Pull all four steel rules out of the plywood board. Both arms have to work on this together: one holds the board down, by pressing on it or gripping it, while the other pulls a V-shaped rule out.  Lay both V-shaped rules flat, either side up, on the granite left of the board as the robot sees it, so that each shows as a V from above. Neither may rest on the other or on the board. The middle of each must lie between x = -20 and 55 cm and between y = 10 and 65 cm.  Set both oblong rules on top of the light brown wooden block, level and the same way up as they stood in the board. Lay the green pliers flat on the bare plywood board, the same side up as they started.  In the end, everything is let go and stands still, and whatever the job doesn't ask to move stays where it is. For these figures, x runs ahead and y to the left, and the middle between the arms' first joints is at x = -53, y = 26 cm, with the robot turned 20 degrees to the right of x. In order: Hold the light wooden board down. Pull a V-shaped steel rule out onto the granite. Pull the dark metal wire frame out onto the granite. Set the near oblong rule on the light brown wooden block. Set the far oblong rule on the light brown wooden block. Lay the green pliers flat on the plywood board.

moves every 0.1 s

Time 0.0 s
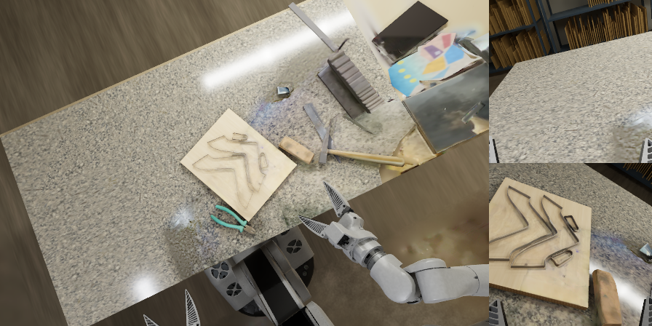C581 R545755262455565561553464577115e656719202 L436764187445537575584528547119e480704041

R499501501e499501501
R495503505498500502500e497504503
R489506511496500504500e494508506
R484509516495500505500e490512510
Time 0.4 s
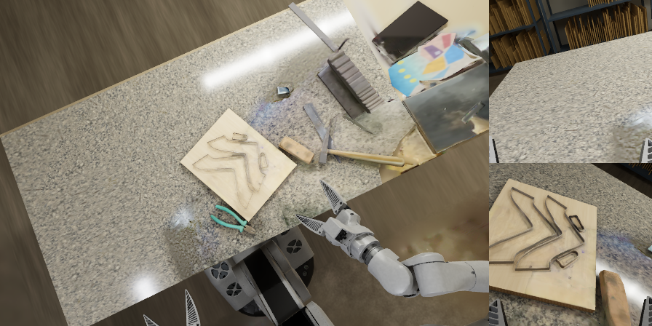C581 R542758264453567558554470579115e654721203 L436764187445537575584528547119e480704041

R480512520494500506500e487514514
R476514524493500506500e484514517
R474517527492500506500e482514520
R473518530493500505500e480514522
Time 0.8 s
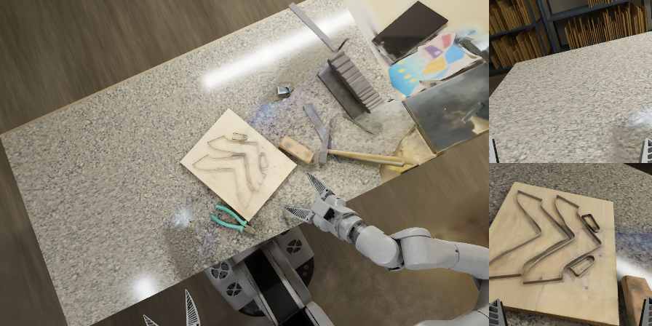C581 R533768271448570549555484582115e649727209 L436764187445537575584528547119e480704041

R474521531493499504500e479513522
R476522532493499504500e480510522
R479525531494499502500e480508521
R483527529494499500500e481505521
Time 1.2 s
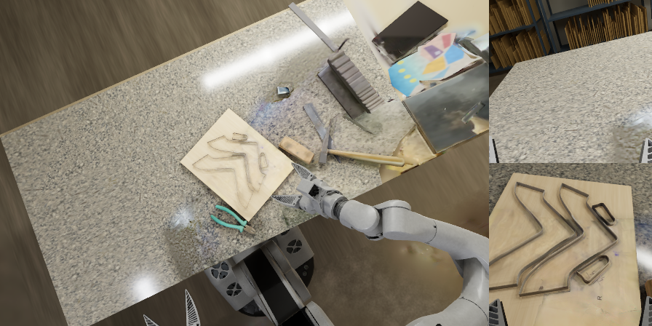C581 R525781280445574538553495585115e641731217 L436764187445537575584528547119e480704041

R487524529495499500500e482503521
R491522529497499499500e485501518
R494521524497499498500e487500516
R497516522498499498500e489499514
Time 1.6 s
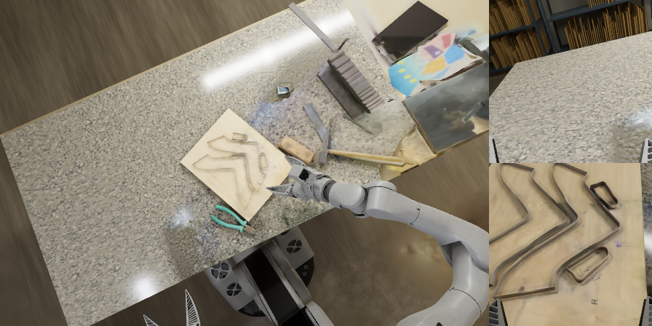C581 R522792287446578532551500586115e636732223 L436764187445537575584528547119e480704041

R499510519e493498510
R500505511500500499500e496499505
R500501505e498499503
R500499502
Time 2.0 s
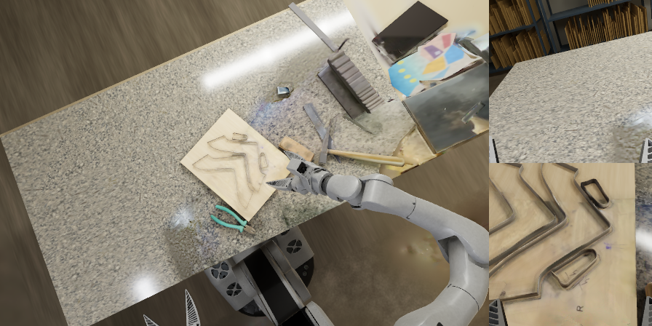C581 R522795292447579532551499586115e634732225 L436764187445537575584528547119e480704041

hold
hold
hold
R500504499500500500460
R500506499500500500460
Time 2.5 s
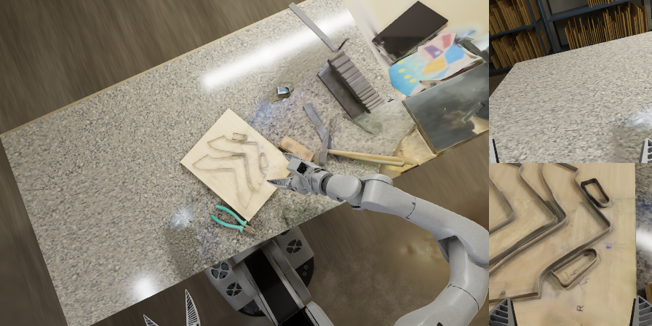C581 R522795292447579532551499586087e634732225 L436764187445537575584528547119e480704041

R500507500500500500460
R501507500500500500460
R501506500500500500460
R500506500500500500460
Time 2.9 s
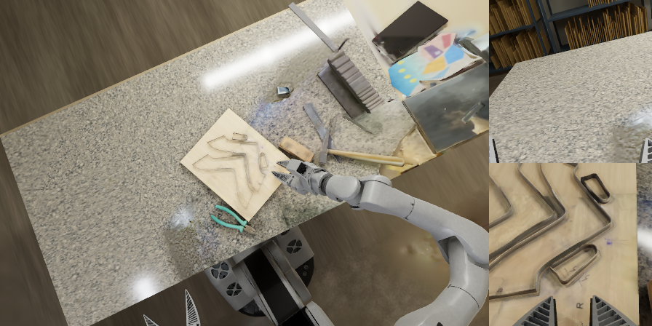C581 R522798292447579532551499586020e634732225 L436764187445537575584528547119e480704041

R500505500500500500471
R500503500500500501487
R500503501
R501504501
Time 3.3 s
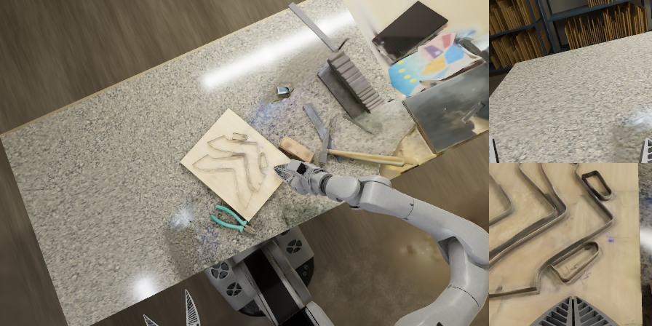C581 R522799292447578532551500586000e634732224 L436764187445537575584528547119e480704041

R501503501
R500504500
R500504500
R500503500
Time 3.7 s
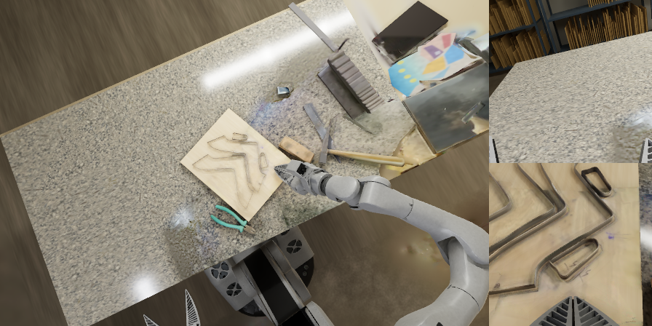C581 R522800292447579532551500586000e634733224 L436764187445537575584528547119e480704041

R500502501
R500504500
R501504499
R501504499
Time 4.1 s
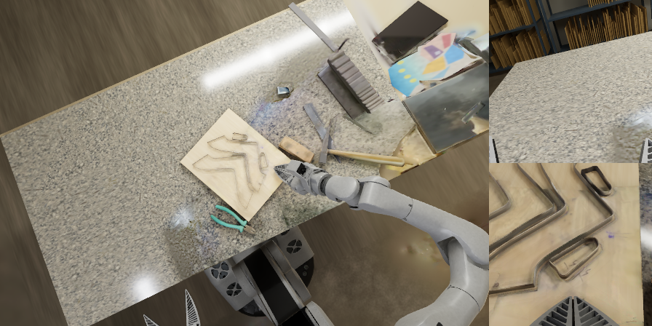C581 R522801292447578532551500586000e634733223 L436764187445537575584528547119e480704041

R501503499499500499500
R502504498
R502504498
R502504498
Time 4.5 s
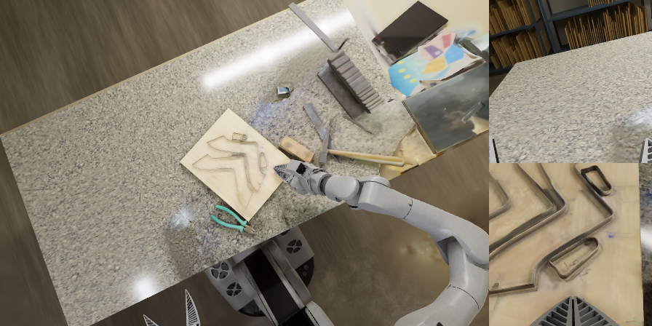C581 R522801292447579532551500586000e634733224 L436764187445537575584528547119e480704041

R502504498
R502504498
R502504498
R502504498
R502504498
R502504498
R502504498
R502504498
R502504498
R502504498
R502504498
R502504498
R502504498 L504501507498504498500
R502504498 L507502514495507495500
R502504498 L512502523493511493487
R502504498 L515501529492514492487
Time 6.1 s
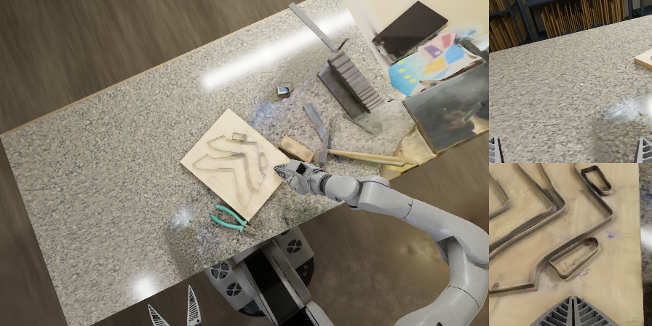C581 R522801292447579532551500586000e634733224 L439766191455545577589524538111e477705043

R502504498 L515500532492516491486
R502504498 L513499533492516492493
R502504498 L510499532491515493487
R502504498 L509498532491515493492
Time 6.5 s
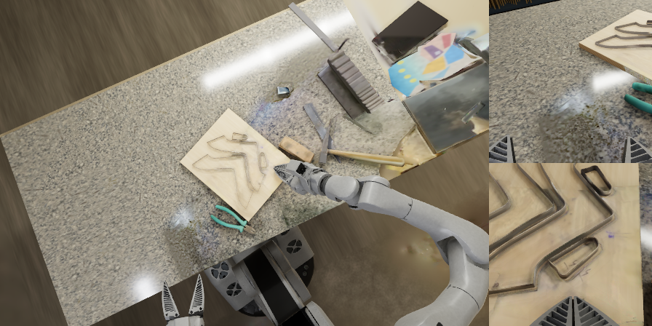C581 R522801292447579532551500586000e634733224 L448768204483562576599511512089e457709056

R502504498 L505497533492515494488
R502504498 L507499532492515494493
R502504498 L508501531492512494489
R502504498 L508501533493509496494
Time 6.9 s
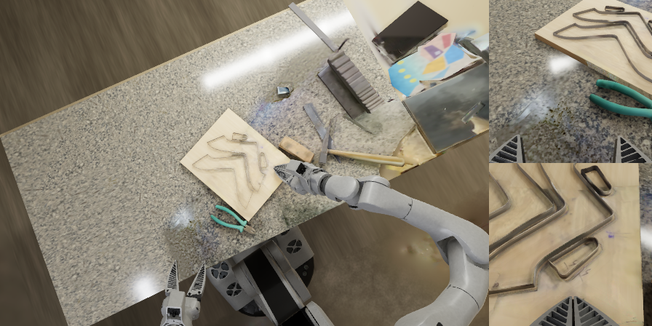C581 R522801292447579532551500586000e634733224 L454771215505572569600500494074e439697075

R502504498 L508501534495504499493
R502504498 L508501535496500502500e469496555
R502504498 L505493543497497503494e469547559
R502504498 L510489553497497503500e468563574
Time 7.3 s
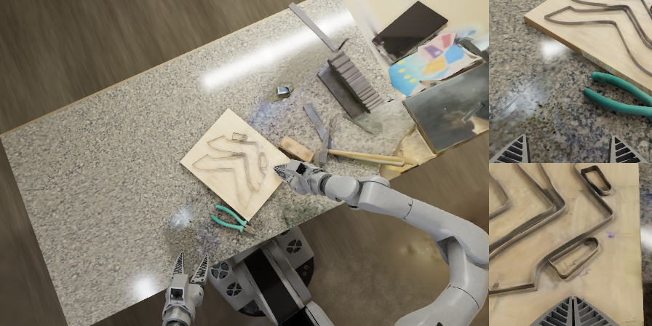C581 R522801292447579532551500586000e634733224 L455778220505577563600496496066e431693090

R502504498 L521490561497499503494e470560591
R502504498 L530489567496501504500e474545602
R502504498 L532488568496503505494e480527603
R502504498 L526487564497502505500e489511594
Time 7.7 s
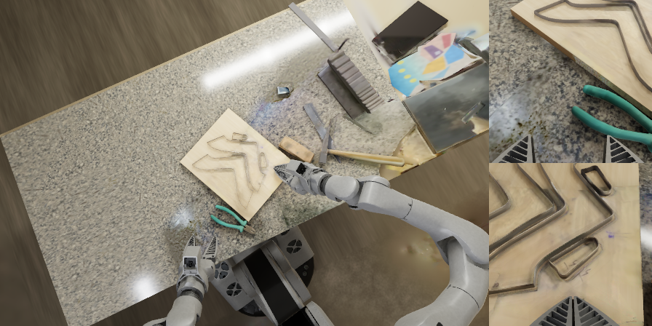C581 R522801292447579532551500586000e634733224 L463782236503583556600497499057e424708116

R502504498 L518486556499500504494e497497574
R502504498 L514494545499498501500
R502504498 L513499539498497500494
R502504498 L513501537497496500500e503465551
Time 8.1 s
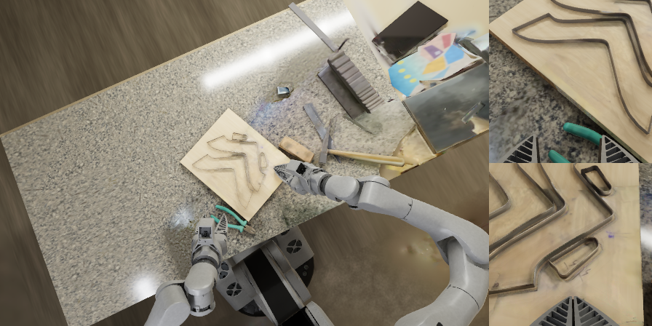C581 R522801292447579532551500586000e634733224 L471785251501586551600498502049e425704140

R502504498 L510497539497496501494e508465551
R502504498 L510495542498497501500
R502504498 L513499539498497500494
R502504498 L516505535496497500500
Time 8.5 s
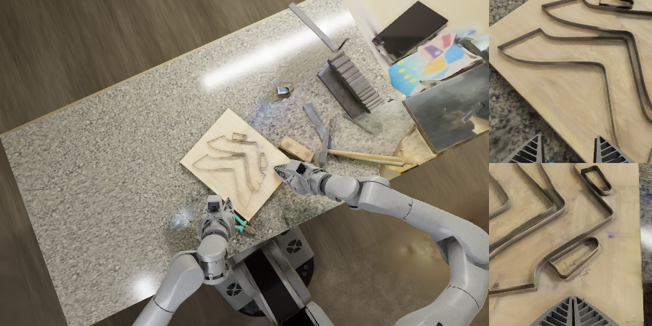C581 R522801292447579532551500586000e634733224 L475787264498589546600499507041e430696159

R502504498 L516506534496497500494e526481545
R502504498 L517505535496497500500
R502504498 L511499524
R502504498 L512501520498499500500
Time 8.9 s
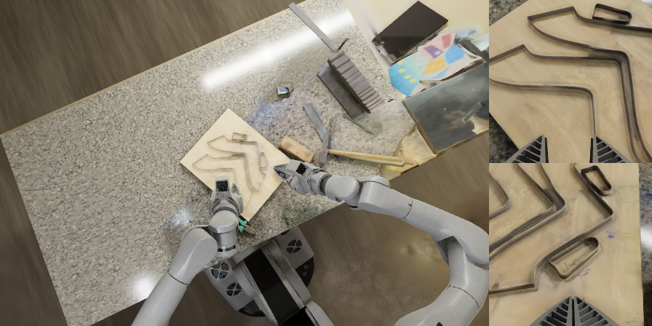C581 R522801292447579532551500586000e634733224 L479789275496591542599500511036e439691172

R502504498 L511506518497499500500e524481525
R502504498 L513506519497499500500e526477526
R502504498 L505495517
R502504498 L505496513500500500493
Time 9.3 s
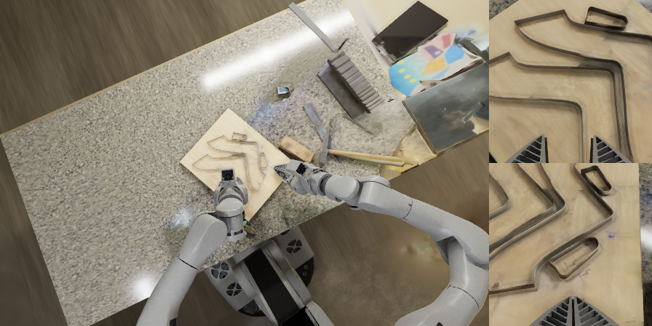C581 R522801292447579532551500586000e634733224 L483791281495592539599500512034e448685180

R502504498 L506502510499499499493
R502504498 L506503509e519485513
R502504498 L506503507498500500500e519482512
R502504498 L502494512
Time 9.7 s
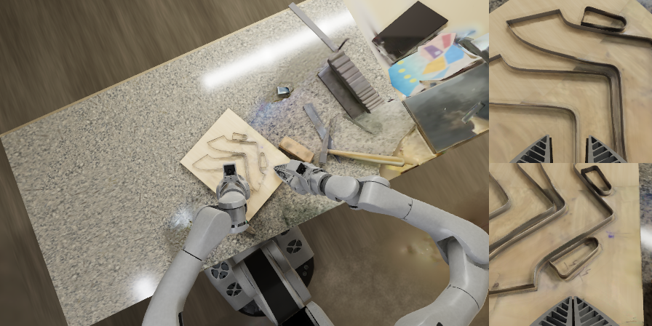C581 R522801292447579532551500586000e634733224 L484793284495593537599500513028e454681184

R502504498 L504497509
R502504498 L504501504
R502504498 L503501504499499500500e513490507
R502504498 L502502504e515489508
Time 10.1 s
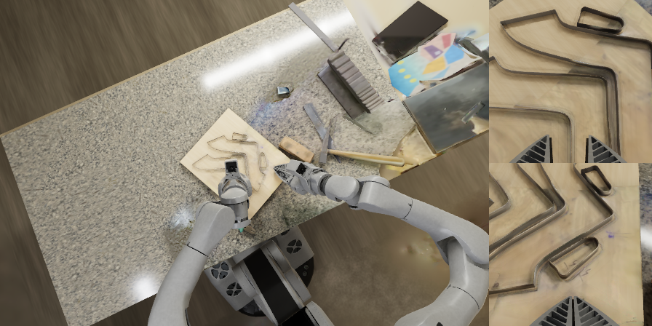C581 R522801292447579532551500586000e634733224 L485794285495593535599500514028e458680187

R502504498 L502496508
R502504498 L502497505
R502504498 L501499502
R502504498
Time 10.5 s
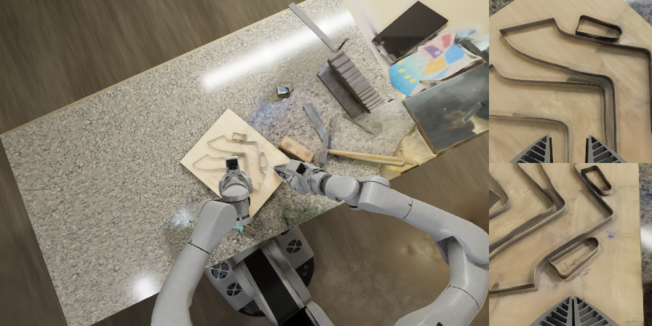C581 R522801292447579532551500586000e634733224 L486793287494593536599500514028e460678188

R502504498
R502504498
R502504498
R502504498
R502504498
R502504498
R502504498
R502504498
R502504498
R502504498
R502504498 L499512500
R502504498 L498524500
R502504498 L498520499
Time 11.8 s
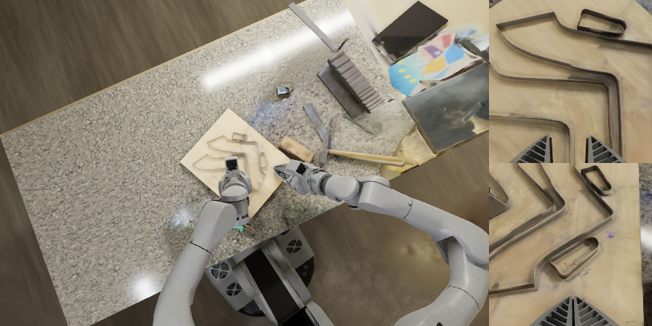C581 R522801292447579532551500586000e634733224 L485798287495593536599500514028e461680188

R502504498 L501512499
R502504498 L500508500
R502504498 L499507500
R502504498 L499505500
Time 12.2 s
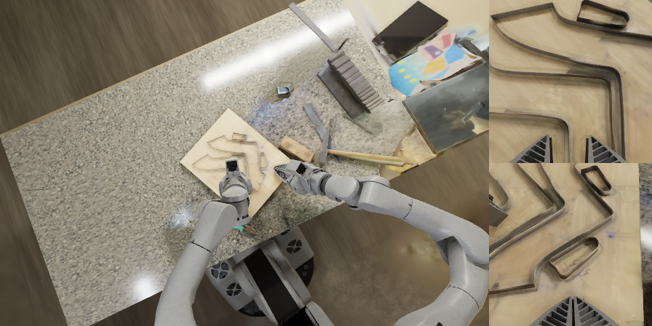C581 R522801292447579532551500586000e634733224 L486800287495593536599500514028e461682188

R502504498 L499503500500500500472e504498502
R502504498 L499502500500500500472e504497502
R502504498 L500499502500500500490
R502504498 L500499502
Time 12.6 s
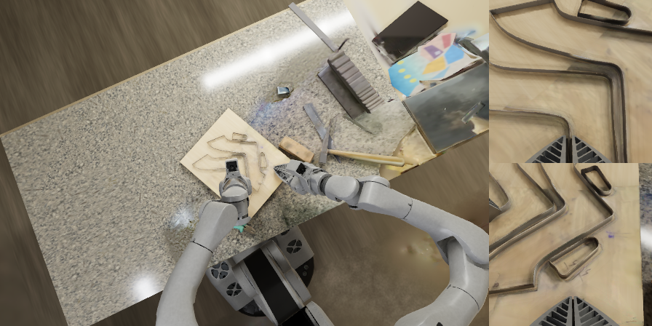C581 R522801292447579532551500586000e634733224 L485801286495594535599500514001e462681189

R502504498 L500499502
R502504498
R502504498 L500495501
R502504498 L500492501
R502504498 L500490501
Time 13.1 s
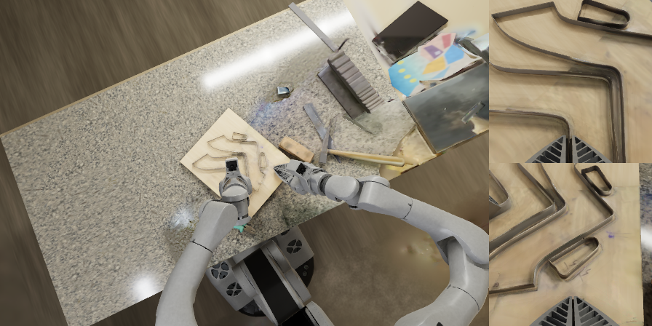C581 R522801292447579532551500586000e634733224 L485800287495593535599500514001e462681189

R502504498 L500490500
R502504498 L500481500
R502504498 L499471499
R502504498 L498480499
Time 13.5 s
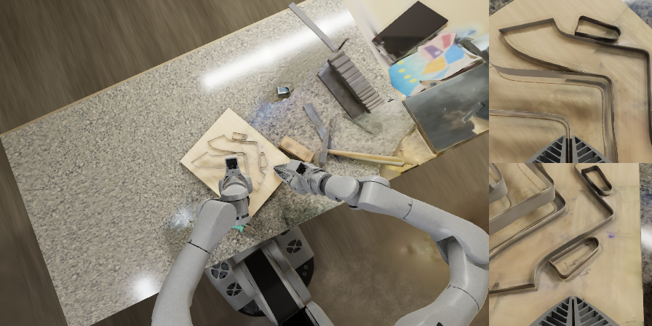C581 R522801292447579532551500586000e634733224 L486793287495593536599500514001e461677188

R502504498 L498493499
R502504498 L499501498
R502504498 L499501497
R502504498 L500501498
R502504498 L500501498
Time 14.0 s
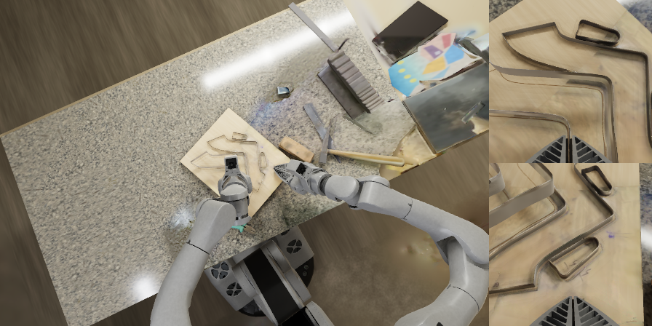C581 R522801292447579532551500586000e634733224 L486791287495593536599500514001e460675187

R502504498
R502504498
R502504498
R502504498
R502504498
R502504498
R502504498
R502504498 L493500495
R502504498 L486500490
R502504497 L476500485
R502504497 L470499483
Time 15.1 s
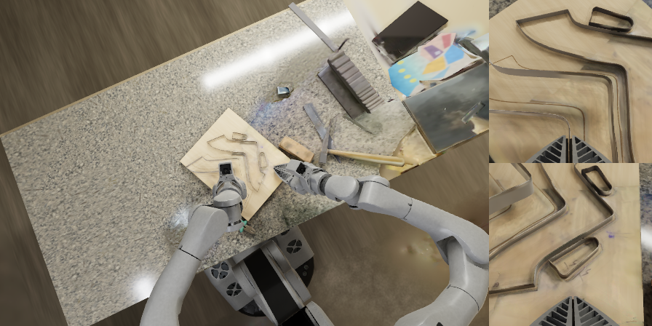C581 R522801292447579532551500586000e634733224 L480791281495594535599500513001e454675184

R502504498 L467499481
R502504498 L469498481
R502504498 L469498481
R502504497 L469499481
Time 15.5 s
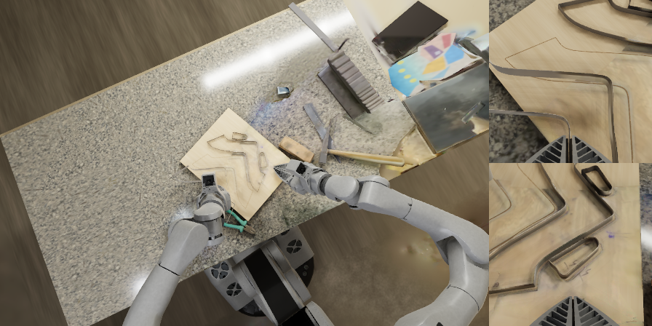C581 R522801292447579532551500586000e634733224 L468791273495594535599500514001e444673176

R502504497 L469499481
R502504498 L470499480e481494478
R502504498 L469499480
R502504497 L469498480
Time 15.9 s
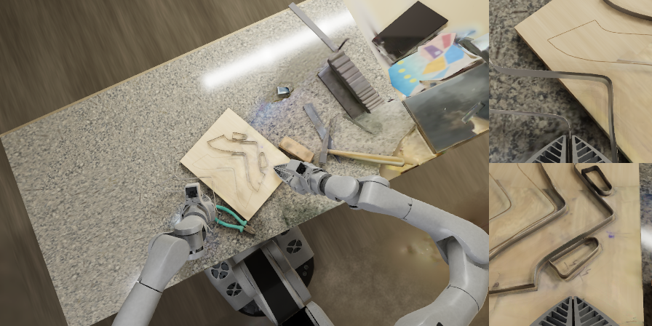C581 R522801292447579532551500586000e634733224 L457791265495594535599500514001e436671167

R502504497 L470498480
R502504498 L470499479
R502504498 L470499480
R502504498 L470499479
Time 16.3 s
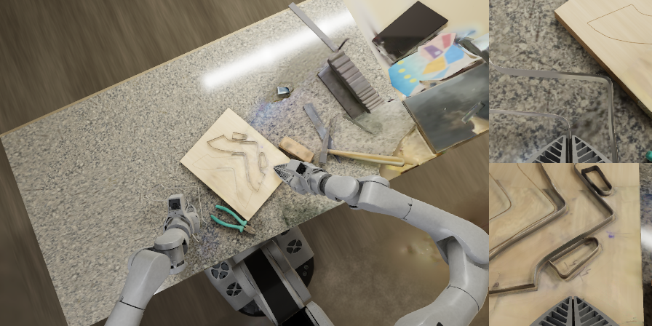C581 R522801292447579532551500586000e634733224 L445791257495593535599500514001e430671158

R502504497 L470499479e486506473
R502504497 L470500479e486507473
R502504498 L471504477
R502504498 L471503476
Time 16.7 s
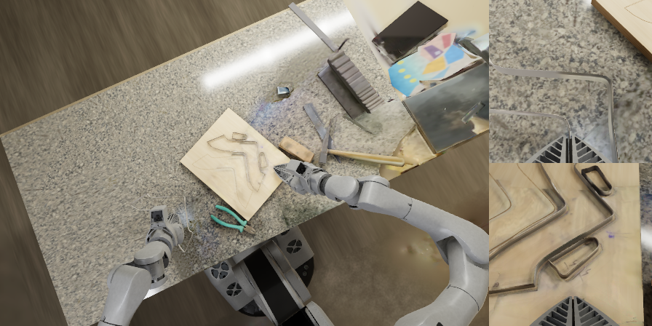C581 R522801292447579532551500586000e634733224 L433791249495593535599500514001e425672148

R502504497 L471501478
R502504497 L470500478
R502504498 L470499479
R502504498 L470499479e494506476
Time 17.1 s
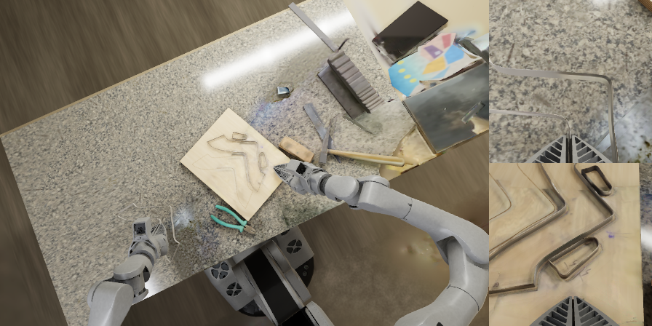C581 R522801292447579532551500586000e634733224 L423791241495593535599500514001e423672140

R502504497 L471502479e495508477
R502504497 L473510475
R502504498 L481522481
R502504498 L487529489
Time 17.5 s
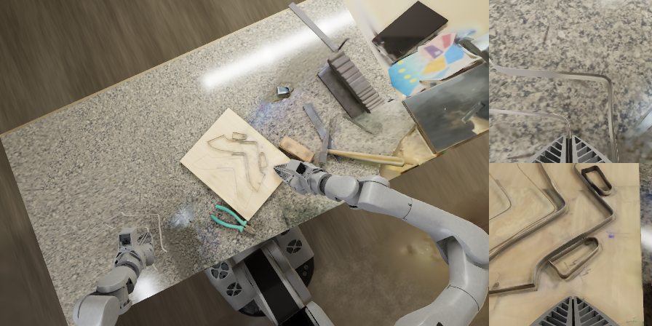C581 R522801292447579532551500586000e634733224 L413793234495593536599500514001e421674132

R502504497 L495525494
R502504497 L499515498
R502504498 L500508501
R502504498 L500506501
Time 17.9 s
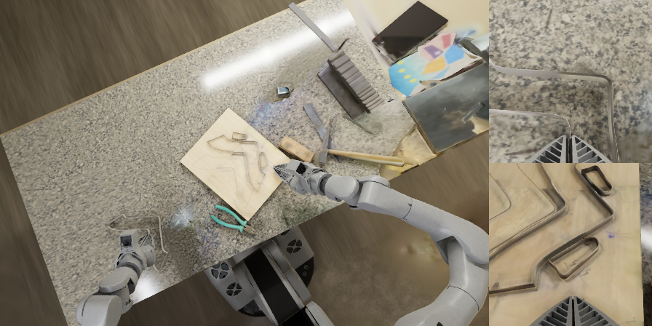C581 R522801292447579532551500586000e634733224 L411800233495593535599500514001e421677133

R502504497 L500503501500500500528
R502504497 L500502501500500500528
R502504498 L500502501500500500520
R502504498
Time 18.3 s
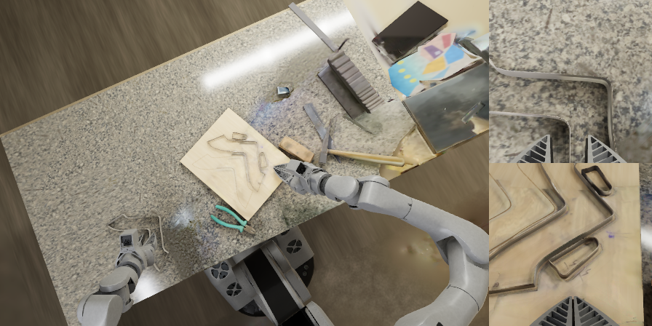C581 R522801292447579532551500586000e634733224 L411801233495593535599500514027e421677133

R502504497
R502504497
R502504498
R502504498 L499488500
R502504497 L499476500
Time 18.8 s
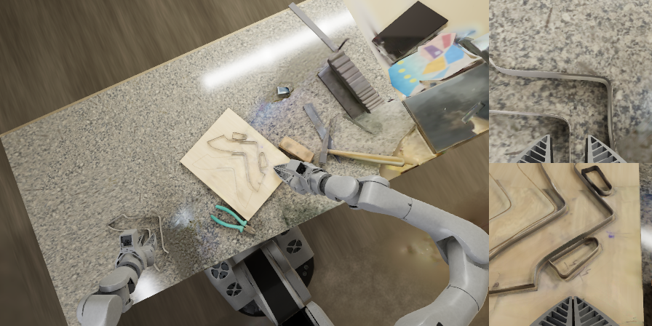C581 R522801292447579532551500586000e634733224 L411799233495594535599500514027e421677133

R502504497 L500467501e500491490
R502504498 L499466501e500491490
R502504498 L501483497
R502504497 L500495497
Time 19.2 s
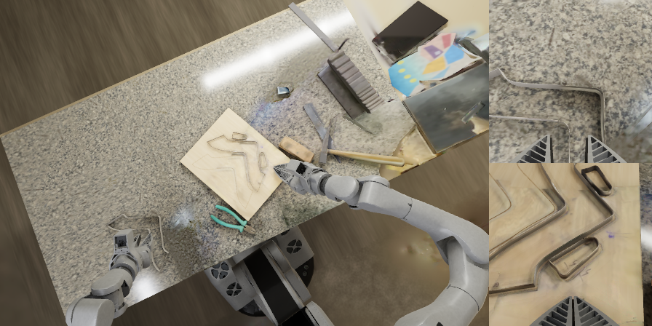C581 R522801292447579532551500586000e634733224 L411790233495593535599500514027e421674130

R502504497 L500498500
R502504498 L500498500
R502504498 L500498500
R502504497 L500498500
R502504497 L500498500
R502504498
R502504498
R502504497
R502504497
R502504498
R502504497
R503504497 L502500504e500500502
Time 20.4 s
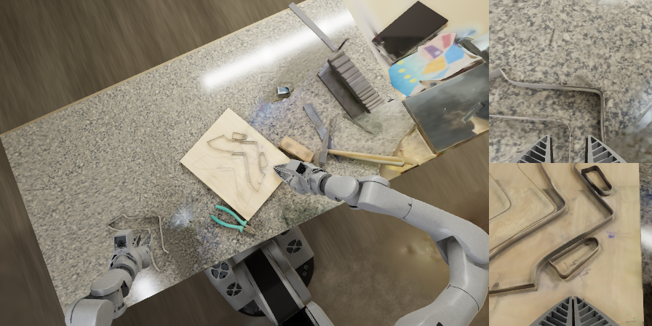C581 R522801292447579532551500586000e634733224 L411789233495593535599500514027e421674131

R502504498 L507501514501501500500e501501510
R502504497 L515503528502502500500e503501522
R502504497 L525505542502502500500e505503534
R502504497 L534505554503502501500e510503545
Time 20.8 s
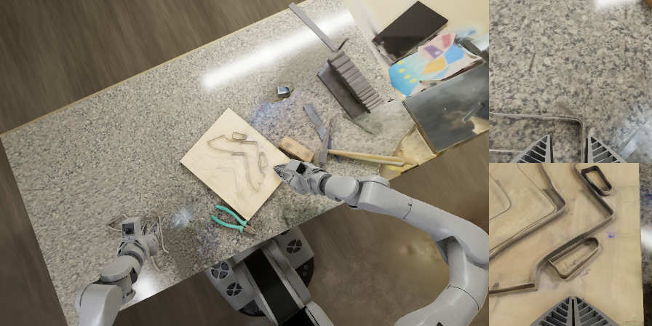C581 R522801292447579532551500586000e634733224 L416789242495593537599500513027e422674138

R502504498 L544506562503502501500e515504552
R502504498 L553506565503502500500e521505557
R503504497 L562506568504502500500e528506559
R503504497 L569508566504502501500e535507559
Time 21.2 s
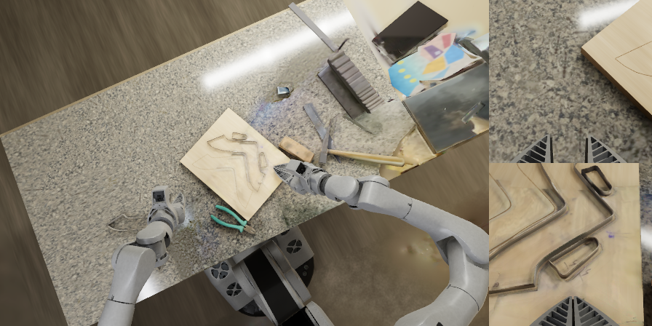C581 R522801292447579532551500586000e634733224 L438791270495590542599500511027e432676161

R502504497 L575507562503501501500e541508558
R502504497 L580506556503501500500e547508553
R502504497 L581506548503501500500e550508547
R502504498 L579505540502500501500e551508540
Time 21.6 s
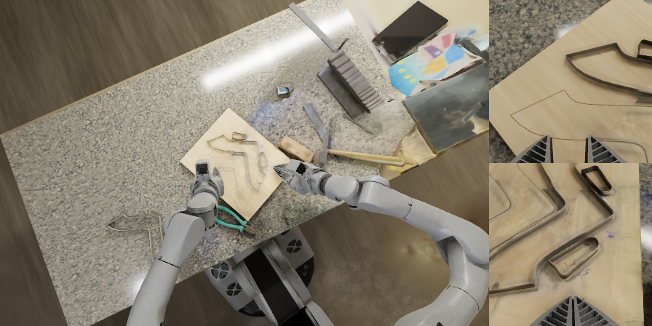C581 R522801292447579532551500586000e634733224 L468792291494589546599500512027e449678181

R502504498 L575504532502500501500e550507533
R503504497 L569503524502500500500e545506525
R503504497 L556502516e538505518
R502504497 L543502511501499500500e529504512
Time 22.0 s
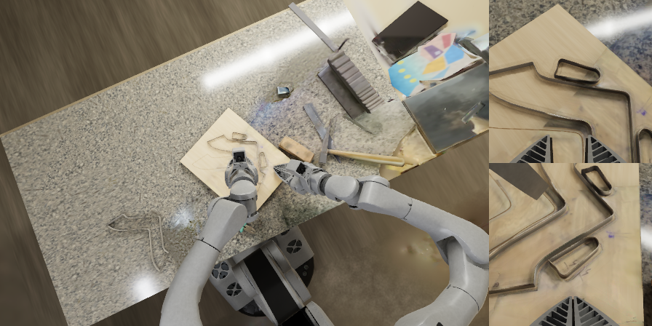C581 R522801292447579532551500586000e634733224 L492792300494588548599500512027e465680190

R502504497 L526503506e518503507
R502504497 L511503502e507502503
R502504498 L502502500
R502504497 L500502499
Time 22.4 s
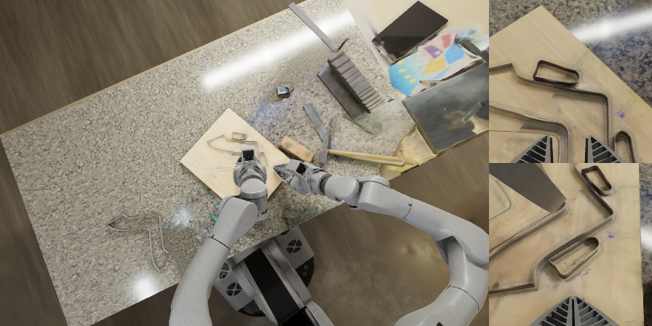C581 R522801292447579532551500586000e634733224 L496792300493587548599501513027e469681191

R502504497 L501502500
R502504497 L501502500
R503504497 L500502500
R503504497
R502504497
R502504498
R502504497
R502504497
R502504498
R502504498
R502504498
R502504497 L500512501
R502504497 L499524502
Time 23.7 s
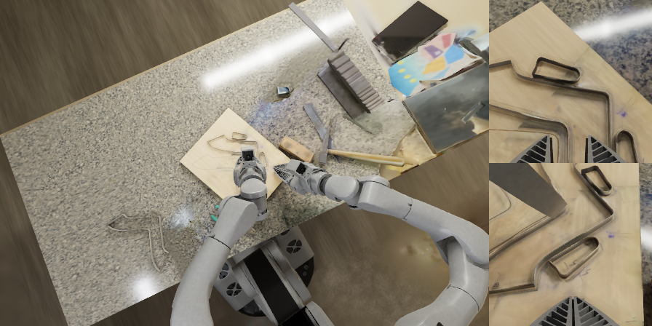C581 R522801292447579532551500586000e634733224 L496796301493588548599500513027e470682192

R502504498 L500519501
R502504498 L501510500
R502504498 L500506501
R502504497 L499505500
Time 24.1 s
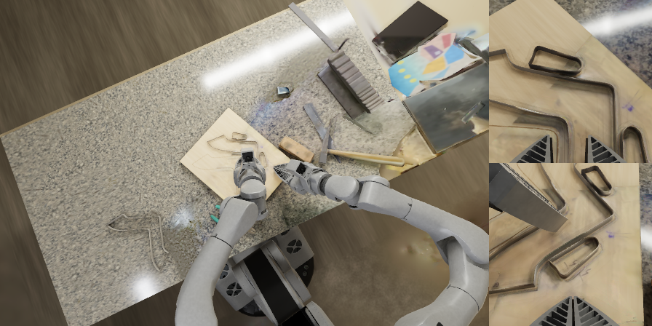C581 R522801292447579532551500586000e634733224 L496800301494588548599500513027e471685192

R502504497 L500503500
R502504498 L500501501500501500473
R502504498 L500500501500501500473
R502504498 L499500500500501501491
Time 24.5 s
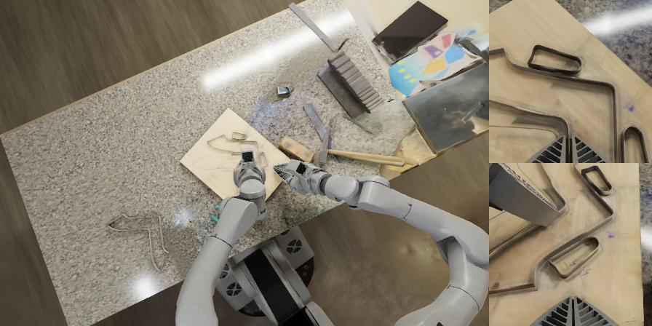C581 R522801292447579532551500586000e634733224 L496801301494588548599500513001e471685192

R502504497
R502504497
R502504498
R502504498 L500496500
R502504497 L500493500
R502504497 L500490500
R502504498 L500489500
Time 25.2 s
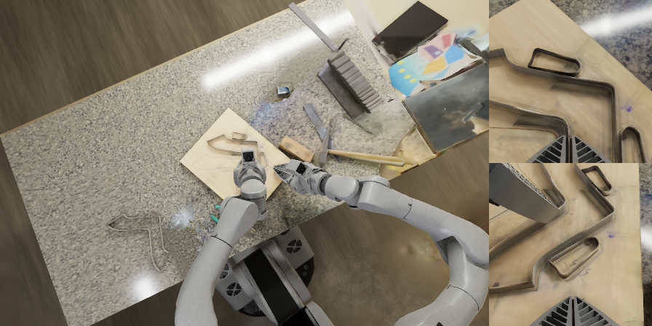C581 R522801292447579532551500586000e634733224 L496799301494588548599501512001e471684192

R502504498 L499479500
R502504497 L499469500
R502504498 L498477501
R502504498 L498490501
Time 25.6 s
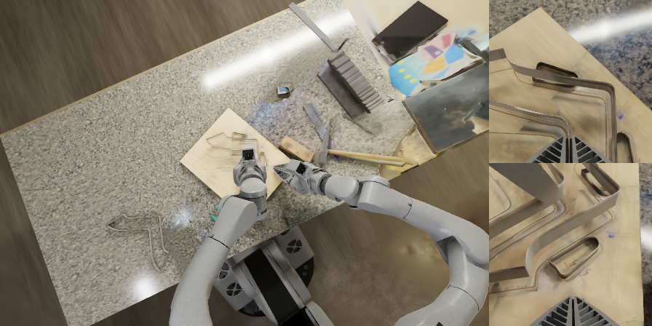C581 R522801292447579532551500586000e634733224 L496791301494588548599500512001e469680191

R502504497 L499498500
R502504498 L499498500
R502504498 L499498500
R502504497 L499498500
R502504497 L500498500
R502504498
R502504498
R502504497
R502504497
R502504498
R502504498
R502504498 L494500495
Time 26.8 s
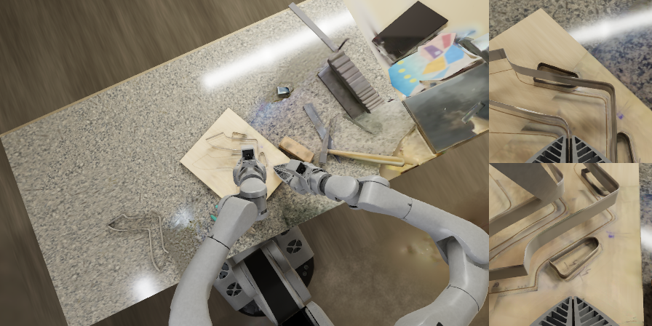C581 R522801292447579532551500586000e634733224 L496791300494588548599501512001e468680191

R502504497 L487500490
R502504497 L478499485
R502504498 L473499481
R502504498 L469500479
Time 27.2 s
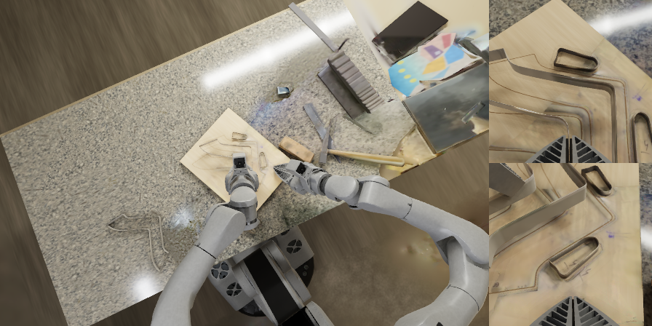C581 R522801292447579532551500586000e634733224 L489791293495588547599500511001e458678186

R502504497 L468500479
R502504497 L468500480e474488481
R502504498 L468500480e476487481
R502504498 L471496481
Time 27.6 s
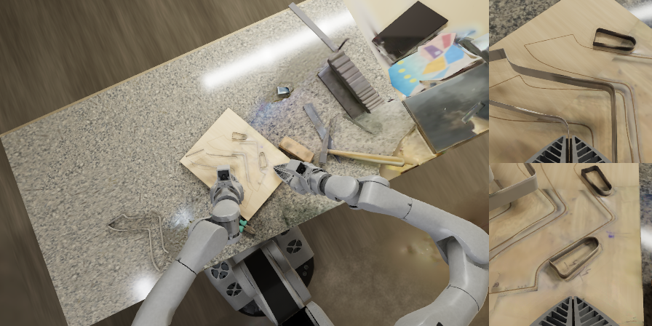C581 R522801292447579532551500586000e634733224 L478791285494588547599501512001e448675179

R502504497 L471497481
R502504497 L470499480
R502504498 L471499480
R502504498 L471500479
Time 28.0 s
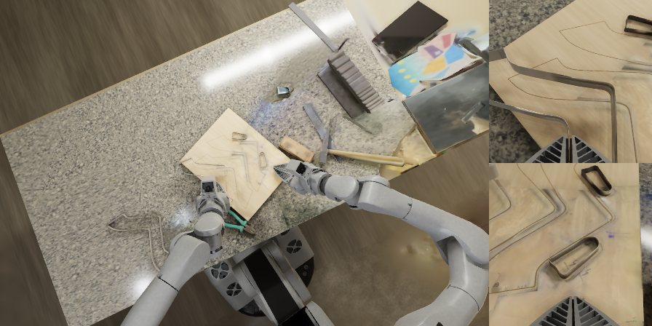C581 R522801292447579532551500586000e634733224 L467791276494588548599500512001e439673171

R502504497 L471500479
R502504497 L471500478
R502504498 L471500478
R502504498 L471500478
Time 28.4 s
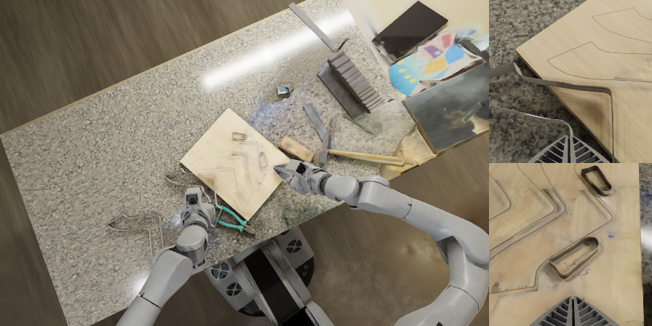C581 R522801292447579532551500586000e634733224 L456791268494588548599500512000e432672161

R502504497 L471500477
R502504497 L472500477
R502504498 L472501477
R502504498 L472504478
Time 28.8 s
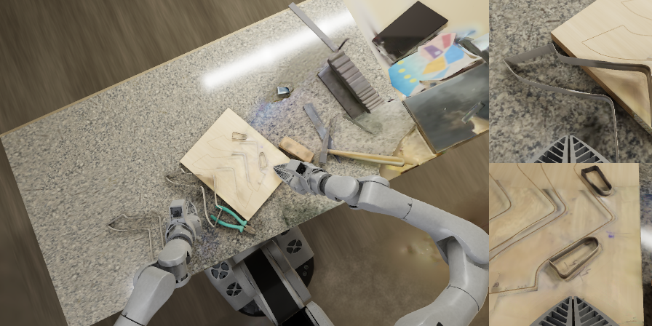C581 R522801292447579532551500586000e634733224 L445791259494588548599500512000e427671152

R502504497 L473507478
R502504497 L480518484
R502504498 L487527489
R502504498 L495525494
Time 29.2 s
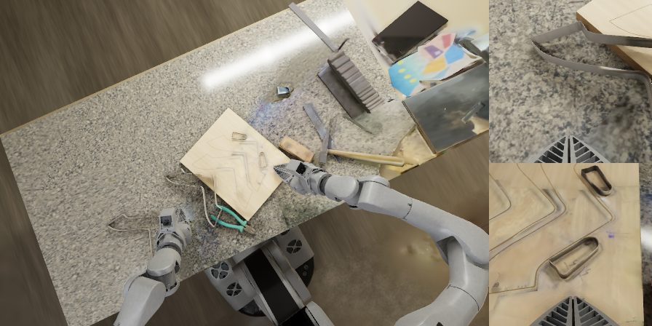C581 R522801292447579532551500586000e634733224 L438797254493587548599501512000e424673146

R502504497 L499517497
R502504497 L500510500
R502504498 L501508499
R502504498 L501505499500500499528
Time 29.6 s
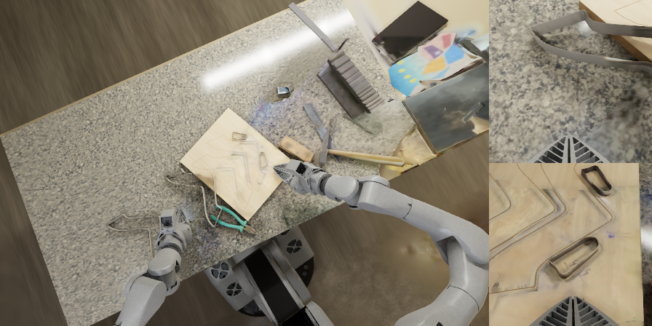C581 R522801292447579532551500586000e634733224 L438800254494588548599500512004e424675147

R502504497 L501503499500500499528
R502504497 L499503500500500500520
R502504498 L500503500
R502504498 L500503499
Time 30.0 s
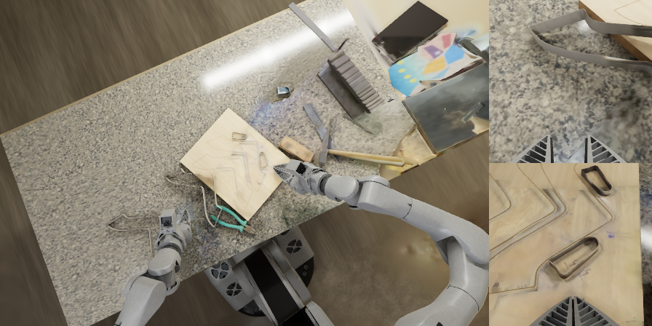C581 R522801292447579532551500586000e634733224 L438801254494588548599500512027e424675147

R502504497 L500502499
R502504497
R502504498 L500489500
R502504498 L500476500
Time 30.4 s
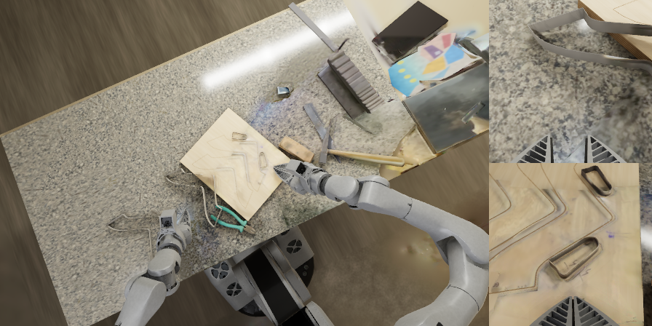C581 R522801292447579532551500586000e634733224 L439799253494588548599500512027e424675146

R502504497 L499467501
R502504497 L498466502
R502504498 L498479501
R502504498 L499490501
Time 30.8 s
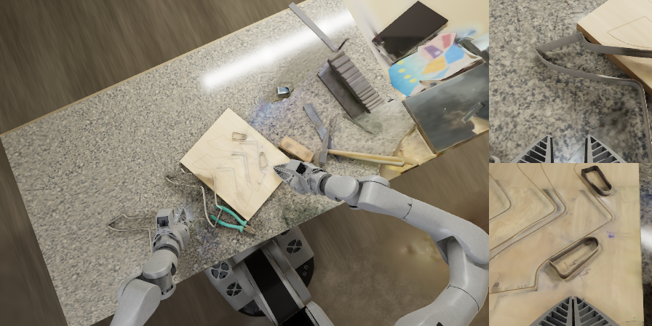C581 R522801292447579532551500586000e634733224 L438790254494588548599500512027e424670144

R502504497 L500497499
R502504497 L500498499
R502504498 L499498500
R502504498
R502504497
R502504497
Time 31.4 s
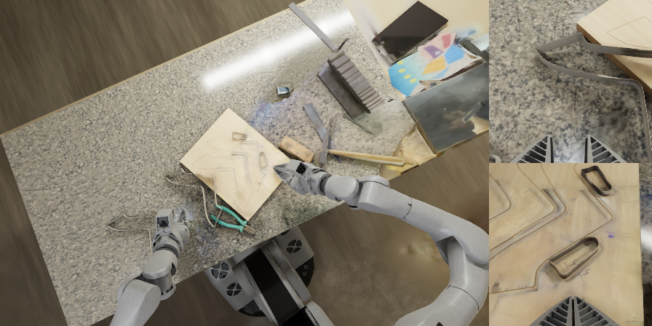C581 R522801292447579532551500586000e634733224 L438789254494588548599500512027e424670144

R502504498
R502504498
R502504497
R502504497
R502504498
R502504498 L507501505500500499500
R502504497 L513502511501500498500
R502504497 L521504518501499496500
R502504498 L526506521501499495500
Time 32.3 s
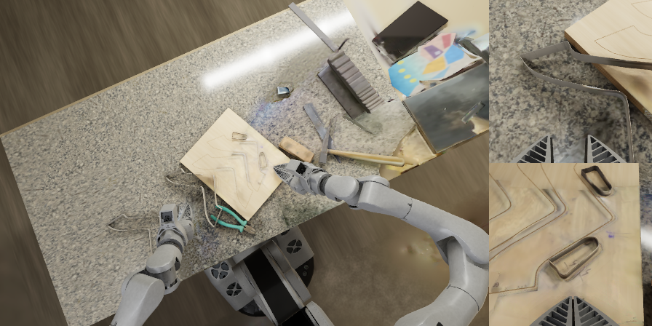C581 R522801292447579532551500586000e634733224 L444789259497587549599496513027e425670148

R502504498 L526506521501500495500
R502504497 L523506517501500496500
R502504497 L520505514500500497500
R502504498 L512504508
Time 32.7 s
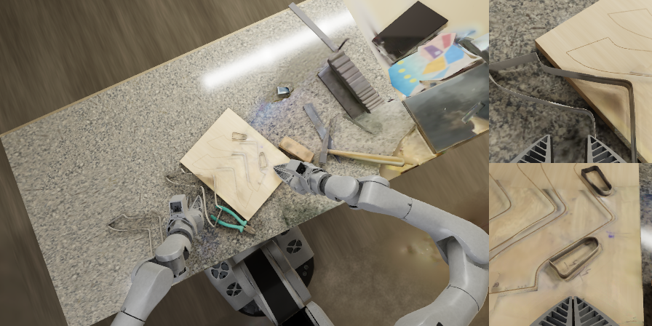C581 R522801292447579532551500586000e634733224 L452790265501587549599492513027e428672154

R502504498 L509503507500500498500
R502504497 L509503507
R502504497 L511503507501500498500
R502504498 L510503506
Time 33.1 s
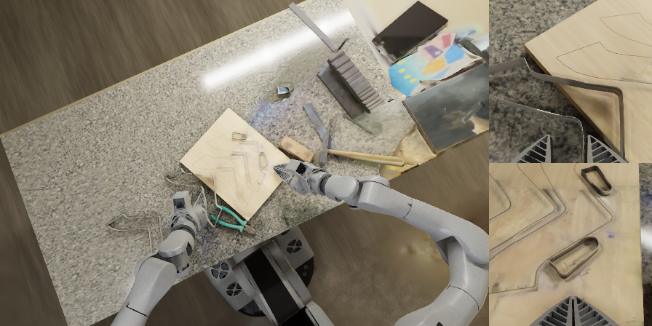C581 R522801292447579532551500586000e634733224 L454791268502587550599490513027e429673157

R502504498 L508503504
R502504497 L506502504500500498500
R502504497 L505502504
R502504498 L506503503
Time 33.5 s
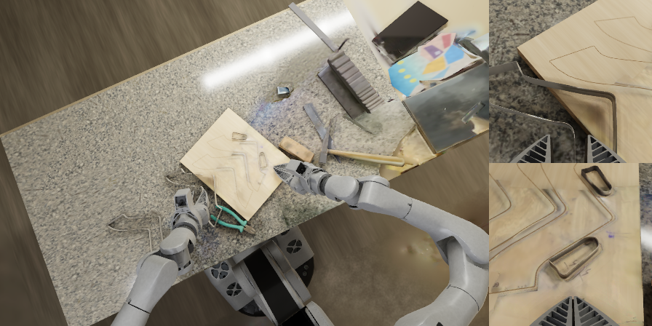C581 R522801292447579532551500586000e634733224 L456791269503587550598489514027e430673158

R502504498 L507503502
R502504497 L505502502
R502504497 L502502501
R502504498 L501502500
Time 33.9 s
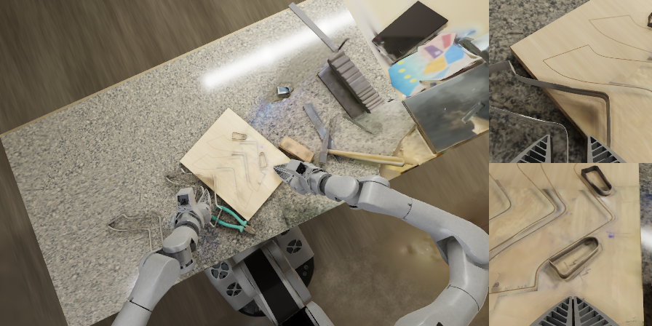C581 R522801292447579532551500586000e634733224 L458791270504587550598488513027e430674159

R502504498
R502504497
R502504497
R502504498
R502504498
R502504497
R502504497
R502504498
R502504498
R502504497
R502504497
R502504498 L502511501
R502504498 L504521501
R502504497 L503518500
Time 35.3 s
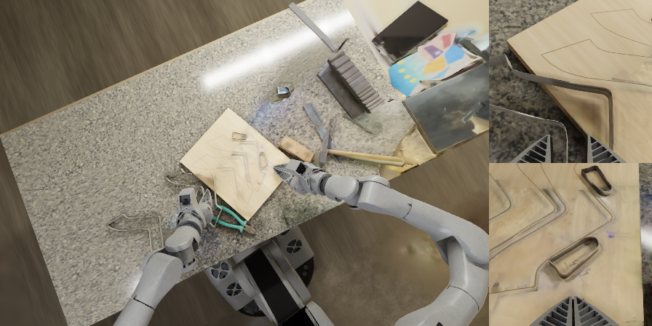C581 R522801292447579532551500586000e634733224 L458795270503587550598488514027e430676160

R502504497 L502511500
R502504498 L500507501
R502504498 L501506500
R502504497 L501504500
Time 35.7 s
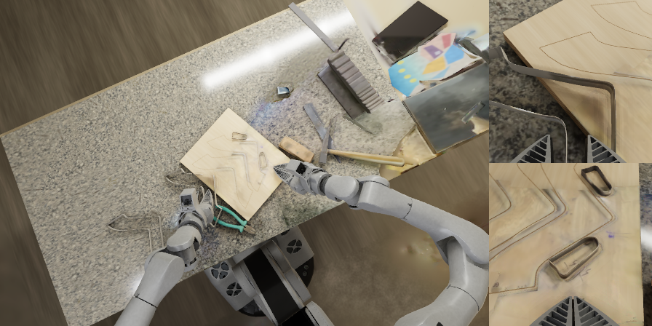C581 R522801292447579532551500586000e634733224 L459799270504587550598488514027e431678161

R502504497 L500502500500500499474
R502504498 L499501500500500499474
R502504498 L499501500500500500491
R502504497
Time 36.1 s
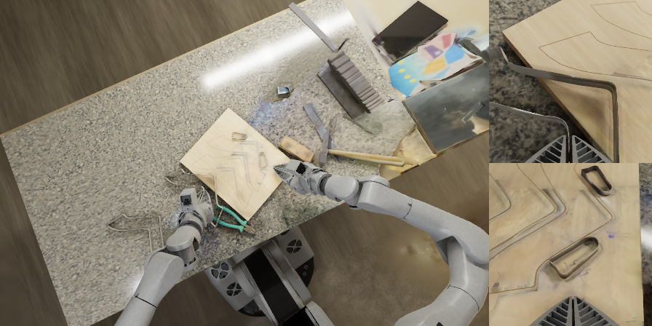C581 R522801292447579532551500586000e634733224 L459799270504587550598487514001e431678161

R502504497
R502504498
R502504498 L500483499
R502504497 L500466499
R502504497 L499471502
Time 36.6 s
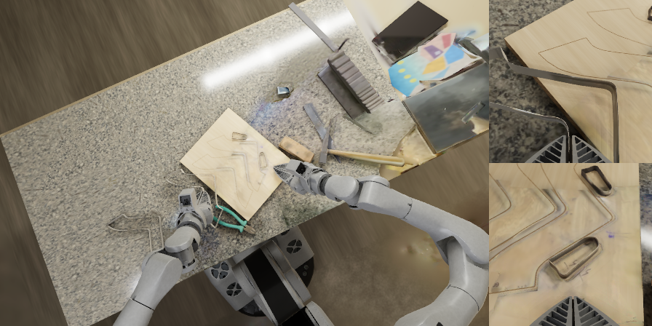C581 R522801292447579532551500586000e634733224 L459793270504587550598487514001e430675160

R502504498 L498487503
R502504498 L500497500
R502504497 L500497500
R502504497 L500497500
R502504498 L500498500
R502504498
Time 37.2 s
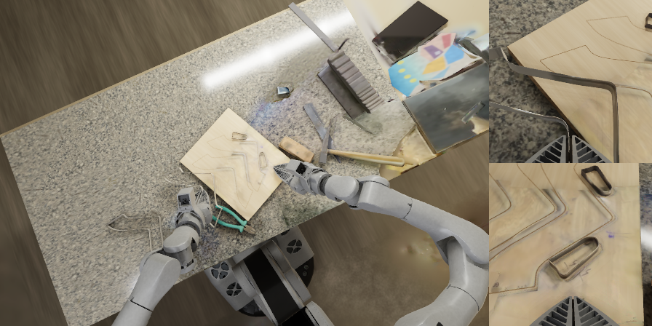C581 R522801292447579532551500586000e634733224 L459791270504587550598488514001e430673159

R502504497
R502504497
R502504498
R502504498
R502504497
R502504497
R502504498 L494500495500500501500
R502504498 L487500490500500502500
R502504498 L478500483500500504500
R502504497 L473501479499500505500
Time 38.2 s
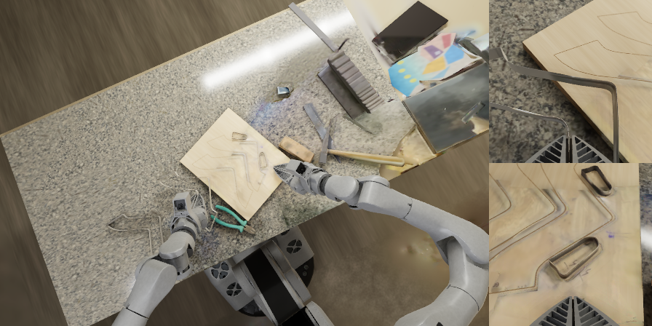C581 R522801292447579532551500586000e634733224 L453791265502587550599491514001e428672155

R503504497 L471500477499501505500
R502504498 L470500478499501505500
R502504498 L472505478499500505500
R502504497 L474511479499500506500
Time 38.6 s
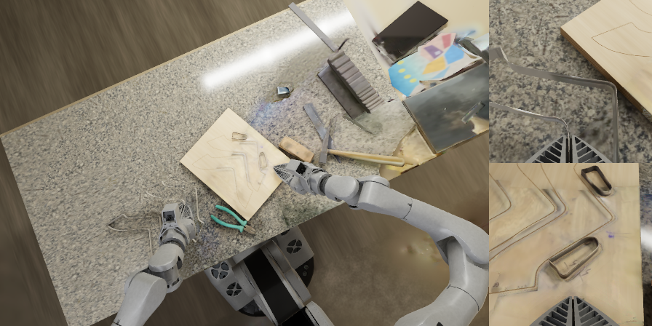C581 R522801292447579532551500586000e634733224 L442792257496587548599498513001e425672148

R502504497 L482522485499500504500
R502504498 L489529492
R503504498 L496526495
R503504497 L499517497
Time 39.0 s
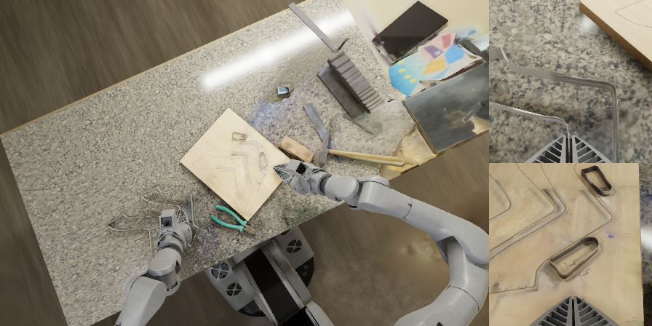C581 R522801292447579532551500586000e634733224 L438800254493588548599501513001e424675147

R502504497 L501509500
R502504498 L501507500
R502504498 L500505500500501500528
R502504497 L500503500500501500527
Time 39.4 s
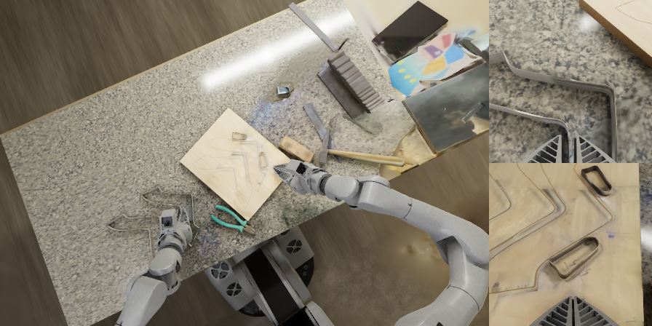C581 R522801292447579532551500586000e634733224 L438801254494588548599500513016e424676147

R503504497 L500503500500500500520
R502504498 L500503499
R502504498 L500503499
R502504498
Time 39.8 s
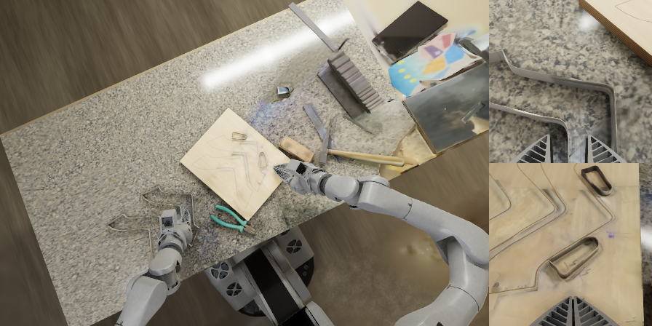C581 R522801292447579532551500586000e634733224 L438802254494588548599500513027e424676147

R502504497
R503504497 L500488500
R502504498 L500476500
R502504498 L500468501
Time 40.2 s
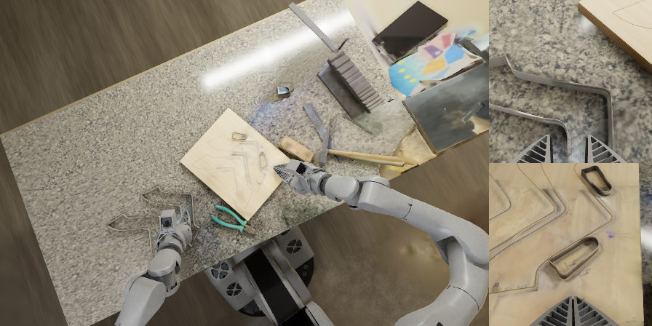C581 R522801292447579532551500586000e634733224 L439799253494588548599500513027e424674146

R502504498 L499466501
R503504498 L499478501
R503504497 L499490501
R502504497 L500498500
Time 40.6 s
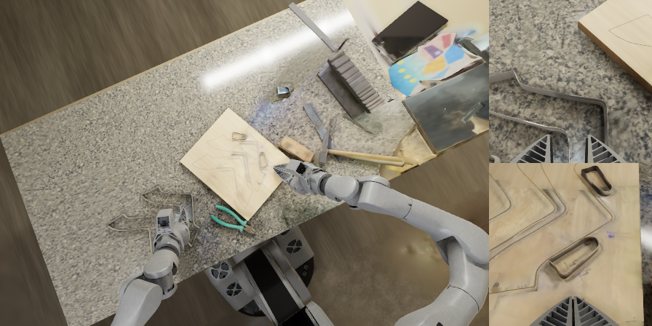C581 R522801292447579532551500586000e634733224 L438791254493587548599501513027e424670144

R502504498
R502504498 L501498499
R502504498 L501498499
R503504497
R503504497
R502504498
R502504498
R502504498
R502504498
R503504498
R502499498
R501495499
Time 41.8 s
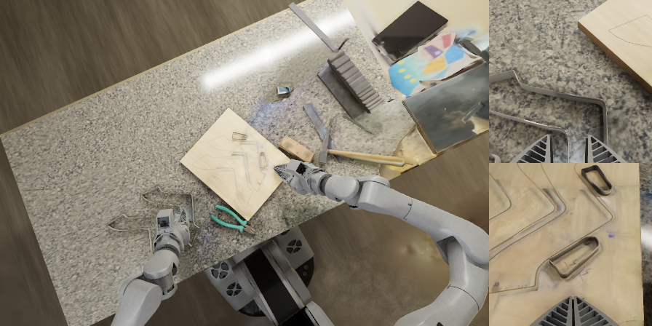C581 R522801292447579531551500586000e634733224 L438790254493588548599500513027e424670144

R500490500
R499484502
R498482503
R498486502501499500514
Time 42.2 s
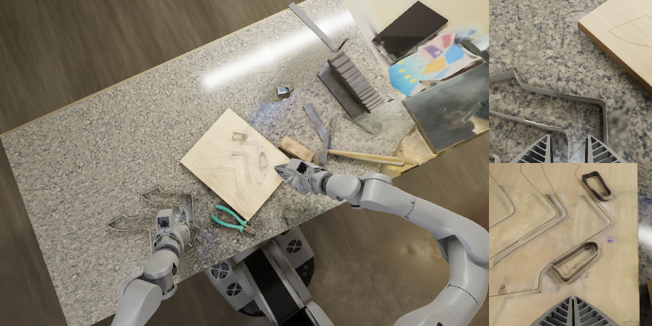C581 R522797292448580531551500586000e633732226 L438790254493588548599500513027e424670144

R497489503501498499506
R495492504500495496509
R494494504499492493505
R493489512500492493512
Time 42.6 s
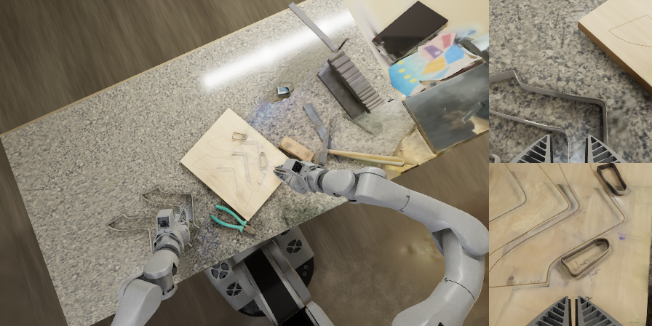C581 R522797290452584524543499590005e628729232 L438790254493588548599500513027e424670144

R491487514501492494512e479483528
R490488513501492494517e479481527
R491484517502492494513
R490484516501492494516
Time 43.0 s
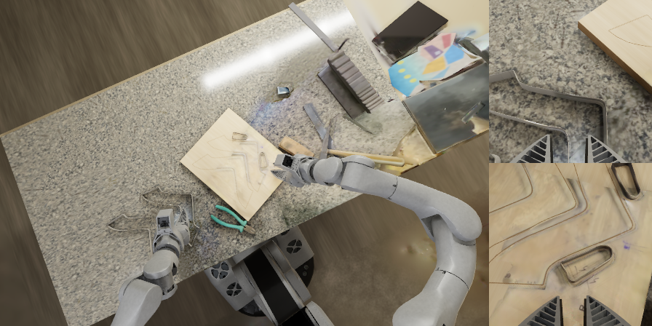C581 R520797292459590517532496595020e620724241 L438790254493588548599500513027e424670144

R489488511500492494512
R488488511500492494516e476477523
R488488511500492494513e477473522
R486480518502492495516
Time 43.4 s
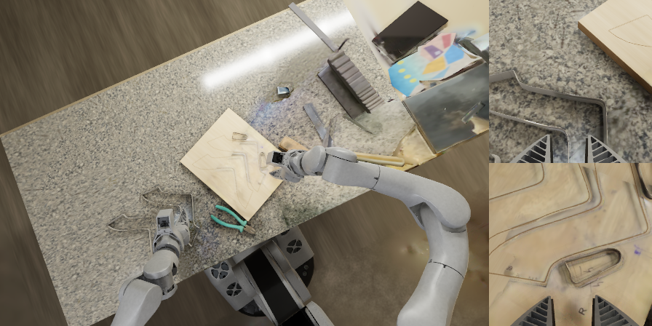C581 R519797293469594510520496598034e611717249 L438790254493588548599500513027e424670144

R485483515501491495512
R486487510500491494516
R485487511500492494513
R485487510500491494516e473472514
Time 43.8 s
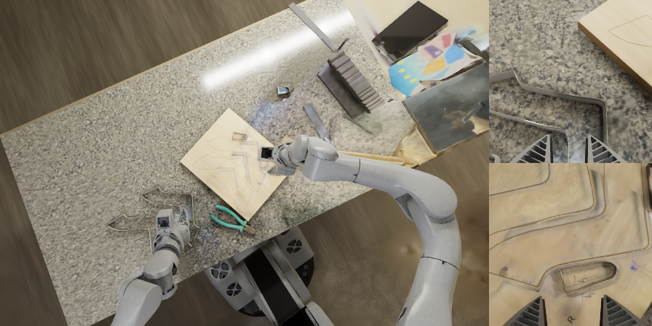C581 R517797295479598504508498600048e601710254 L438790254493588548599500513027e424670144

R486488509500491495513e475472512
R486484512502495498509
R488488509501495498513
R493496505500494496512
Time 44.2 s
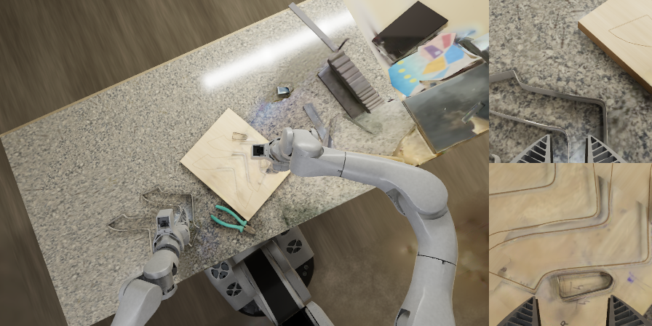C581 R515795297484599502500498600058e594704257 L438790254493588548599500513027e424670144

R490494506500494496509
R490493505500494497512e481483504
R491494505500494497512e483484503
R490492505500495498509
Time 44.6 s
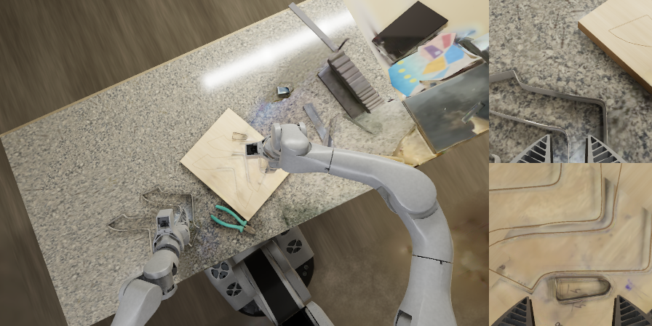C581 R513794298491600499492500600069e587699259 L438790254493588548599500513027e424670144

R491494505500496498505
R494496503501497498505
R493493505501498499505
R492491505500499500505
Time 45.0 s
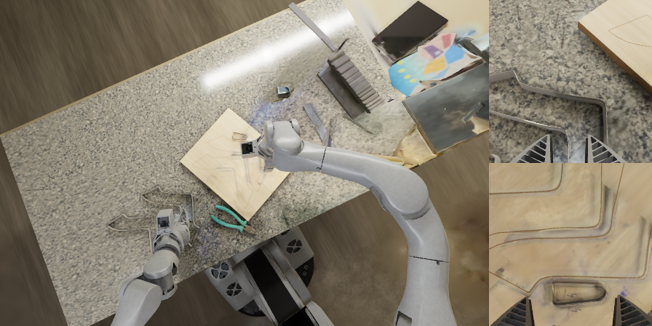C581 R512793299494600499489501599070e583697259 L438790254493588548599500513027e424670144

R493492505
R496496503
R498498502
R498498502
R498498502
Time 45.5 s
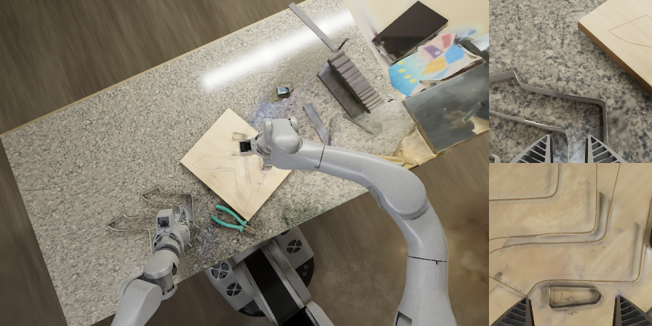C581 R511792300493600499489501599070e582696259 L438790254493588548599500513027e424670144

R499499502
R499499501
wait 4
R500506500
R501512500
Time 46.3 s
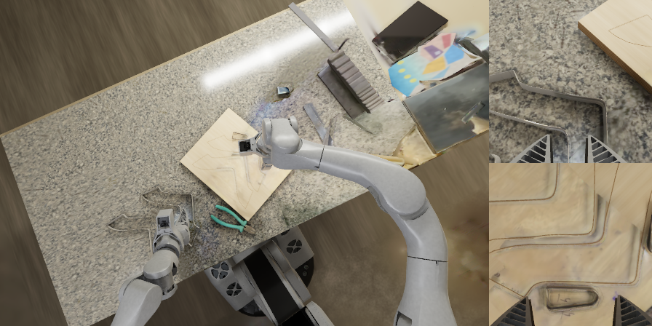C581 R510792301493600499489500599070e581696259 L438790254493588548599500513027e424670144

R501515499
R500515499
R500516499
R500514499
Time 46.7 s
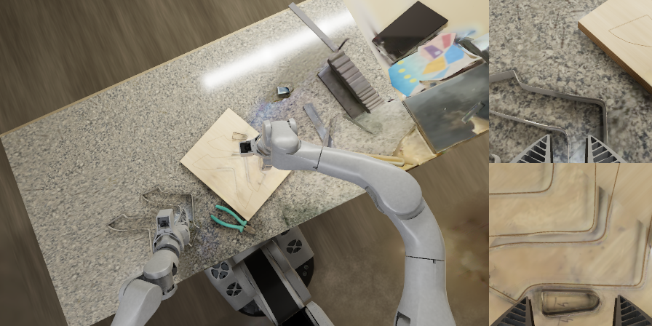C581 R511798301493600499489500599070e581699259 L438790254493588548599500513027e424670144

R500512498
R499510498
R499507498
R499505498
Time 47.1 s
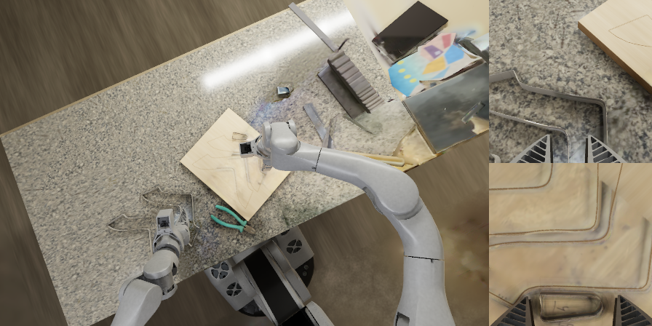C581 R511801301494600499489500599070e581701258 L438790254493588548599500513027e424670144

R499503499500501501460
R499502499500501501460e501496501
R501502498500500500460e500495501
R501501498500500500460
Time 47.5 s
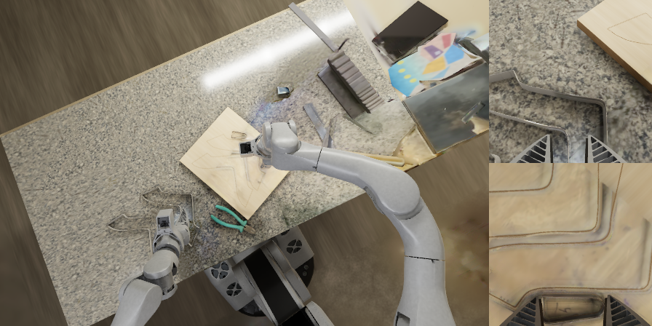C581 R510801302492600500489499599053e581700258 L438790254493588548599500513027e424670144

R502503495499500499460
R502502496499500499460
R501499497
R501496498
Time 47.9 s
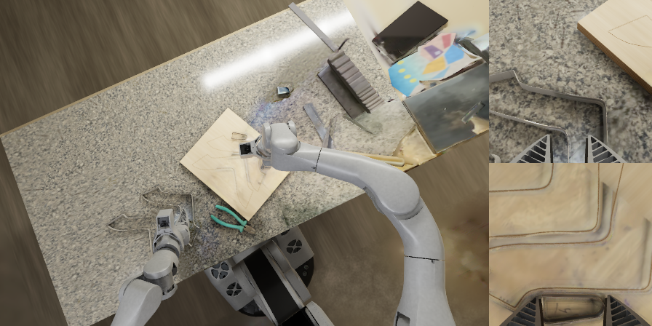C581 R510801301493600500489500599053e581700258 L438790254493588548599500513027e424670144

R501494499
R500492500
R500492500
R501492500
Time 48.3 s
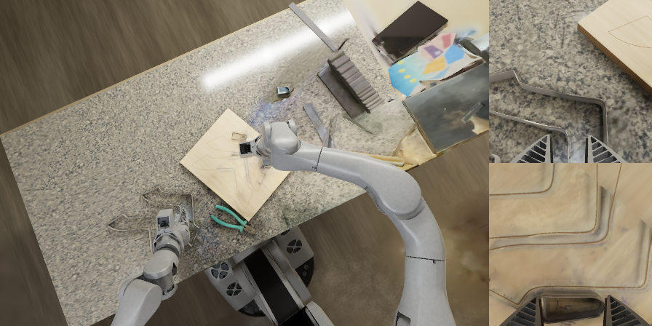C581 R510798300493600499488500599053e581698259 L438790254493588548599500513027e424670144

R501489500
R501486501
R501484501
R501484501
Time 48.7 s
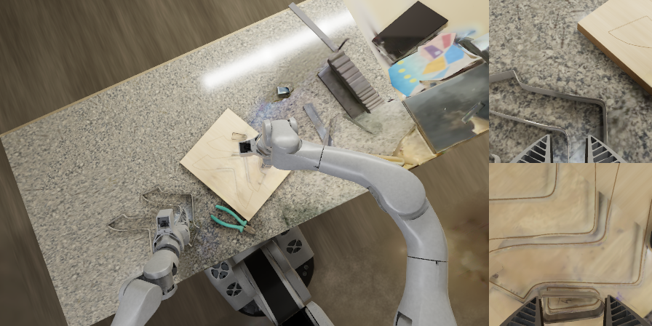C581 R510794300493600499488500599053e582696259 L438790254493588548599500513027e424670144

R501484501
R501484501e501484502
R501487501e501485501
R496490502
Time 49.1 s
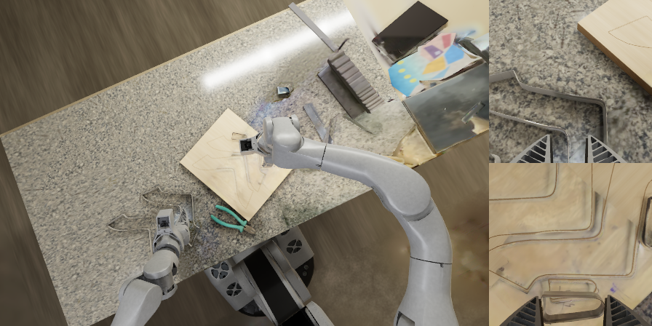C581 R511788301494600500489500599053e582691260 L438790254493588548599500513027e424670144

R497496500
R499500498
hold
hold
hold
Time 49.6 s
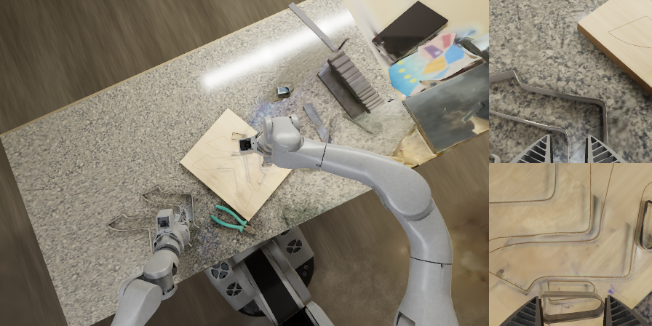C581 R511787301493600500489500599053e582691260 L438790254493588548599500513027e424670144

hold
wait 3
R505500502500501500490e504498500
R516498508501504500490e512492501
R532496516502507500490e522484501
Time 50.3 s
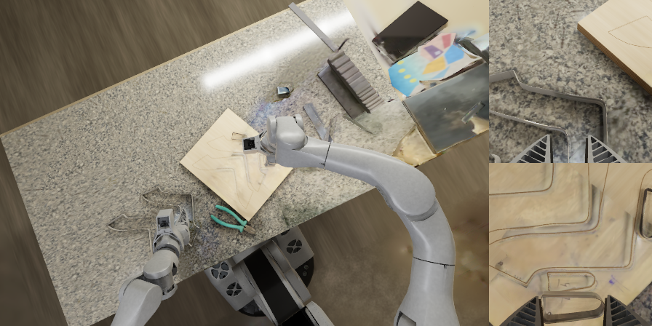C581 R516788302494600500492500600053e586688260 L438790254493588548599500513027e424670144

R545493520503511500490e531477500
R552491520502514500490e536474497
R554491515502515501490e539475494
R551493509501516502490e540478492
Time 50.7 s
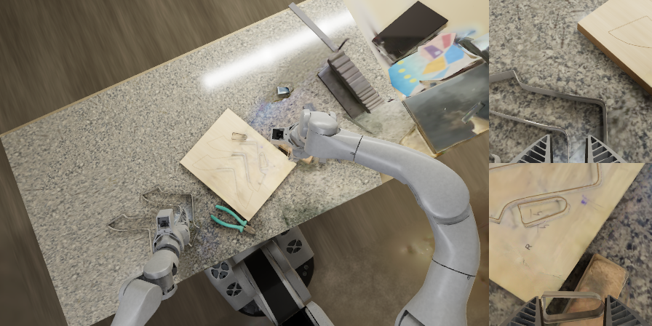C581 R538788306496600502512499599053e599680258 L438790254493588548599500513027e424670144

R544495502500515502490e536482490
R533496499500512502490e528488491
R518496499500507502490e519493493
R506497501500503502490e508497497
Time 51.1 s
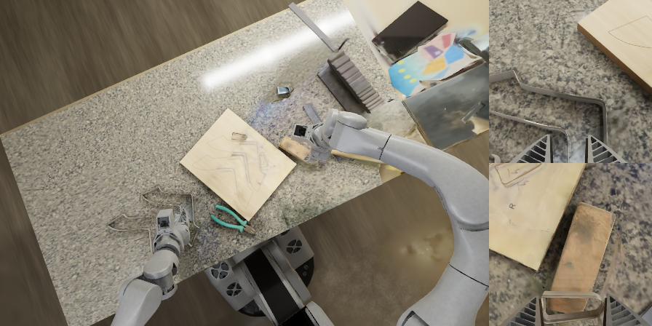C581 R550788305494600502526500596053e609676255 L438790254493588548599500513027e424670144

R500498501
R498499501
hold
hold
R498506499500502500490
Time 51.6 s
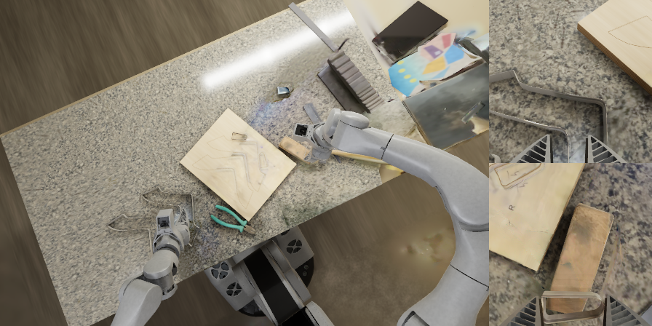C581 R549787305493600502527500596053e610676255 L438790254493588548599500513027e424670144

R497511498500505500490
R499515497500506499490
R501513497500504499490
R502511497
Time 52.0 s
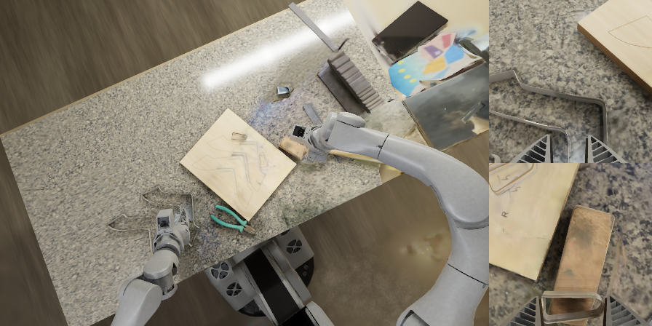C581 R548792305493600503533499594053e609678256 L438790254493588548599500513027e424670144

R502510498e497498501
R501508499e497496501
R497501503
R498500502500500500516
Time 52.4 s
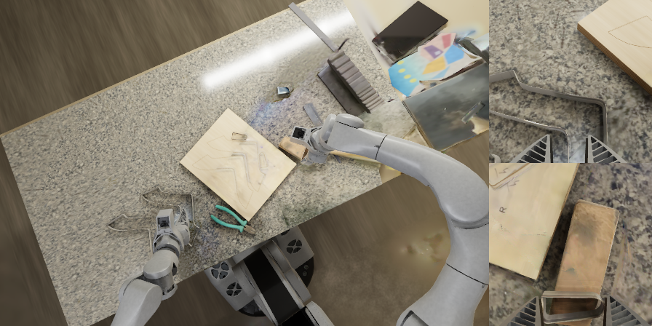C581 R549794304493600503533500594053e608677256 L438790254493588548599500513027e424670144

R500500501500500500516
R500500500500500500515
R500501500500500500507
R500501500500500500505
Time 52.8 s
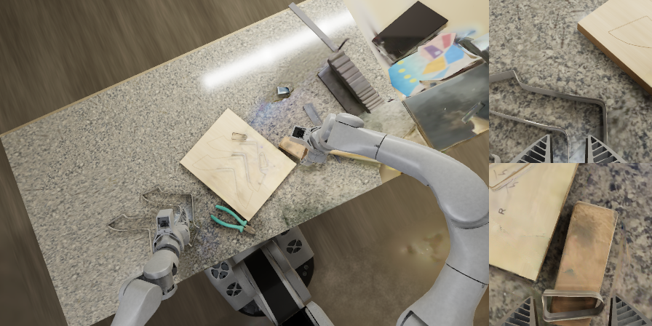C581 R549794304493600503533500594062e608677256 L438790254493588548599500513027e424670144

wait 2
R500494500
R500488500
R501484500
R502484501
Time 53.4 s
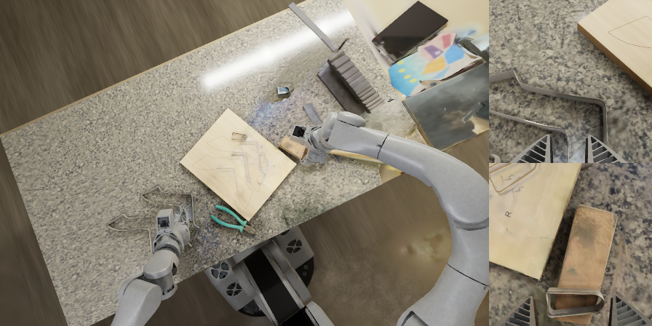C581 R548790304493600502533500594063e608675256 L438790254493588548599500513027e424670144

R502488502
R501488501e499487499
R502486501e499485498
R495480503
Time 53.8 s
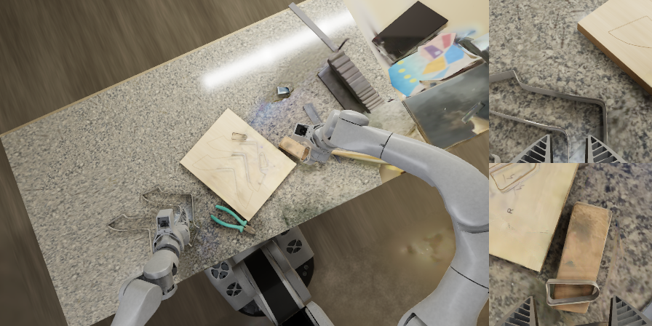C581 R549786304494600502533500594063e608672255 L438790254493588548599500513027e424670144

R496481502
R500488500
R501494500
R502498500
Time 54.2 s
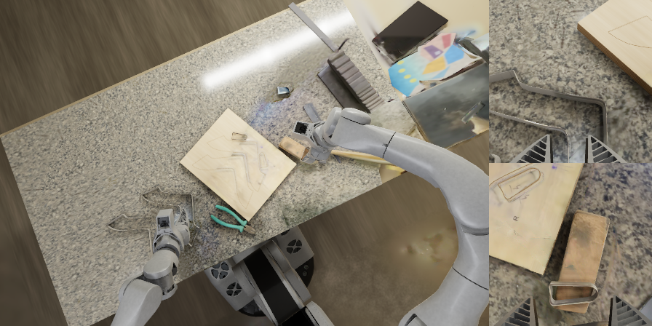C581 R548782304493600502533500594063e608670255 L438790254493588548599500513027e424670144

R502499500
R502499500
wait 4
R496499505e496500501
R485498518502498501500e488503504
R469497533505497503500e477507508
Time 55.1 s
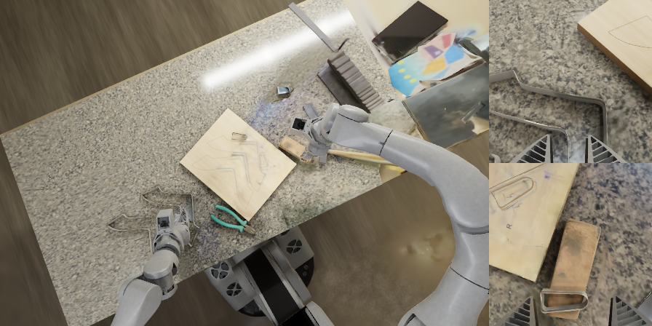C581 R545780309492600505532498595063e604671256 L438790254493588548599500513027e424670144

R453499541506495505500e466513510
R439502543506493506500e456520510
R430508536505492506500e449528509
R426515524503492507500e447536505
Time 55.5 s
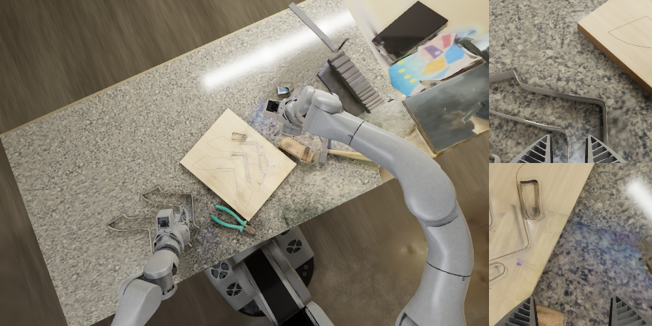C581 R520778327482598513524492597063e588678259 L438790254493588548599500513027e424670144

R427524509500491507500e447541500
R434531496498492507500e450543495
R443535486496493506500e456543490
R458536480495495504500e462539488
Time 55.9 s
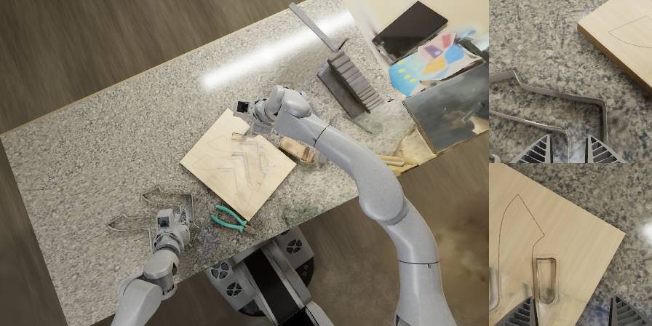C581 R495787327472595509514495599063e571692258 L438790254493588548599500513027e424670144

R470533479495496503500e471531488
R483524484496498502500e483520491
R493512492e491509495
R497504497
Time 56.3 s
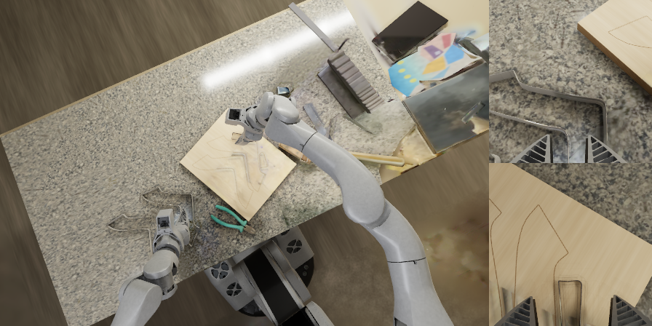C581 R489794323469595504512499599063e565700255 L438790254493588548599500513027e424670144

R499502499
R499502499
R499502498
R498501498
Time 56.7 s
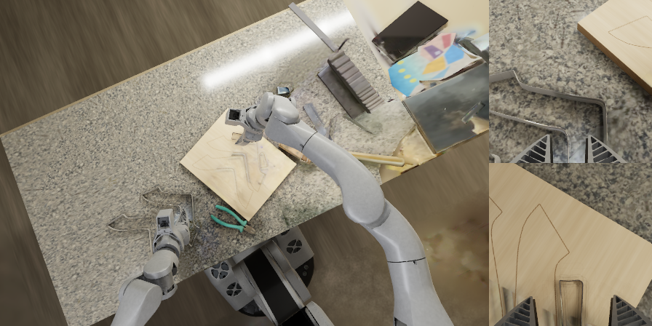C581 R489794322469595504512500599063e565700255 L438790254493588548599500513027e424670144

hold
hold
hold
R499506500500499500480
R499512499500499500480
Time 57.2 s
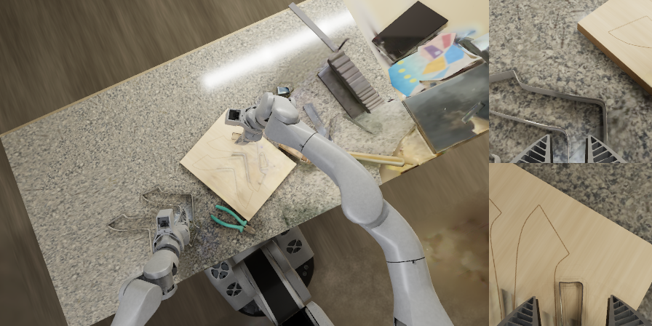C581 R489796322469595504512500599050e564701255 L438790254493588548599500513027e424670144

R499515498500499500486
R500513499
R500510500
R500506501
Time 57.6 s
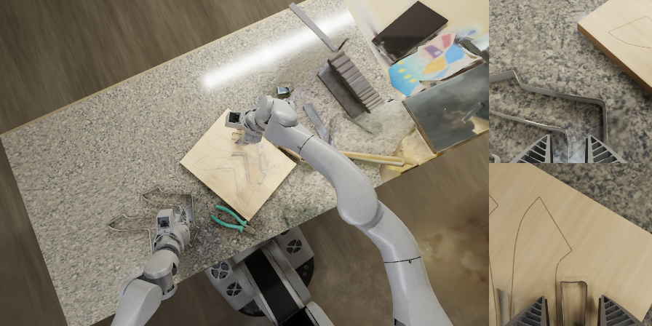C581 R489800322469595504511500599043e563704254 L438790254493588548599500513027e424670144

R500503501
R500501500500499500460
R500501499500499500460
R500501500500500499473
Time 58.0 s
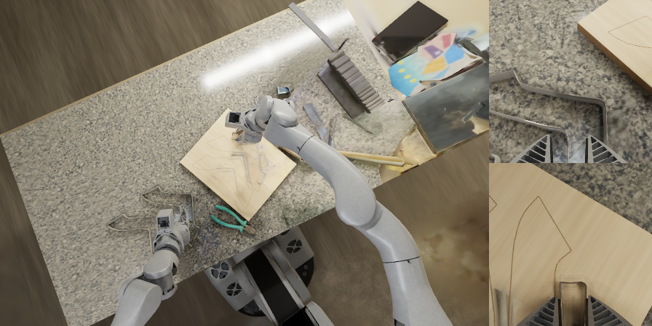C581 R488800322469595504511500599021e562704253 L438790254493588548599500513027e424670144

R500501500500500499479
R500501499500500500479
R501500499500500500479
R501498500
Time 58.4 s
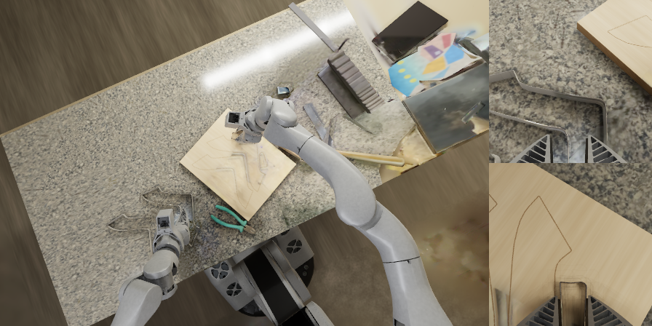C581 R488800322469595504510499599021e562704253 L438790254493588548599500513027e424670144

R501495499
R501493499
R500491501
R499490502
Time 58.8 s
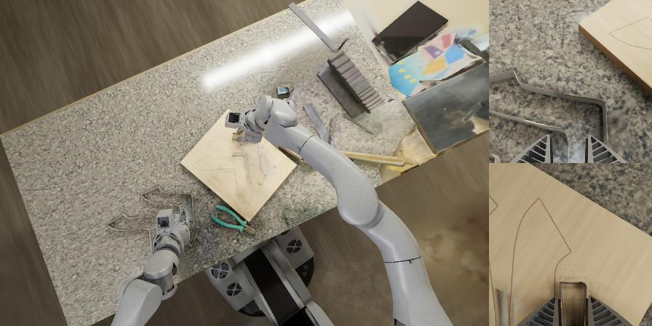C581 R489799322470595504511500599021e563703254 L438790254493588548599500513027e424670144

R499489501
R499487501
R499484502
R499482501
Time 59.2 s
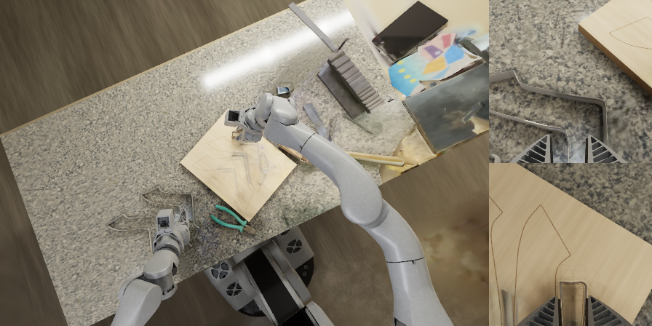C581 R489795322469595504511499599021e564700255 L438790254493588548599500513027e424670144

R500482501
R500482501
R500482501
R499485500
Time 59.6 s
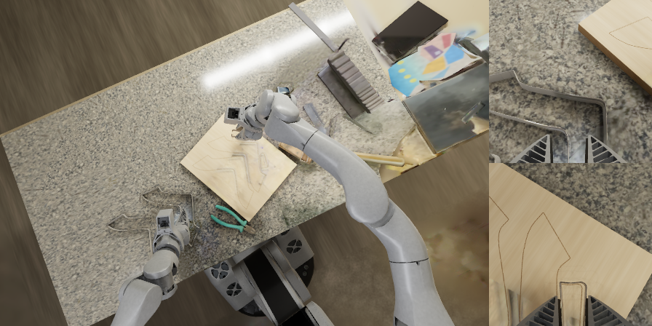C581 R489789322469595504511499599021e565697256 L438790254493588548599500513027e424670144

R499491500
R500495500
R500497500
R500498500
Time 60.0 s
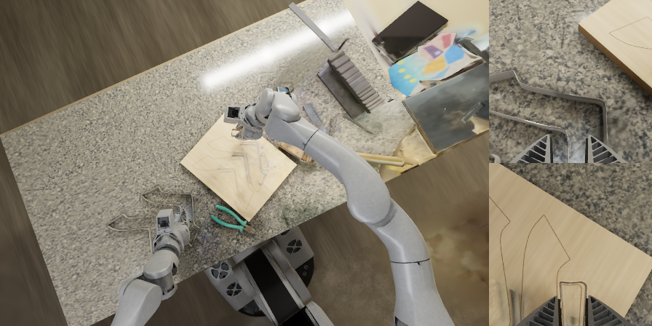C581 R489787322469595504511499599021e566696256 L438790254493588548599500513027e424670144

hold
R499498500
R499498500
hold
hold
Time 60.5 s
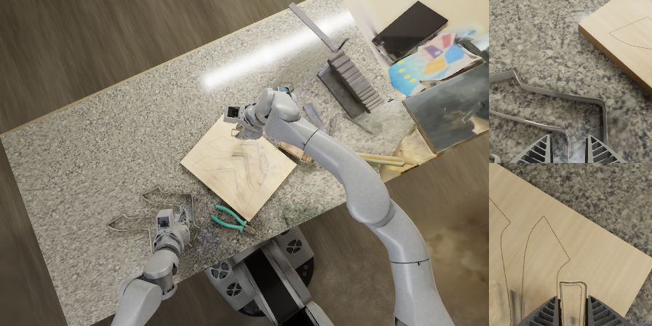C581 R489787322469595504511500599021e565696256 L438790254493588548599500513027e424670144

hold
R501498502e502498501
R505493510503501501490e509493504
R509485520506503502490e520485507
R520481526507506502490e530478509
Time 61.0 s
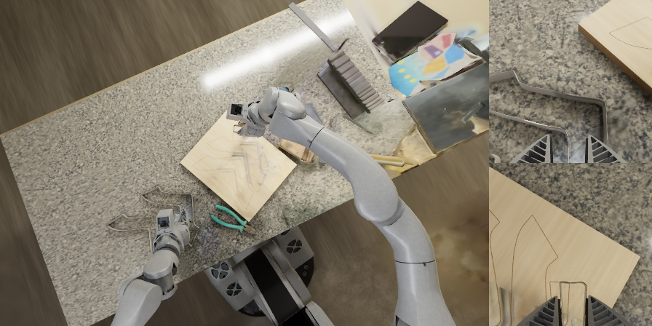C581 R492785326469595509514496599021e571692258 L438790254493588548599500513027e424670144

R531479529507508502490e537472509
R540479525506510502490e545470506
R547482519505512502490e550470503
R553489507503514502490e554472498
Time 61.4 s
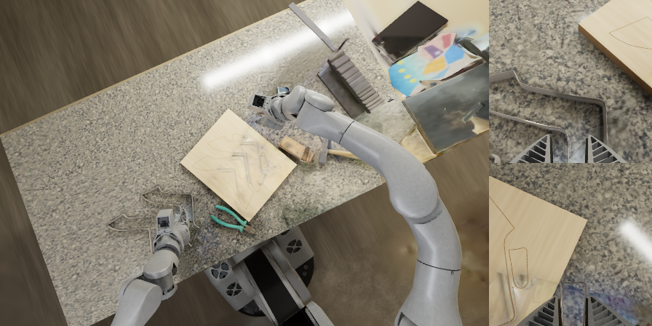C581 R509780333470593520529490595021e588681259 L438790254493588548599500513027e424670144

R557496494501516501490e555475494
R555502480498516501490e553480489
R549506469495515501490e549486487
R541508463494513502490e544492485
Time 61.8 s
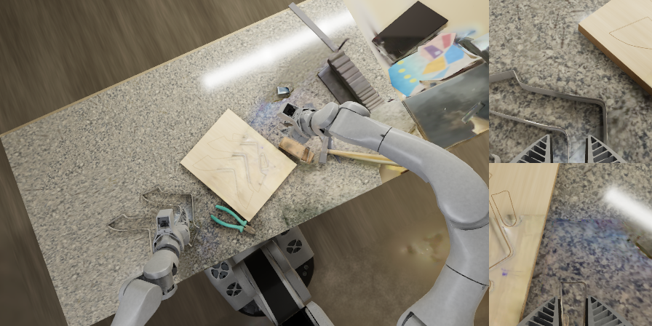C581 R531784323474594521549494587021e608675256 L438790254493588548599500513027e424670144

R531509462494511502490e537496486
R520506467495508501490e527499488
R509502480498504501490e516500493
R504500492e507500496
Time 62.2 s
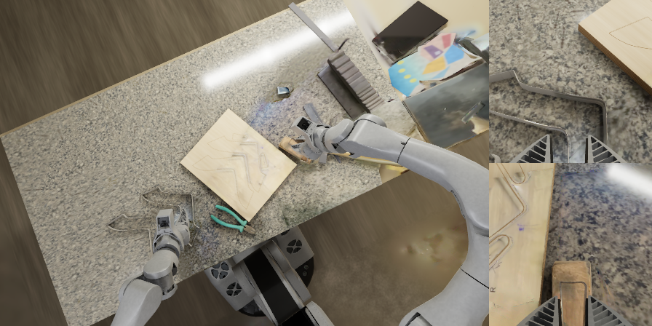C581 R539787312475595518557500582021e617674252 L438790254493588548599500513027e424670144

hold
R498498502
R498500501
hold
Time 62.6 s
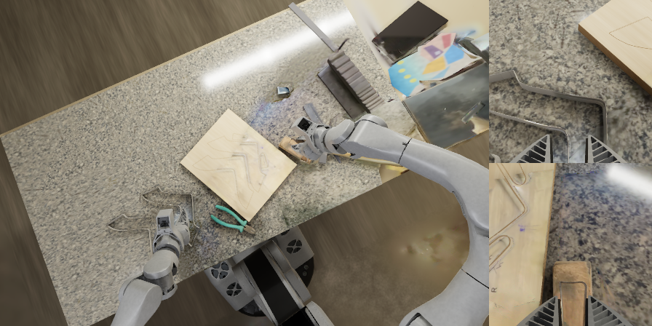C581 R539786311475595518558500582021e618674251 L438790254493588548599500513027e424670144

hold
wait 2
R501506500
R501512499
R502516499
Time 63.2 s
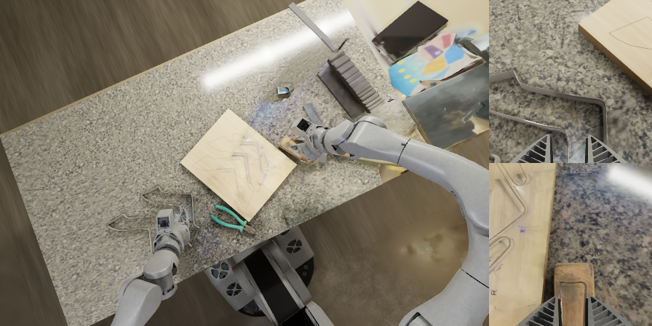C581 R538788311474595518558500582021e618674251 L438790254493588548599500513027e424670144

R503513500
R503510500
R503509501
R503508501
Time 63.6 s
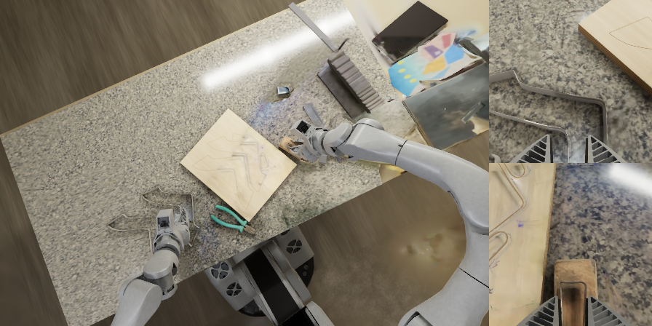C581 R538792311474595518558500582021e618676252 L438790254493588548599500513027e424670144

R503506501
R502503502500500499514
R502502502500500499513
R502501501500500500513
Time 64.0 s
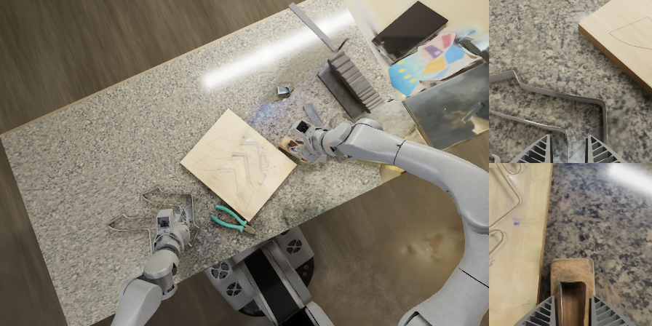C581 R539793311475595518558500581027e617676252 L438790254493588548599500513027e424670144

R501501500500500500506
R501501500500500500505
R501500501500500500505
R501500501500500500505
R501494500
R501488500
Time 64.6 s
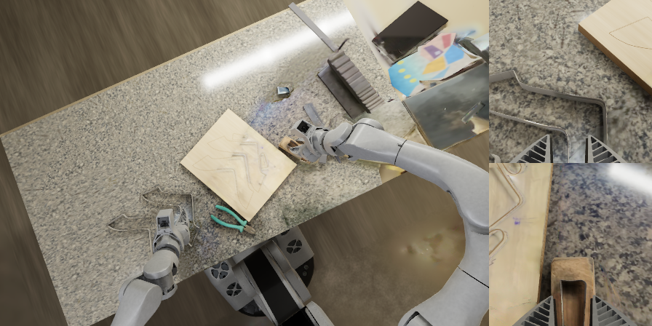C581 R539792311475595518558500581029e618676252 L438790254493588548599500513027e424670144

R500484500
R499483500
R499483500
R499484500
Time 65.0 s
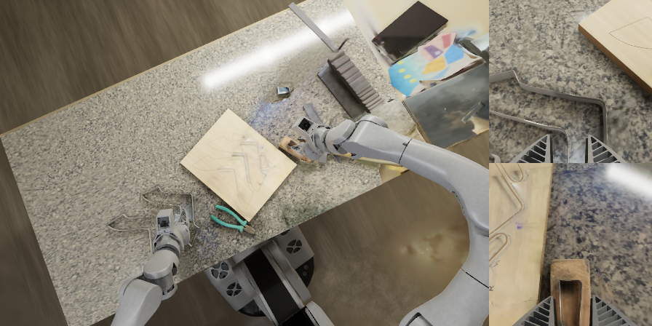C581 R539787312475595518558500582029e618674251 L438790254493588548599500513027e424670144

R498483499500500500525
R497482499500500500525
R498482500500500500516
R498482500500500501507
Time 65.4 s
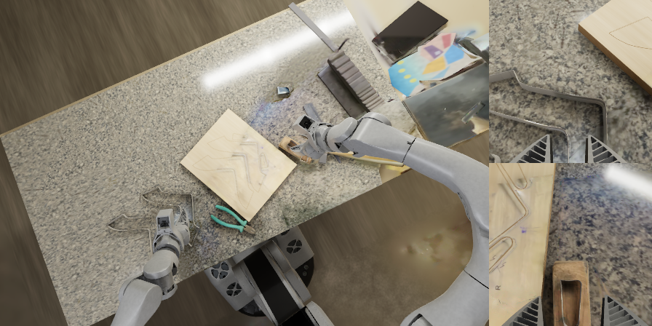C581 R539781311476595518558499582049e619672251 L438790254493588548599500513027e424670144

R498482500500500501505
R498483499500500501505
R498489498500500501505
R497494498
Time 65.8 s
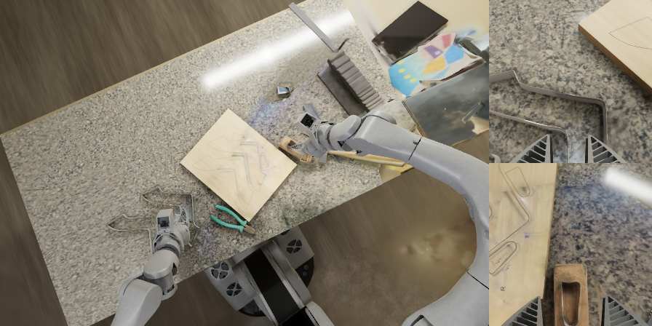C581 R539777312475595518558499582049e619670250 L438790254493588548599500513027e424670144

R498497499
R499498499
R499498499
R499498500
R499498500
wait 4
L504501499500505500500
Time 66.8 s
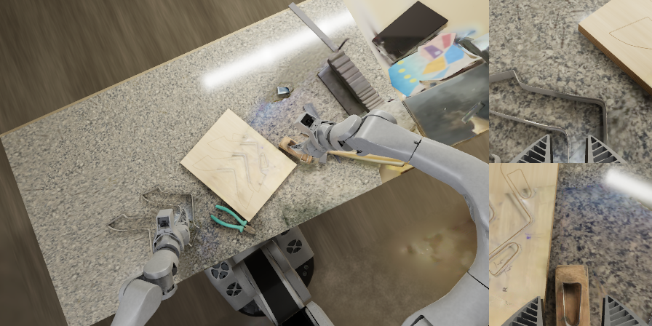C581 R539776311475595518558500582050e619670250 L439790254494587548599500512027e424670144

L508501499500510500500
L512501496499515501500
L514501495498517502500
L516502495498518502500
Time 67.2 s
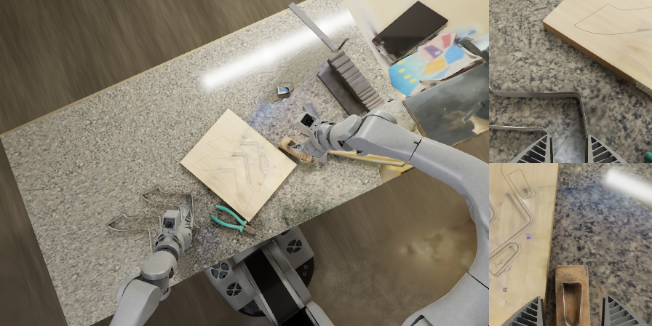C581 R539776311475595518558500582050e619670250 L444790252503588547600502490027e424669144

L517502496498519501500
L517502495498519501500
L516501495498519502500
L516501495499519502500
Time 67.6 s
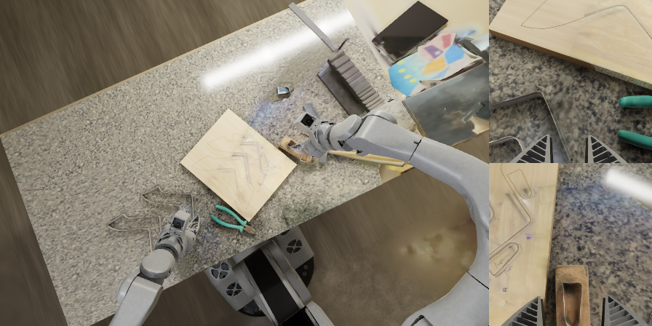C581 R539776311475595518558500582050e619670250 L451791250513589543593503464027e426667146

L516501496499519501500
L518500497499519501500
L518500498499519501500
L518500497499519501500
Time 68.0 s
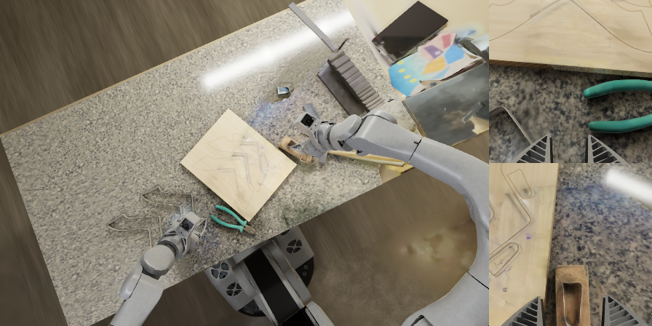C581 R539776311475595518558500582050e619670250 L457792248522590537582504443027e427665149

L517500497499519501500
L518500498499519501500
L518500498499520502500
L518500497499520502500
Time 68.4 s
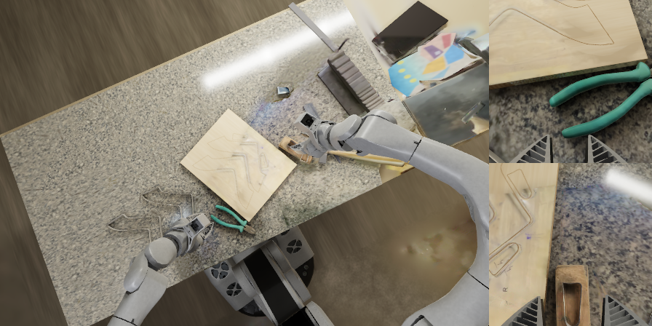C581 R539776311475595518558500582050e619670250 L463792246529591529564504423027e429664154

L518500497499519501500
L517501497499519501500
L517502497499520501500
L518502496498520501500
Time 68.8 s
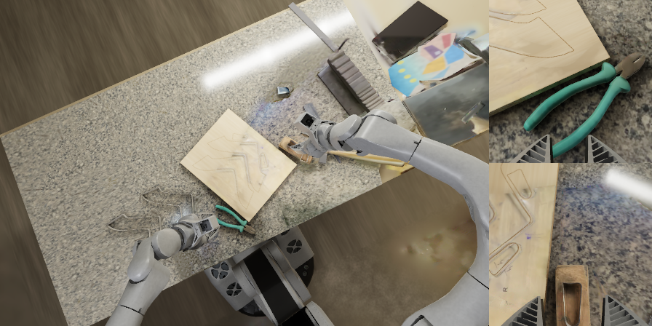C581 R539776311475595518558500582050e619670250 L470792245534592517537504407027e434663161

L519503495498520501500
L519503495499520502500
L518504494499519502500
L512503496499512501500
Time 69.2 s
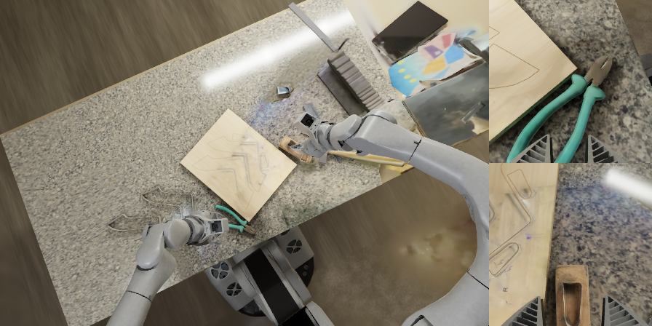C581 R539776311475595518558500582050e619670250 L477793243535593507513503401027e438664167

L510503496498510500500
L510503495498512501500
L512503496499512501500
L509502498500508500500
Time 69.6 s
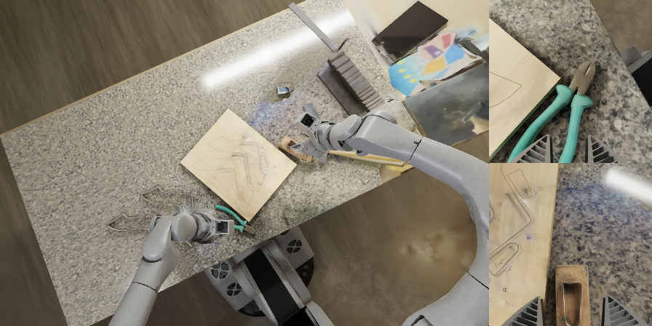C581 R539776311475595518558500582050e619670250 L480793242535594501499501400027e441665171

L506502498500506500500
L506501498499506500500
L507501498499507500500
L506502498499507501500
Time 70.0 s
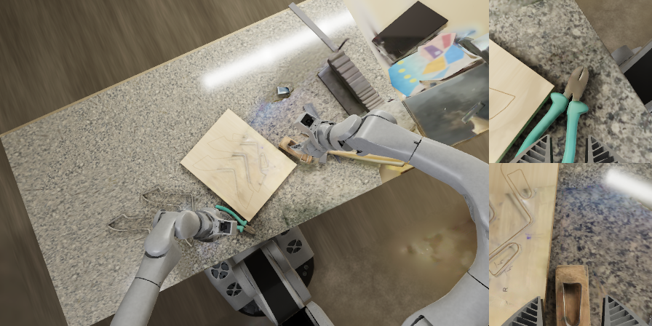C581 R539776311475595518558500582050e619670250 L482793242534594497491501400027e443666173

L506502497499507501500
L507501498500507500500
L505501499500504500500
L502502499e506497504
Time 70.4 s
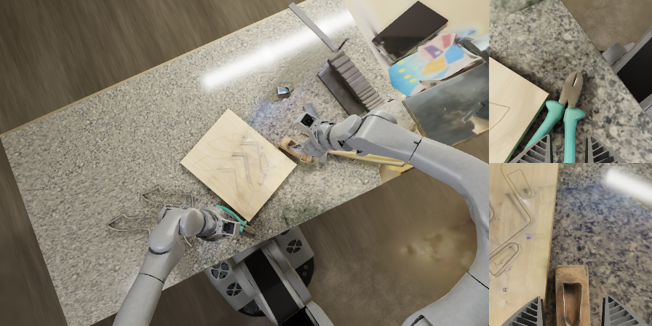C581 R539776311475595518558500582050e619670250 L484794241534594495484500401027e445666175

Le505497504
L501499501
L502498502
hold
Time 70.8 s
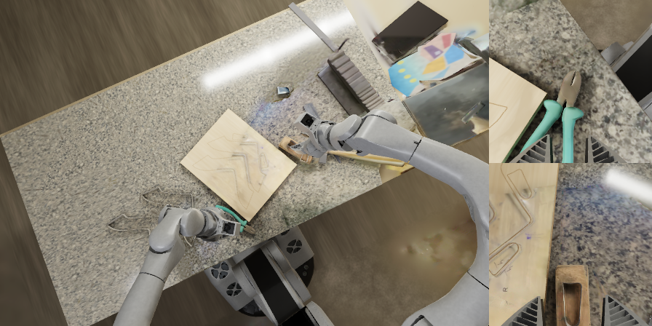C581 R539776311475595518558500582050e619670250 L484794241533594494484500401027e446666176

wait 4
L500508500
L500517500
L501524498
L501525498
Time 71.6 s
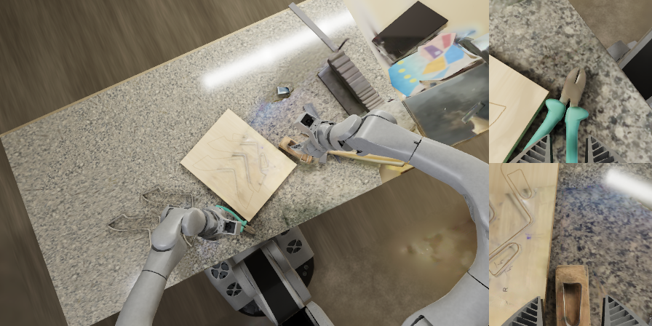C581 R539776311475595518558500582050e619670250 L484799242534594495484500401027e447669177

L501519498
L500514497
L499509498
L499506498
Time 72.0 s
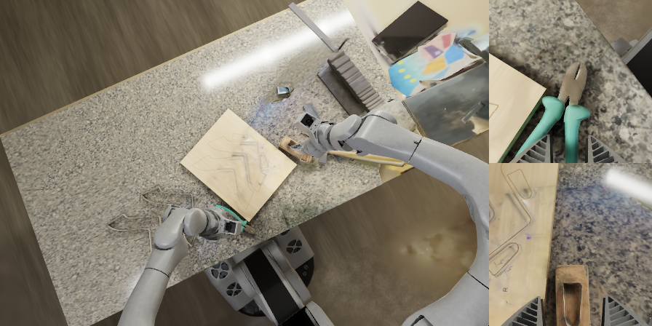C581 R539776311475595518558500582050e619670250 L485803241534594495484500401027e447672178

L499504498500500500473
L499503498500500500473
L499503498500501500489e503499503
L499503498500501500490e504499503
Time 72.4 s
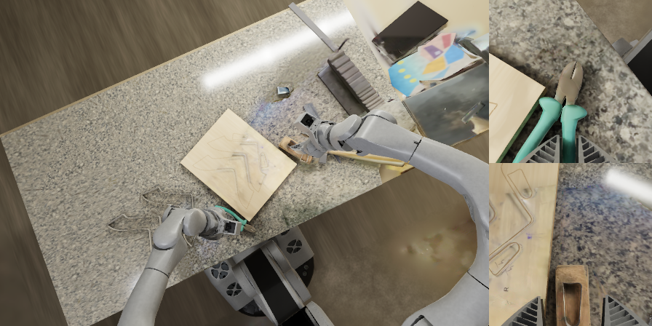C581 R539776311475595518558500582050e619670250 L485804242534594495484501401011e447672179

L499502498499500501490
L499491498
L499480498
L499471500
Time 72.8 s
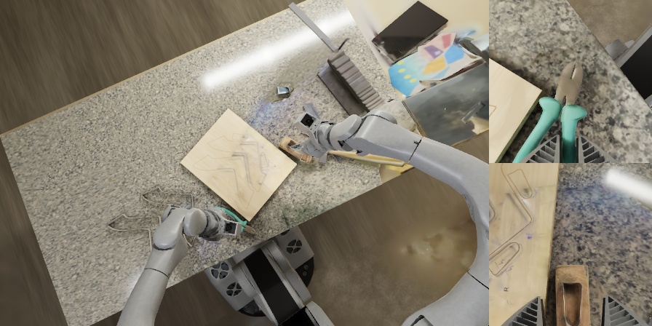C581 R539776311475595518558500582050e619670250 L485800241534594494484499401011e448669178

L499469502
L499481502
L499492501
L500498499
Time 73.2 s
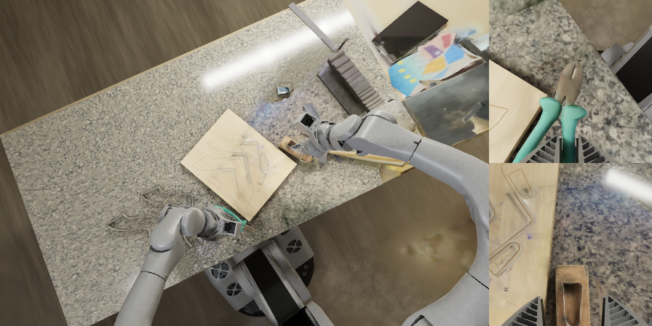C581 R539776311475595518558500582050e619670250 L484794241533594494484500401011e447664177

hold
hold
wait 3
L503499508500497500490
L505499515500493500490
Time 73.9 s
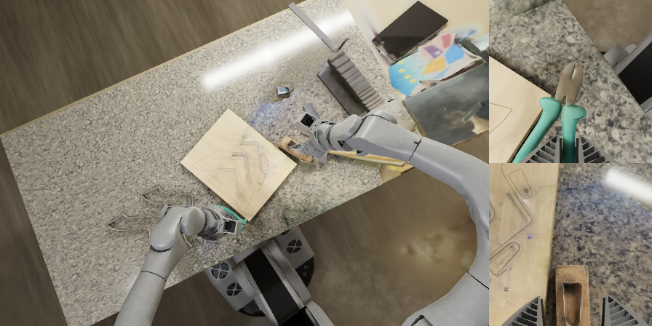C581 R539776311475595518558500582050e619670250 L485793243534594495487500401011e448664177

L508501523500490500490
L510503528500488500490
L512503531501487500490
L511503530500486500490
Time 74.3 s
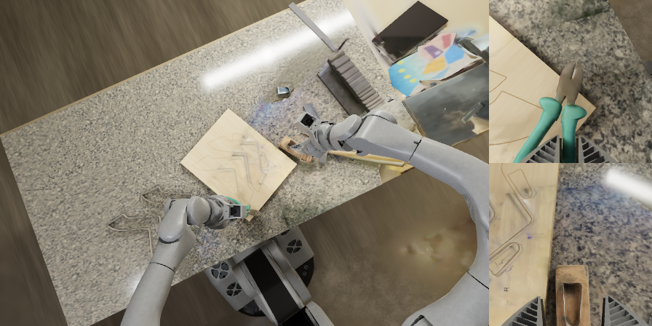C581 R539776311475595518558500582050e619670250 L489792254534594501504500400011e452666181

L511503530500486500490
L511503530500487501490
L511503530500487501490
L512503530500487500490
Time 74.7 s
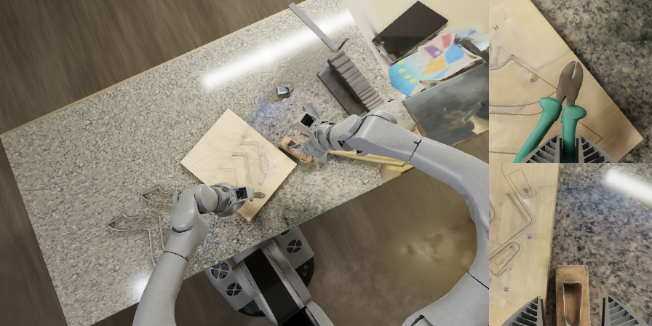C581 R539776311475595518558500582050e619670250 L493792266533594508523500403011e459669186

L512504530500486500490
L512504530500486500490
L510512524500489500490
L508521519500492500490
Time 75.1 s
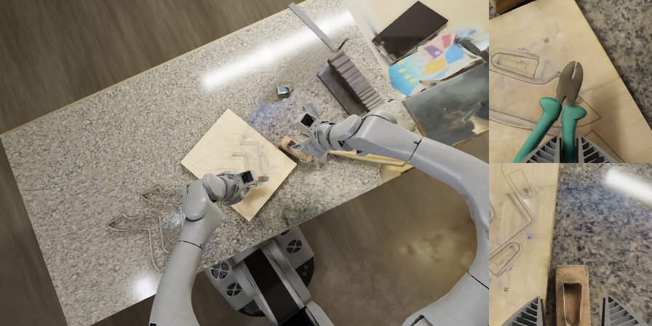C581 R539776311475595518558500582050e619670250 L497794277531594514540500408011e467673190

L505520509500496500490e517516508
L504515503
L501508502
L501504502
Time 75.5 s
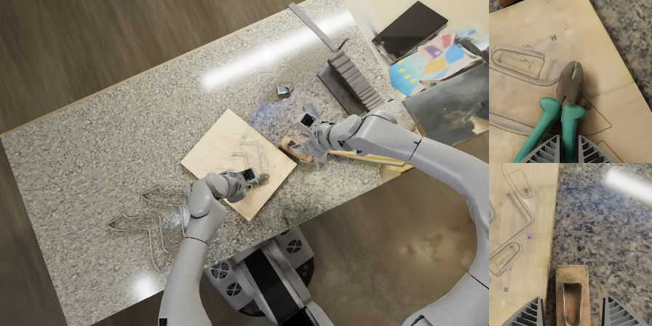C581 R539776311475595518558500582050e619670250 L498799278531594514542500409011e470677192

L500504500500500500516
L500503500500500501516
L500502500500500501514
L500502500
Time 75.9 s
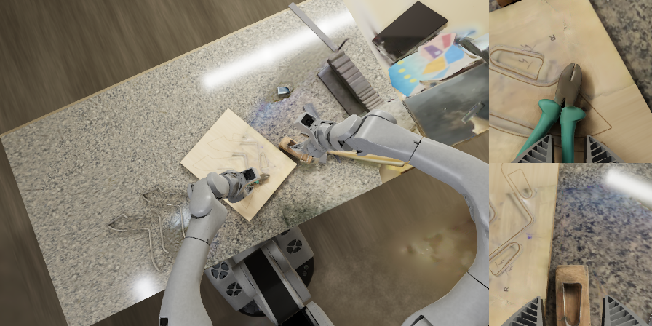C581 R539776311474595518558500582050e619670250 L498799278531594514542500409025e471677192

L499502500
hold
hold
L498481499
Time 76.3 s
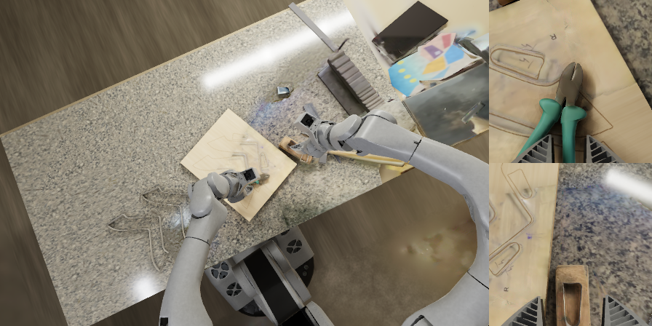C581 R539776311474595518558500582050e619670250 L498799278531594514542500409025e470676191

L496461498
L495454500500500500522
L495460501501500500522
L497465500501500500536
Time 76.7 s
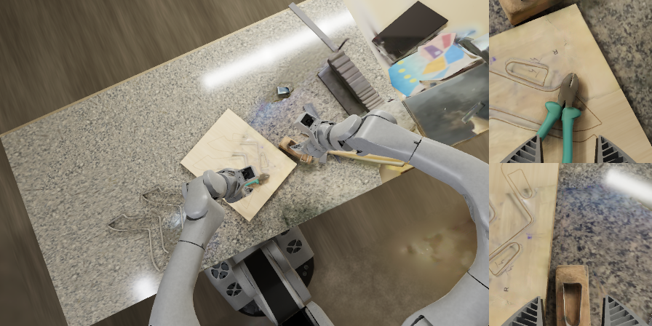C581 R539776311474595518558500582050e619670250 L497784278530594514542500409050e468667189

L497466500500500500526
L498478500500500500514
L499491501
L500498500
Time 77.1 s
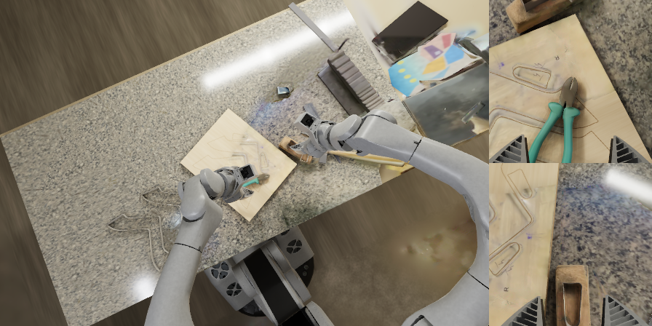C581 R539776311474595518558500582050e619670250 L496778277530594514542500409069e467662188

L500498501
L501498501
hold
hold
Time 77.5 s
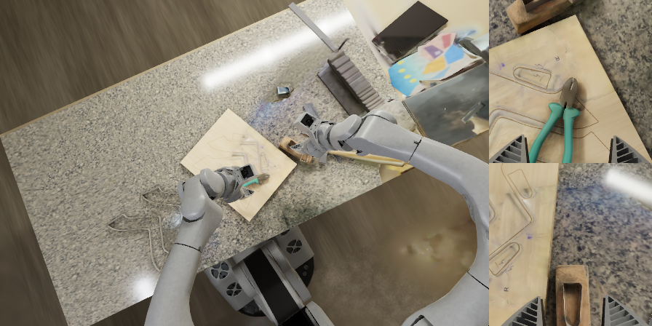C581 R539776311474595518558500582050e619670250 L496777278530594514542500409069e467662188

hold
hold
hold
hold
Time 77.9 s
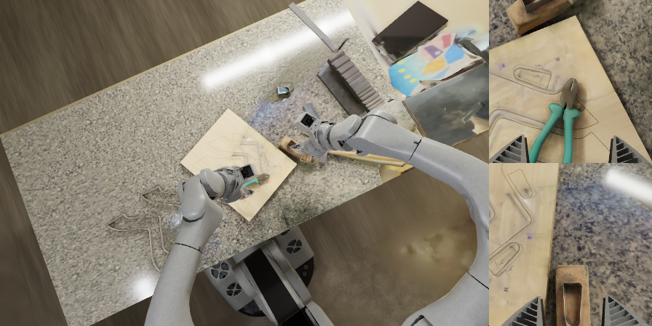C581 R539776311474595518558500582050e619670250 L496777278530594515542500409069e467662188

hold
hold
hold
hold
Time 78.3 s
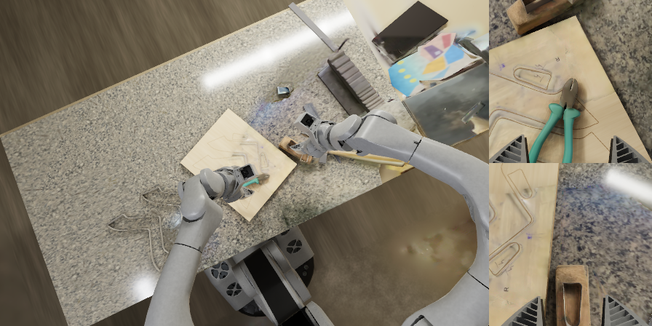C581 R539776311474595518558500582050e619670250 L496777278531594515542500409069e467662188

done
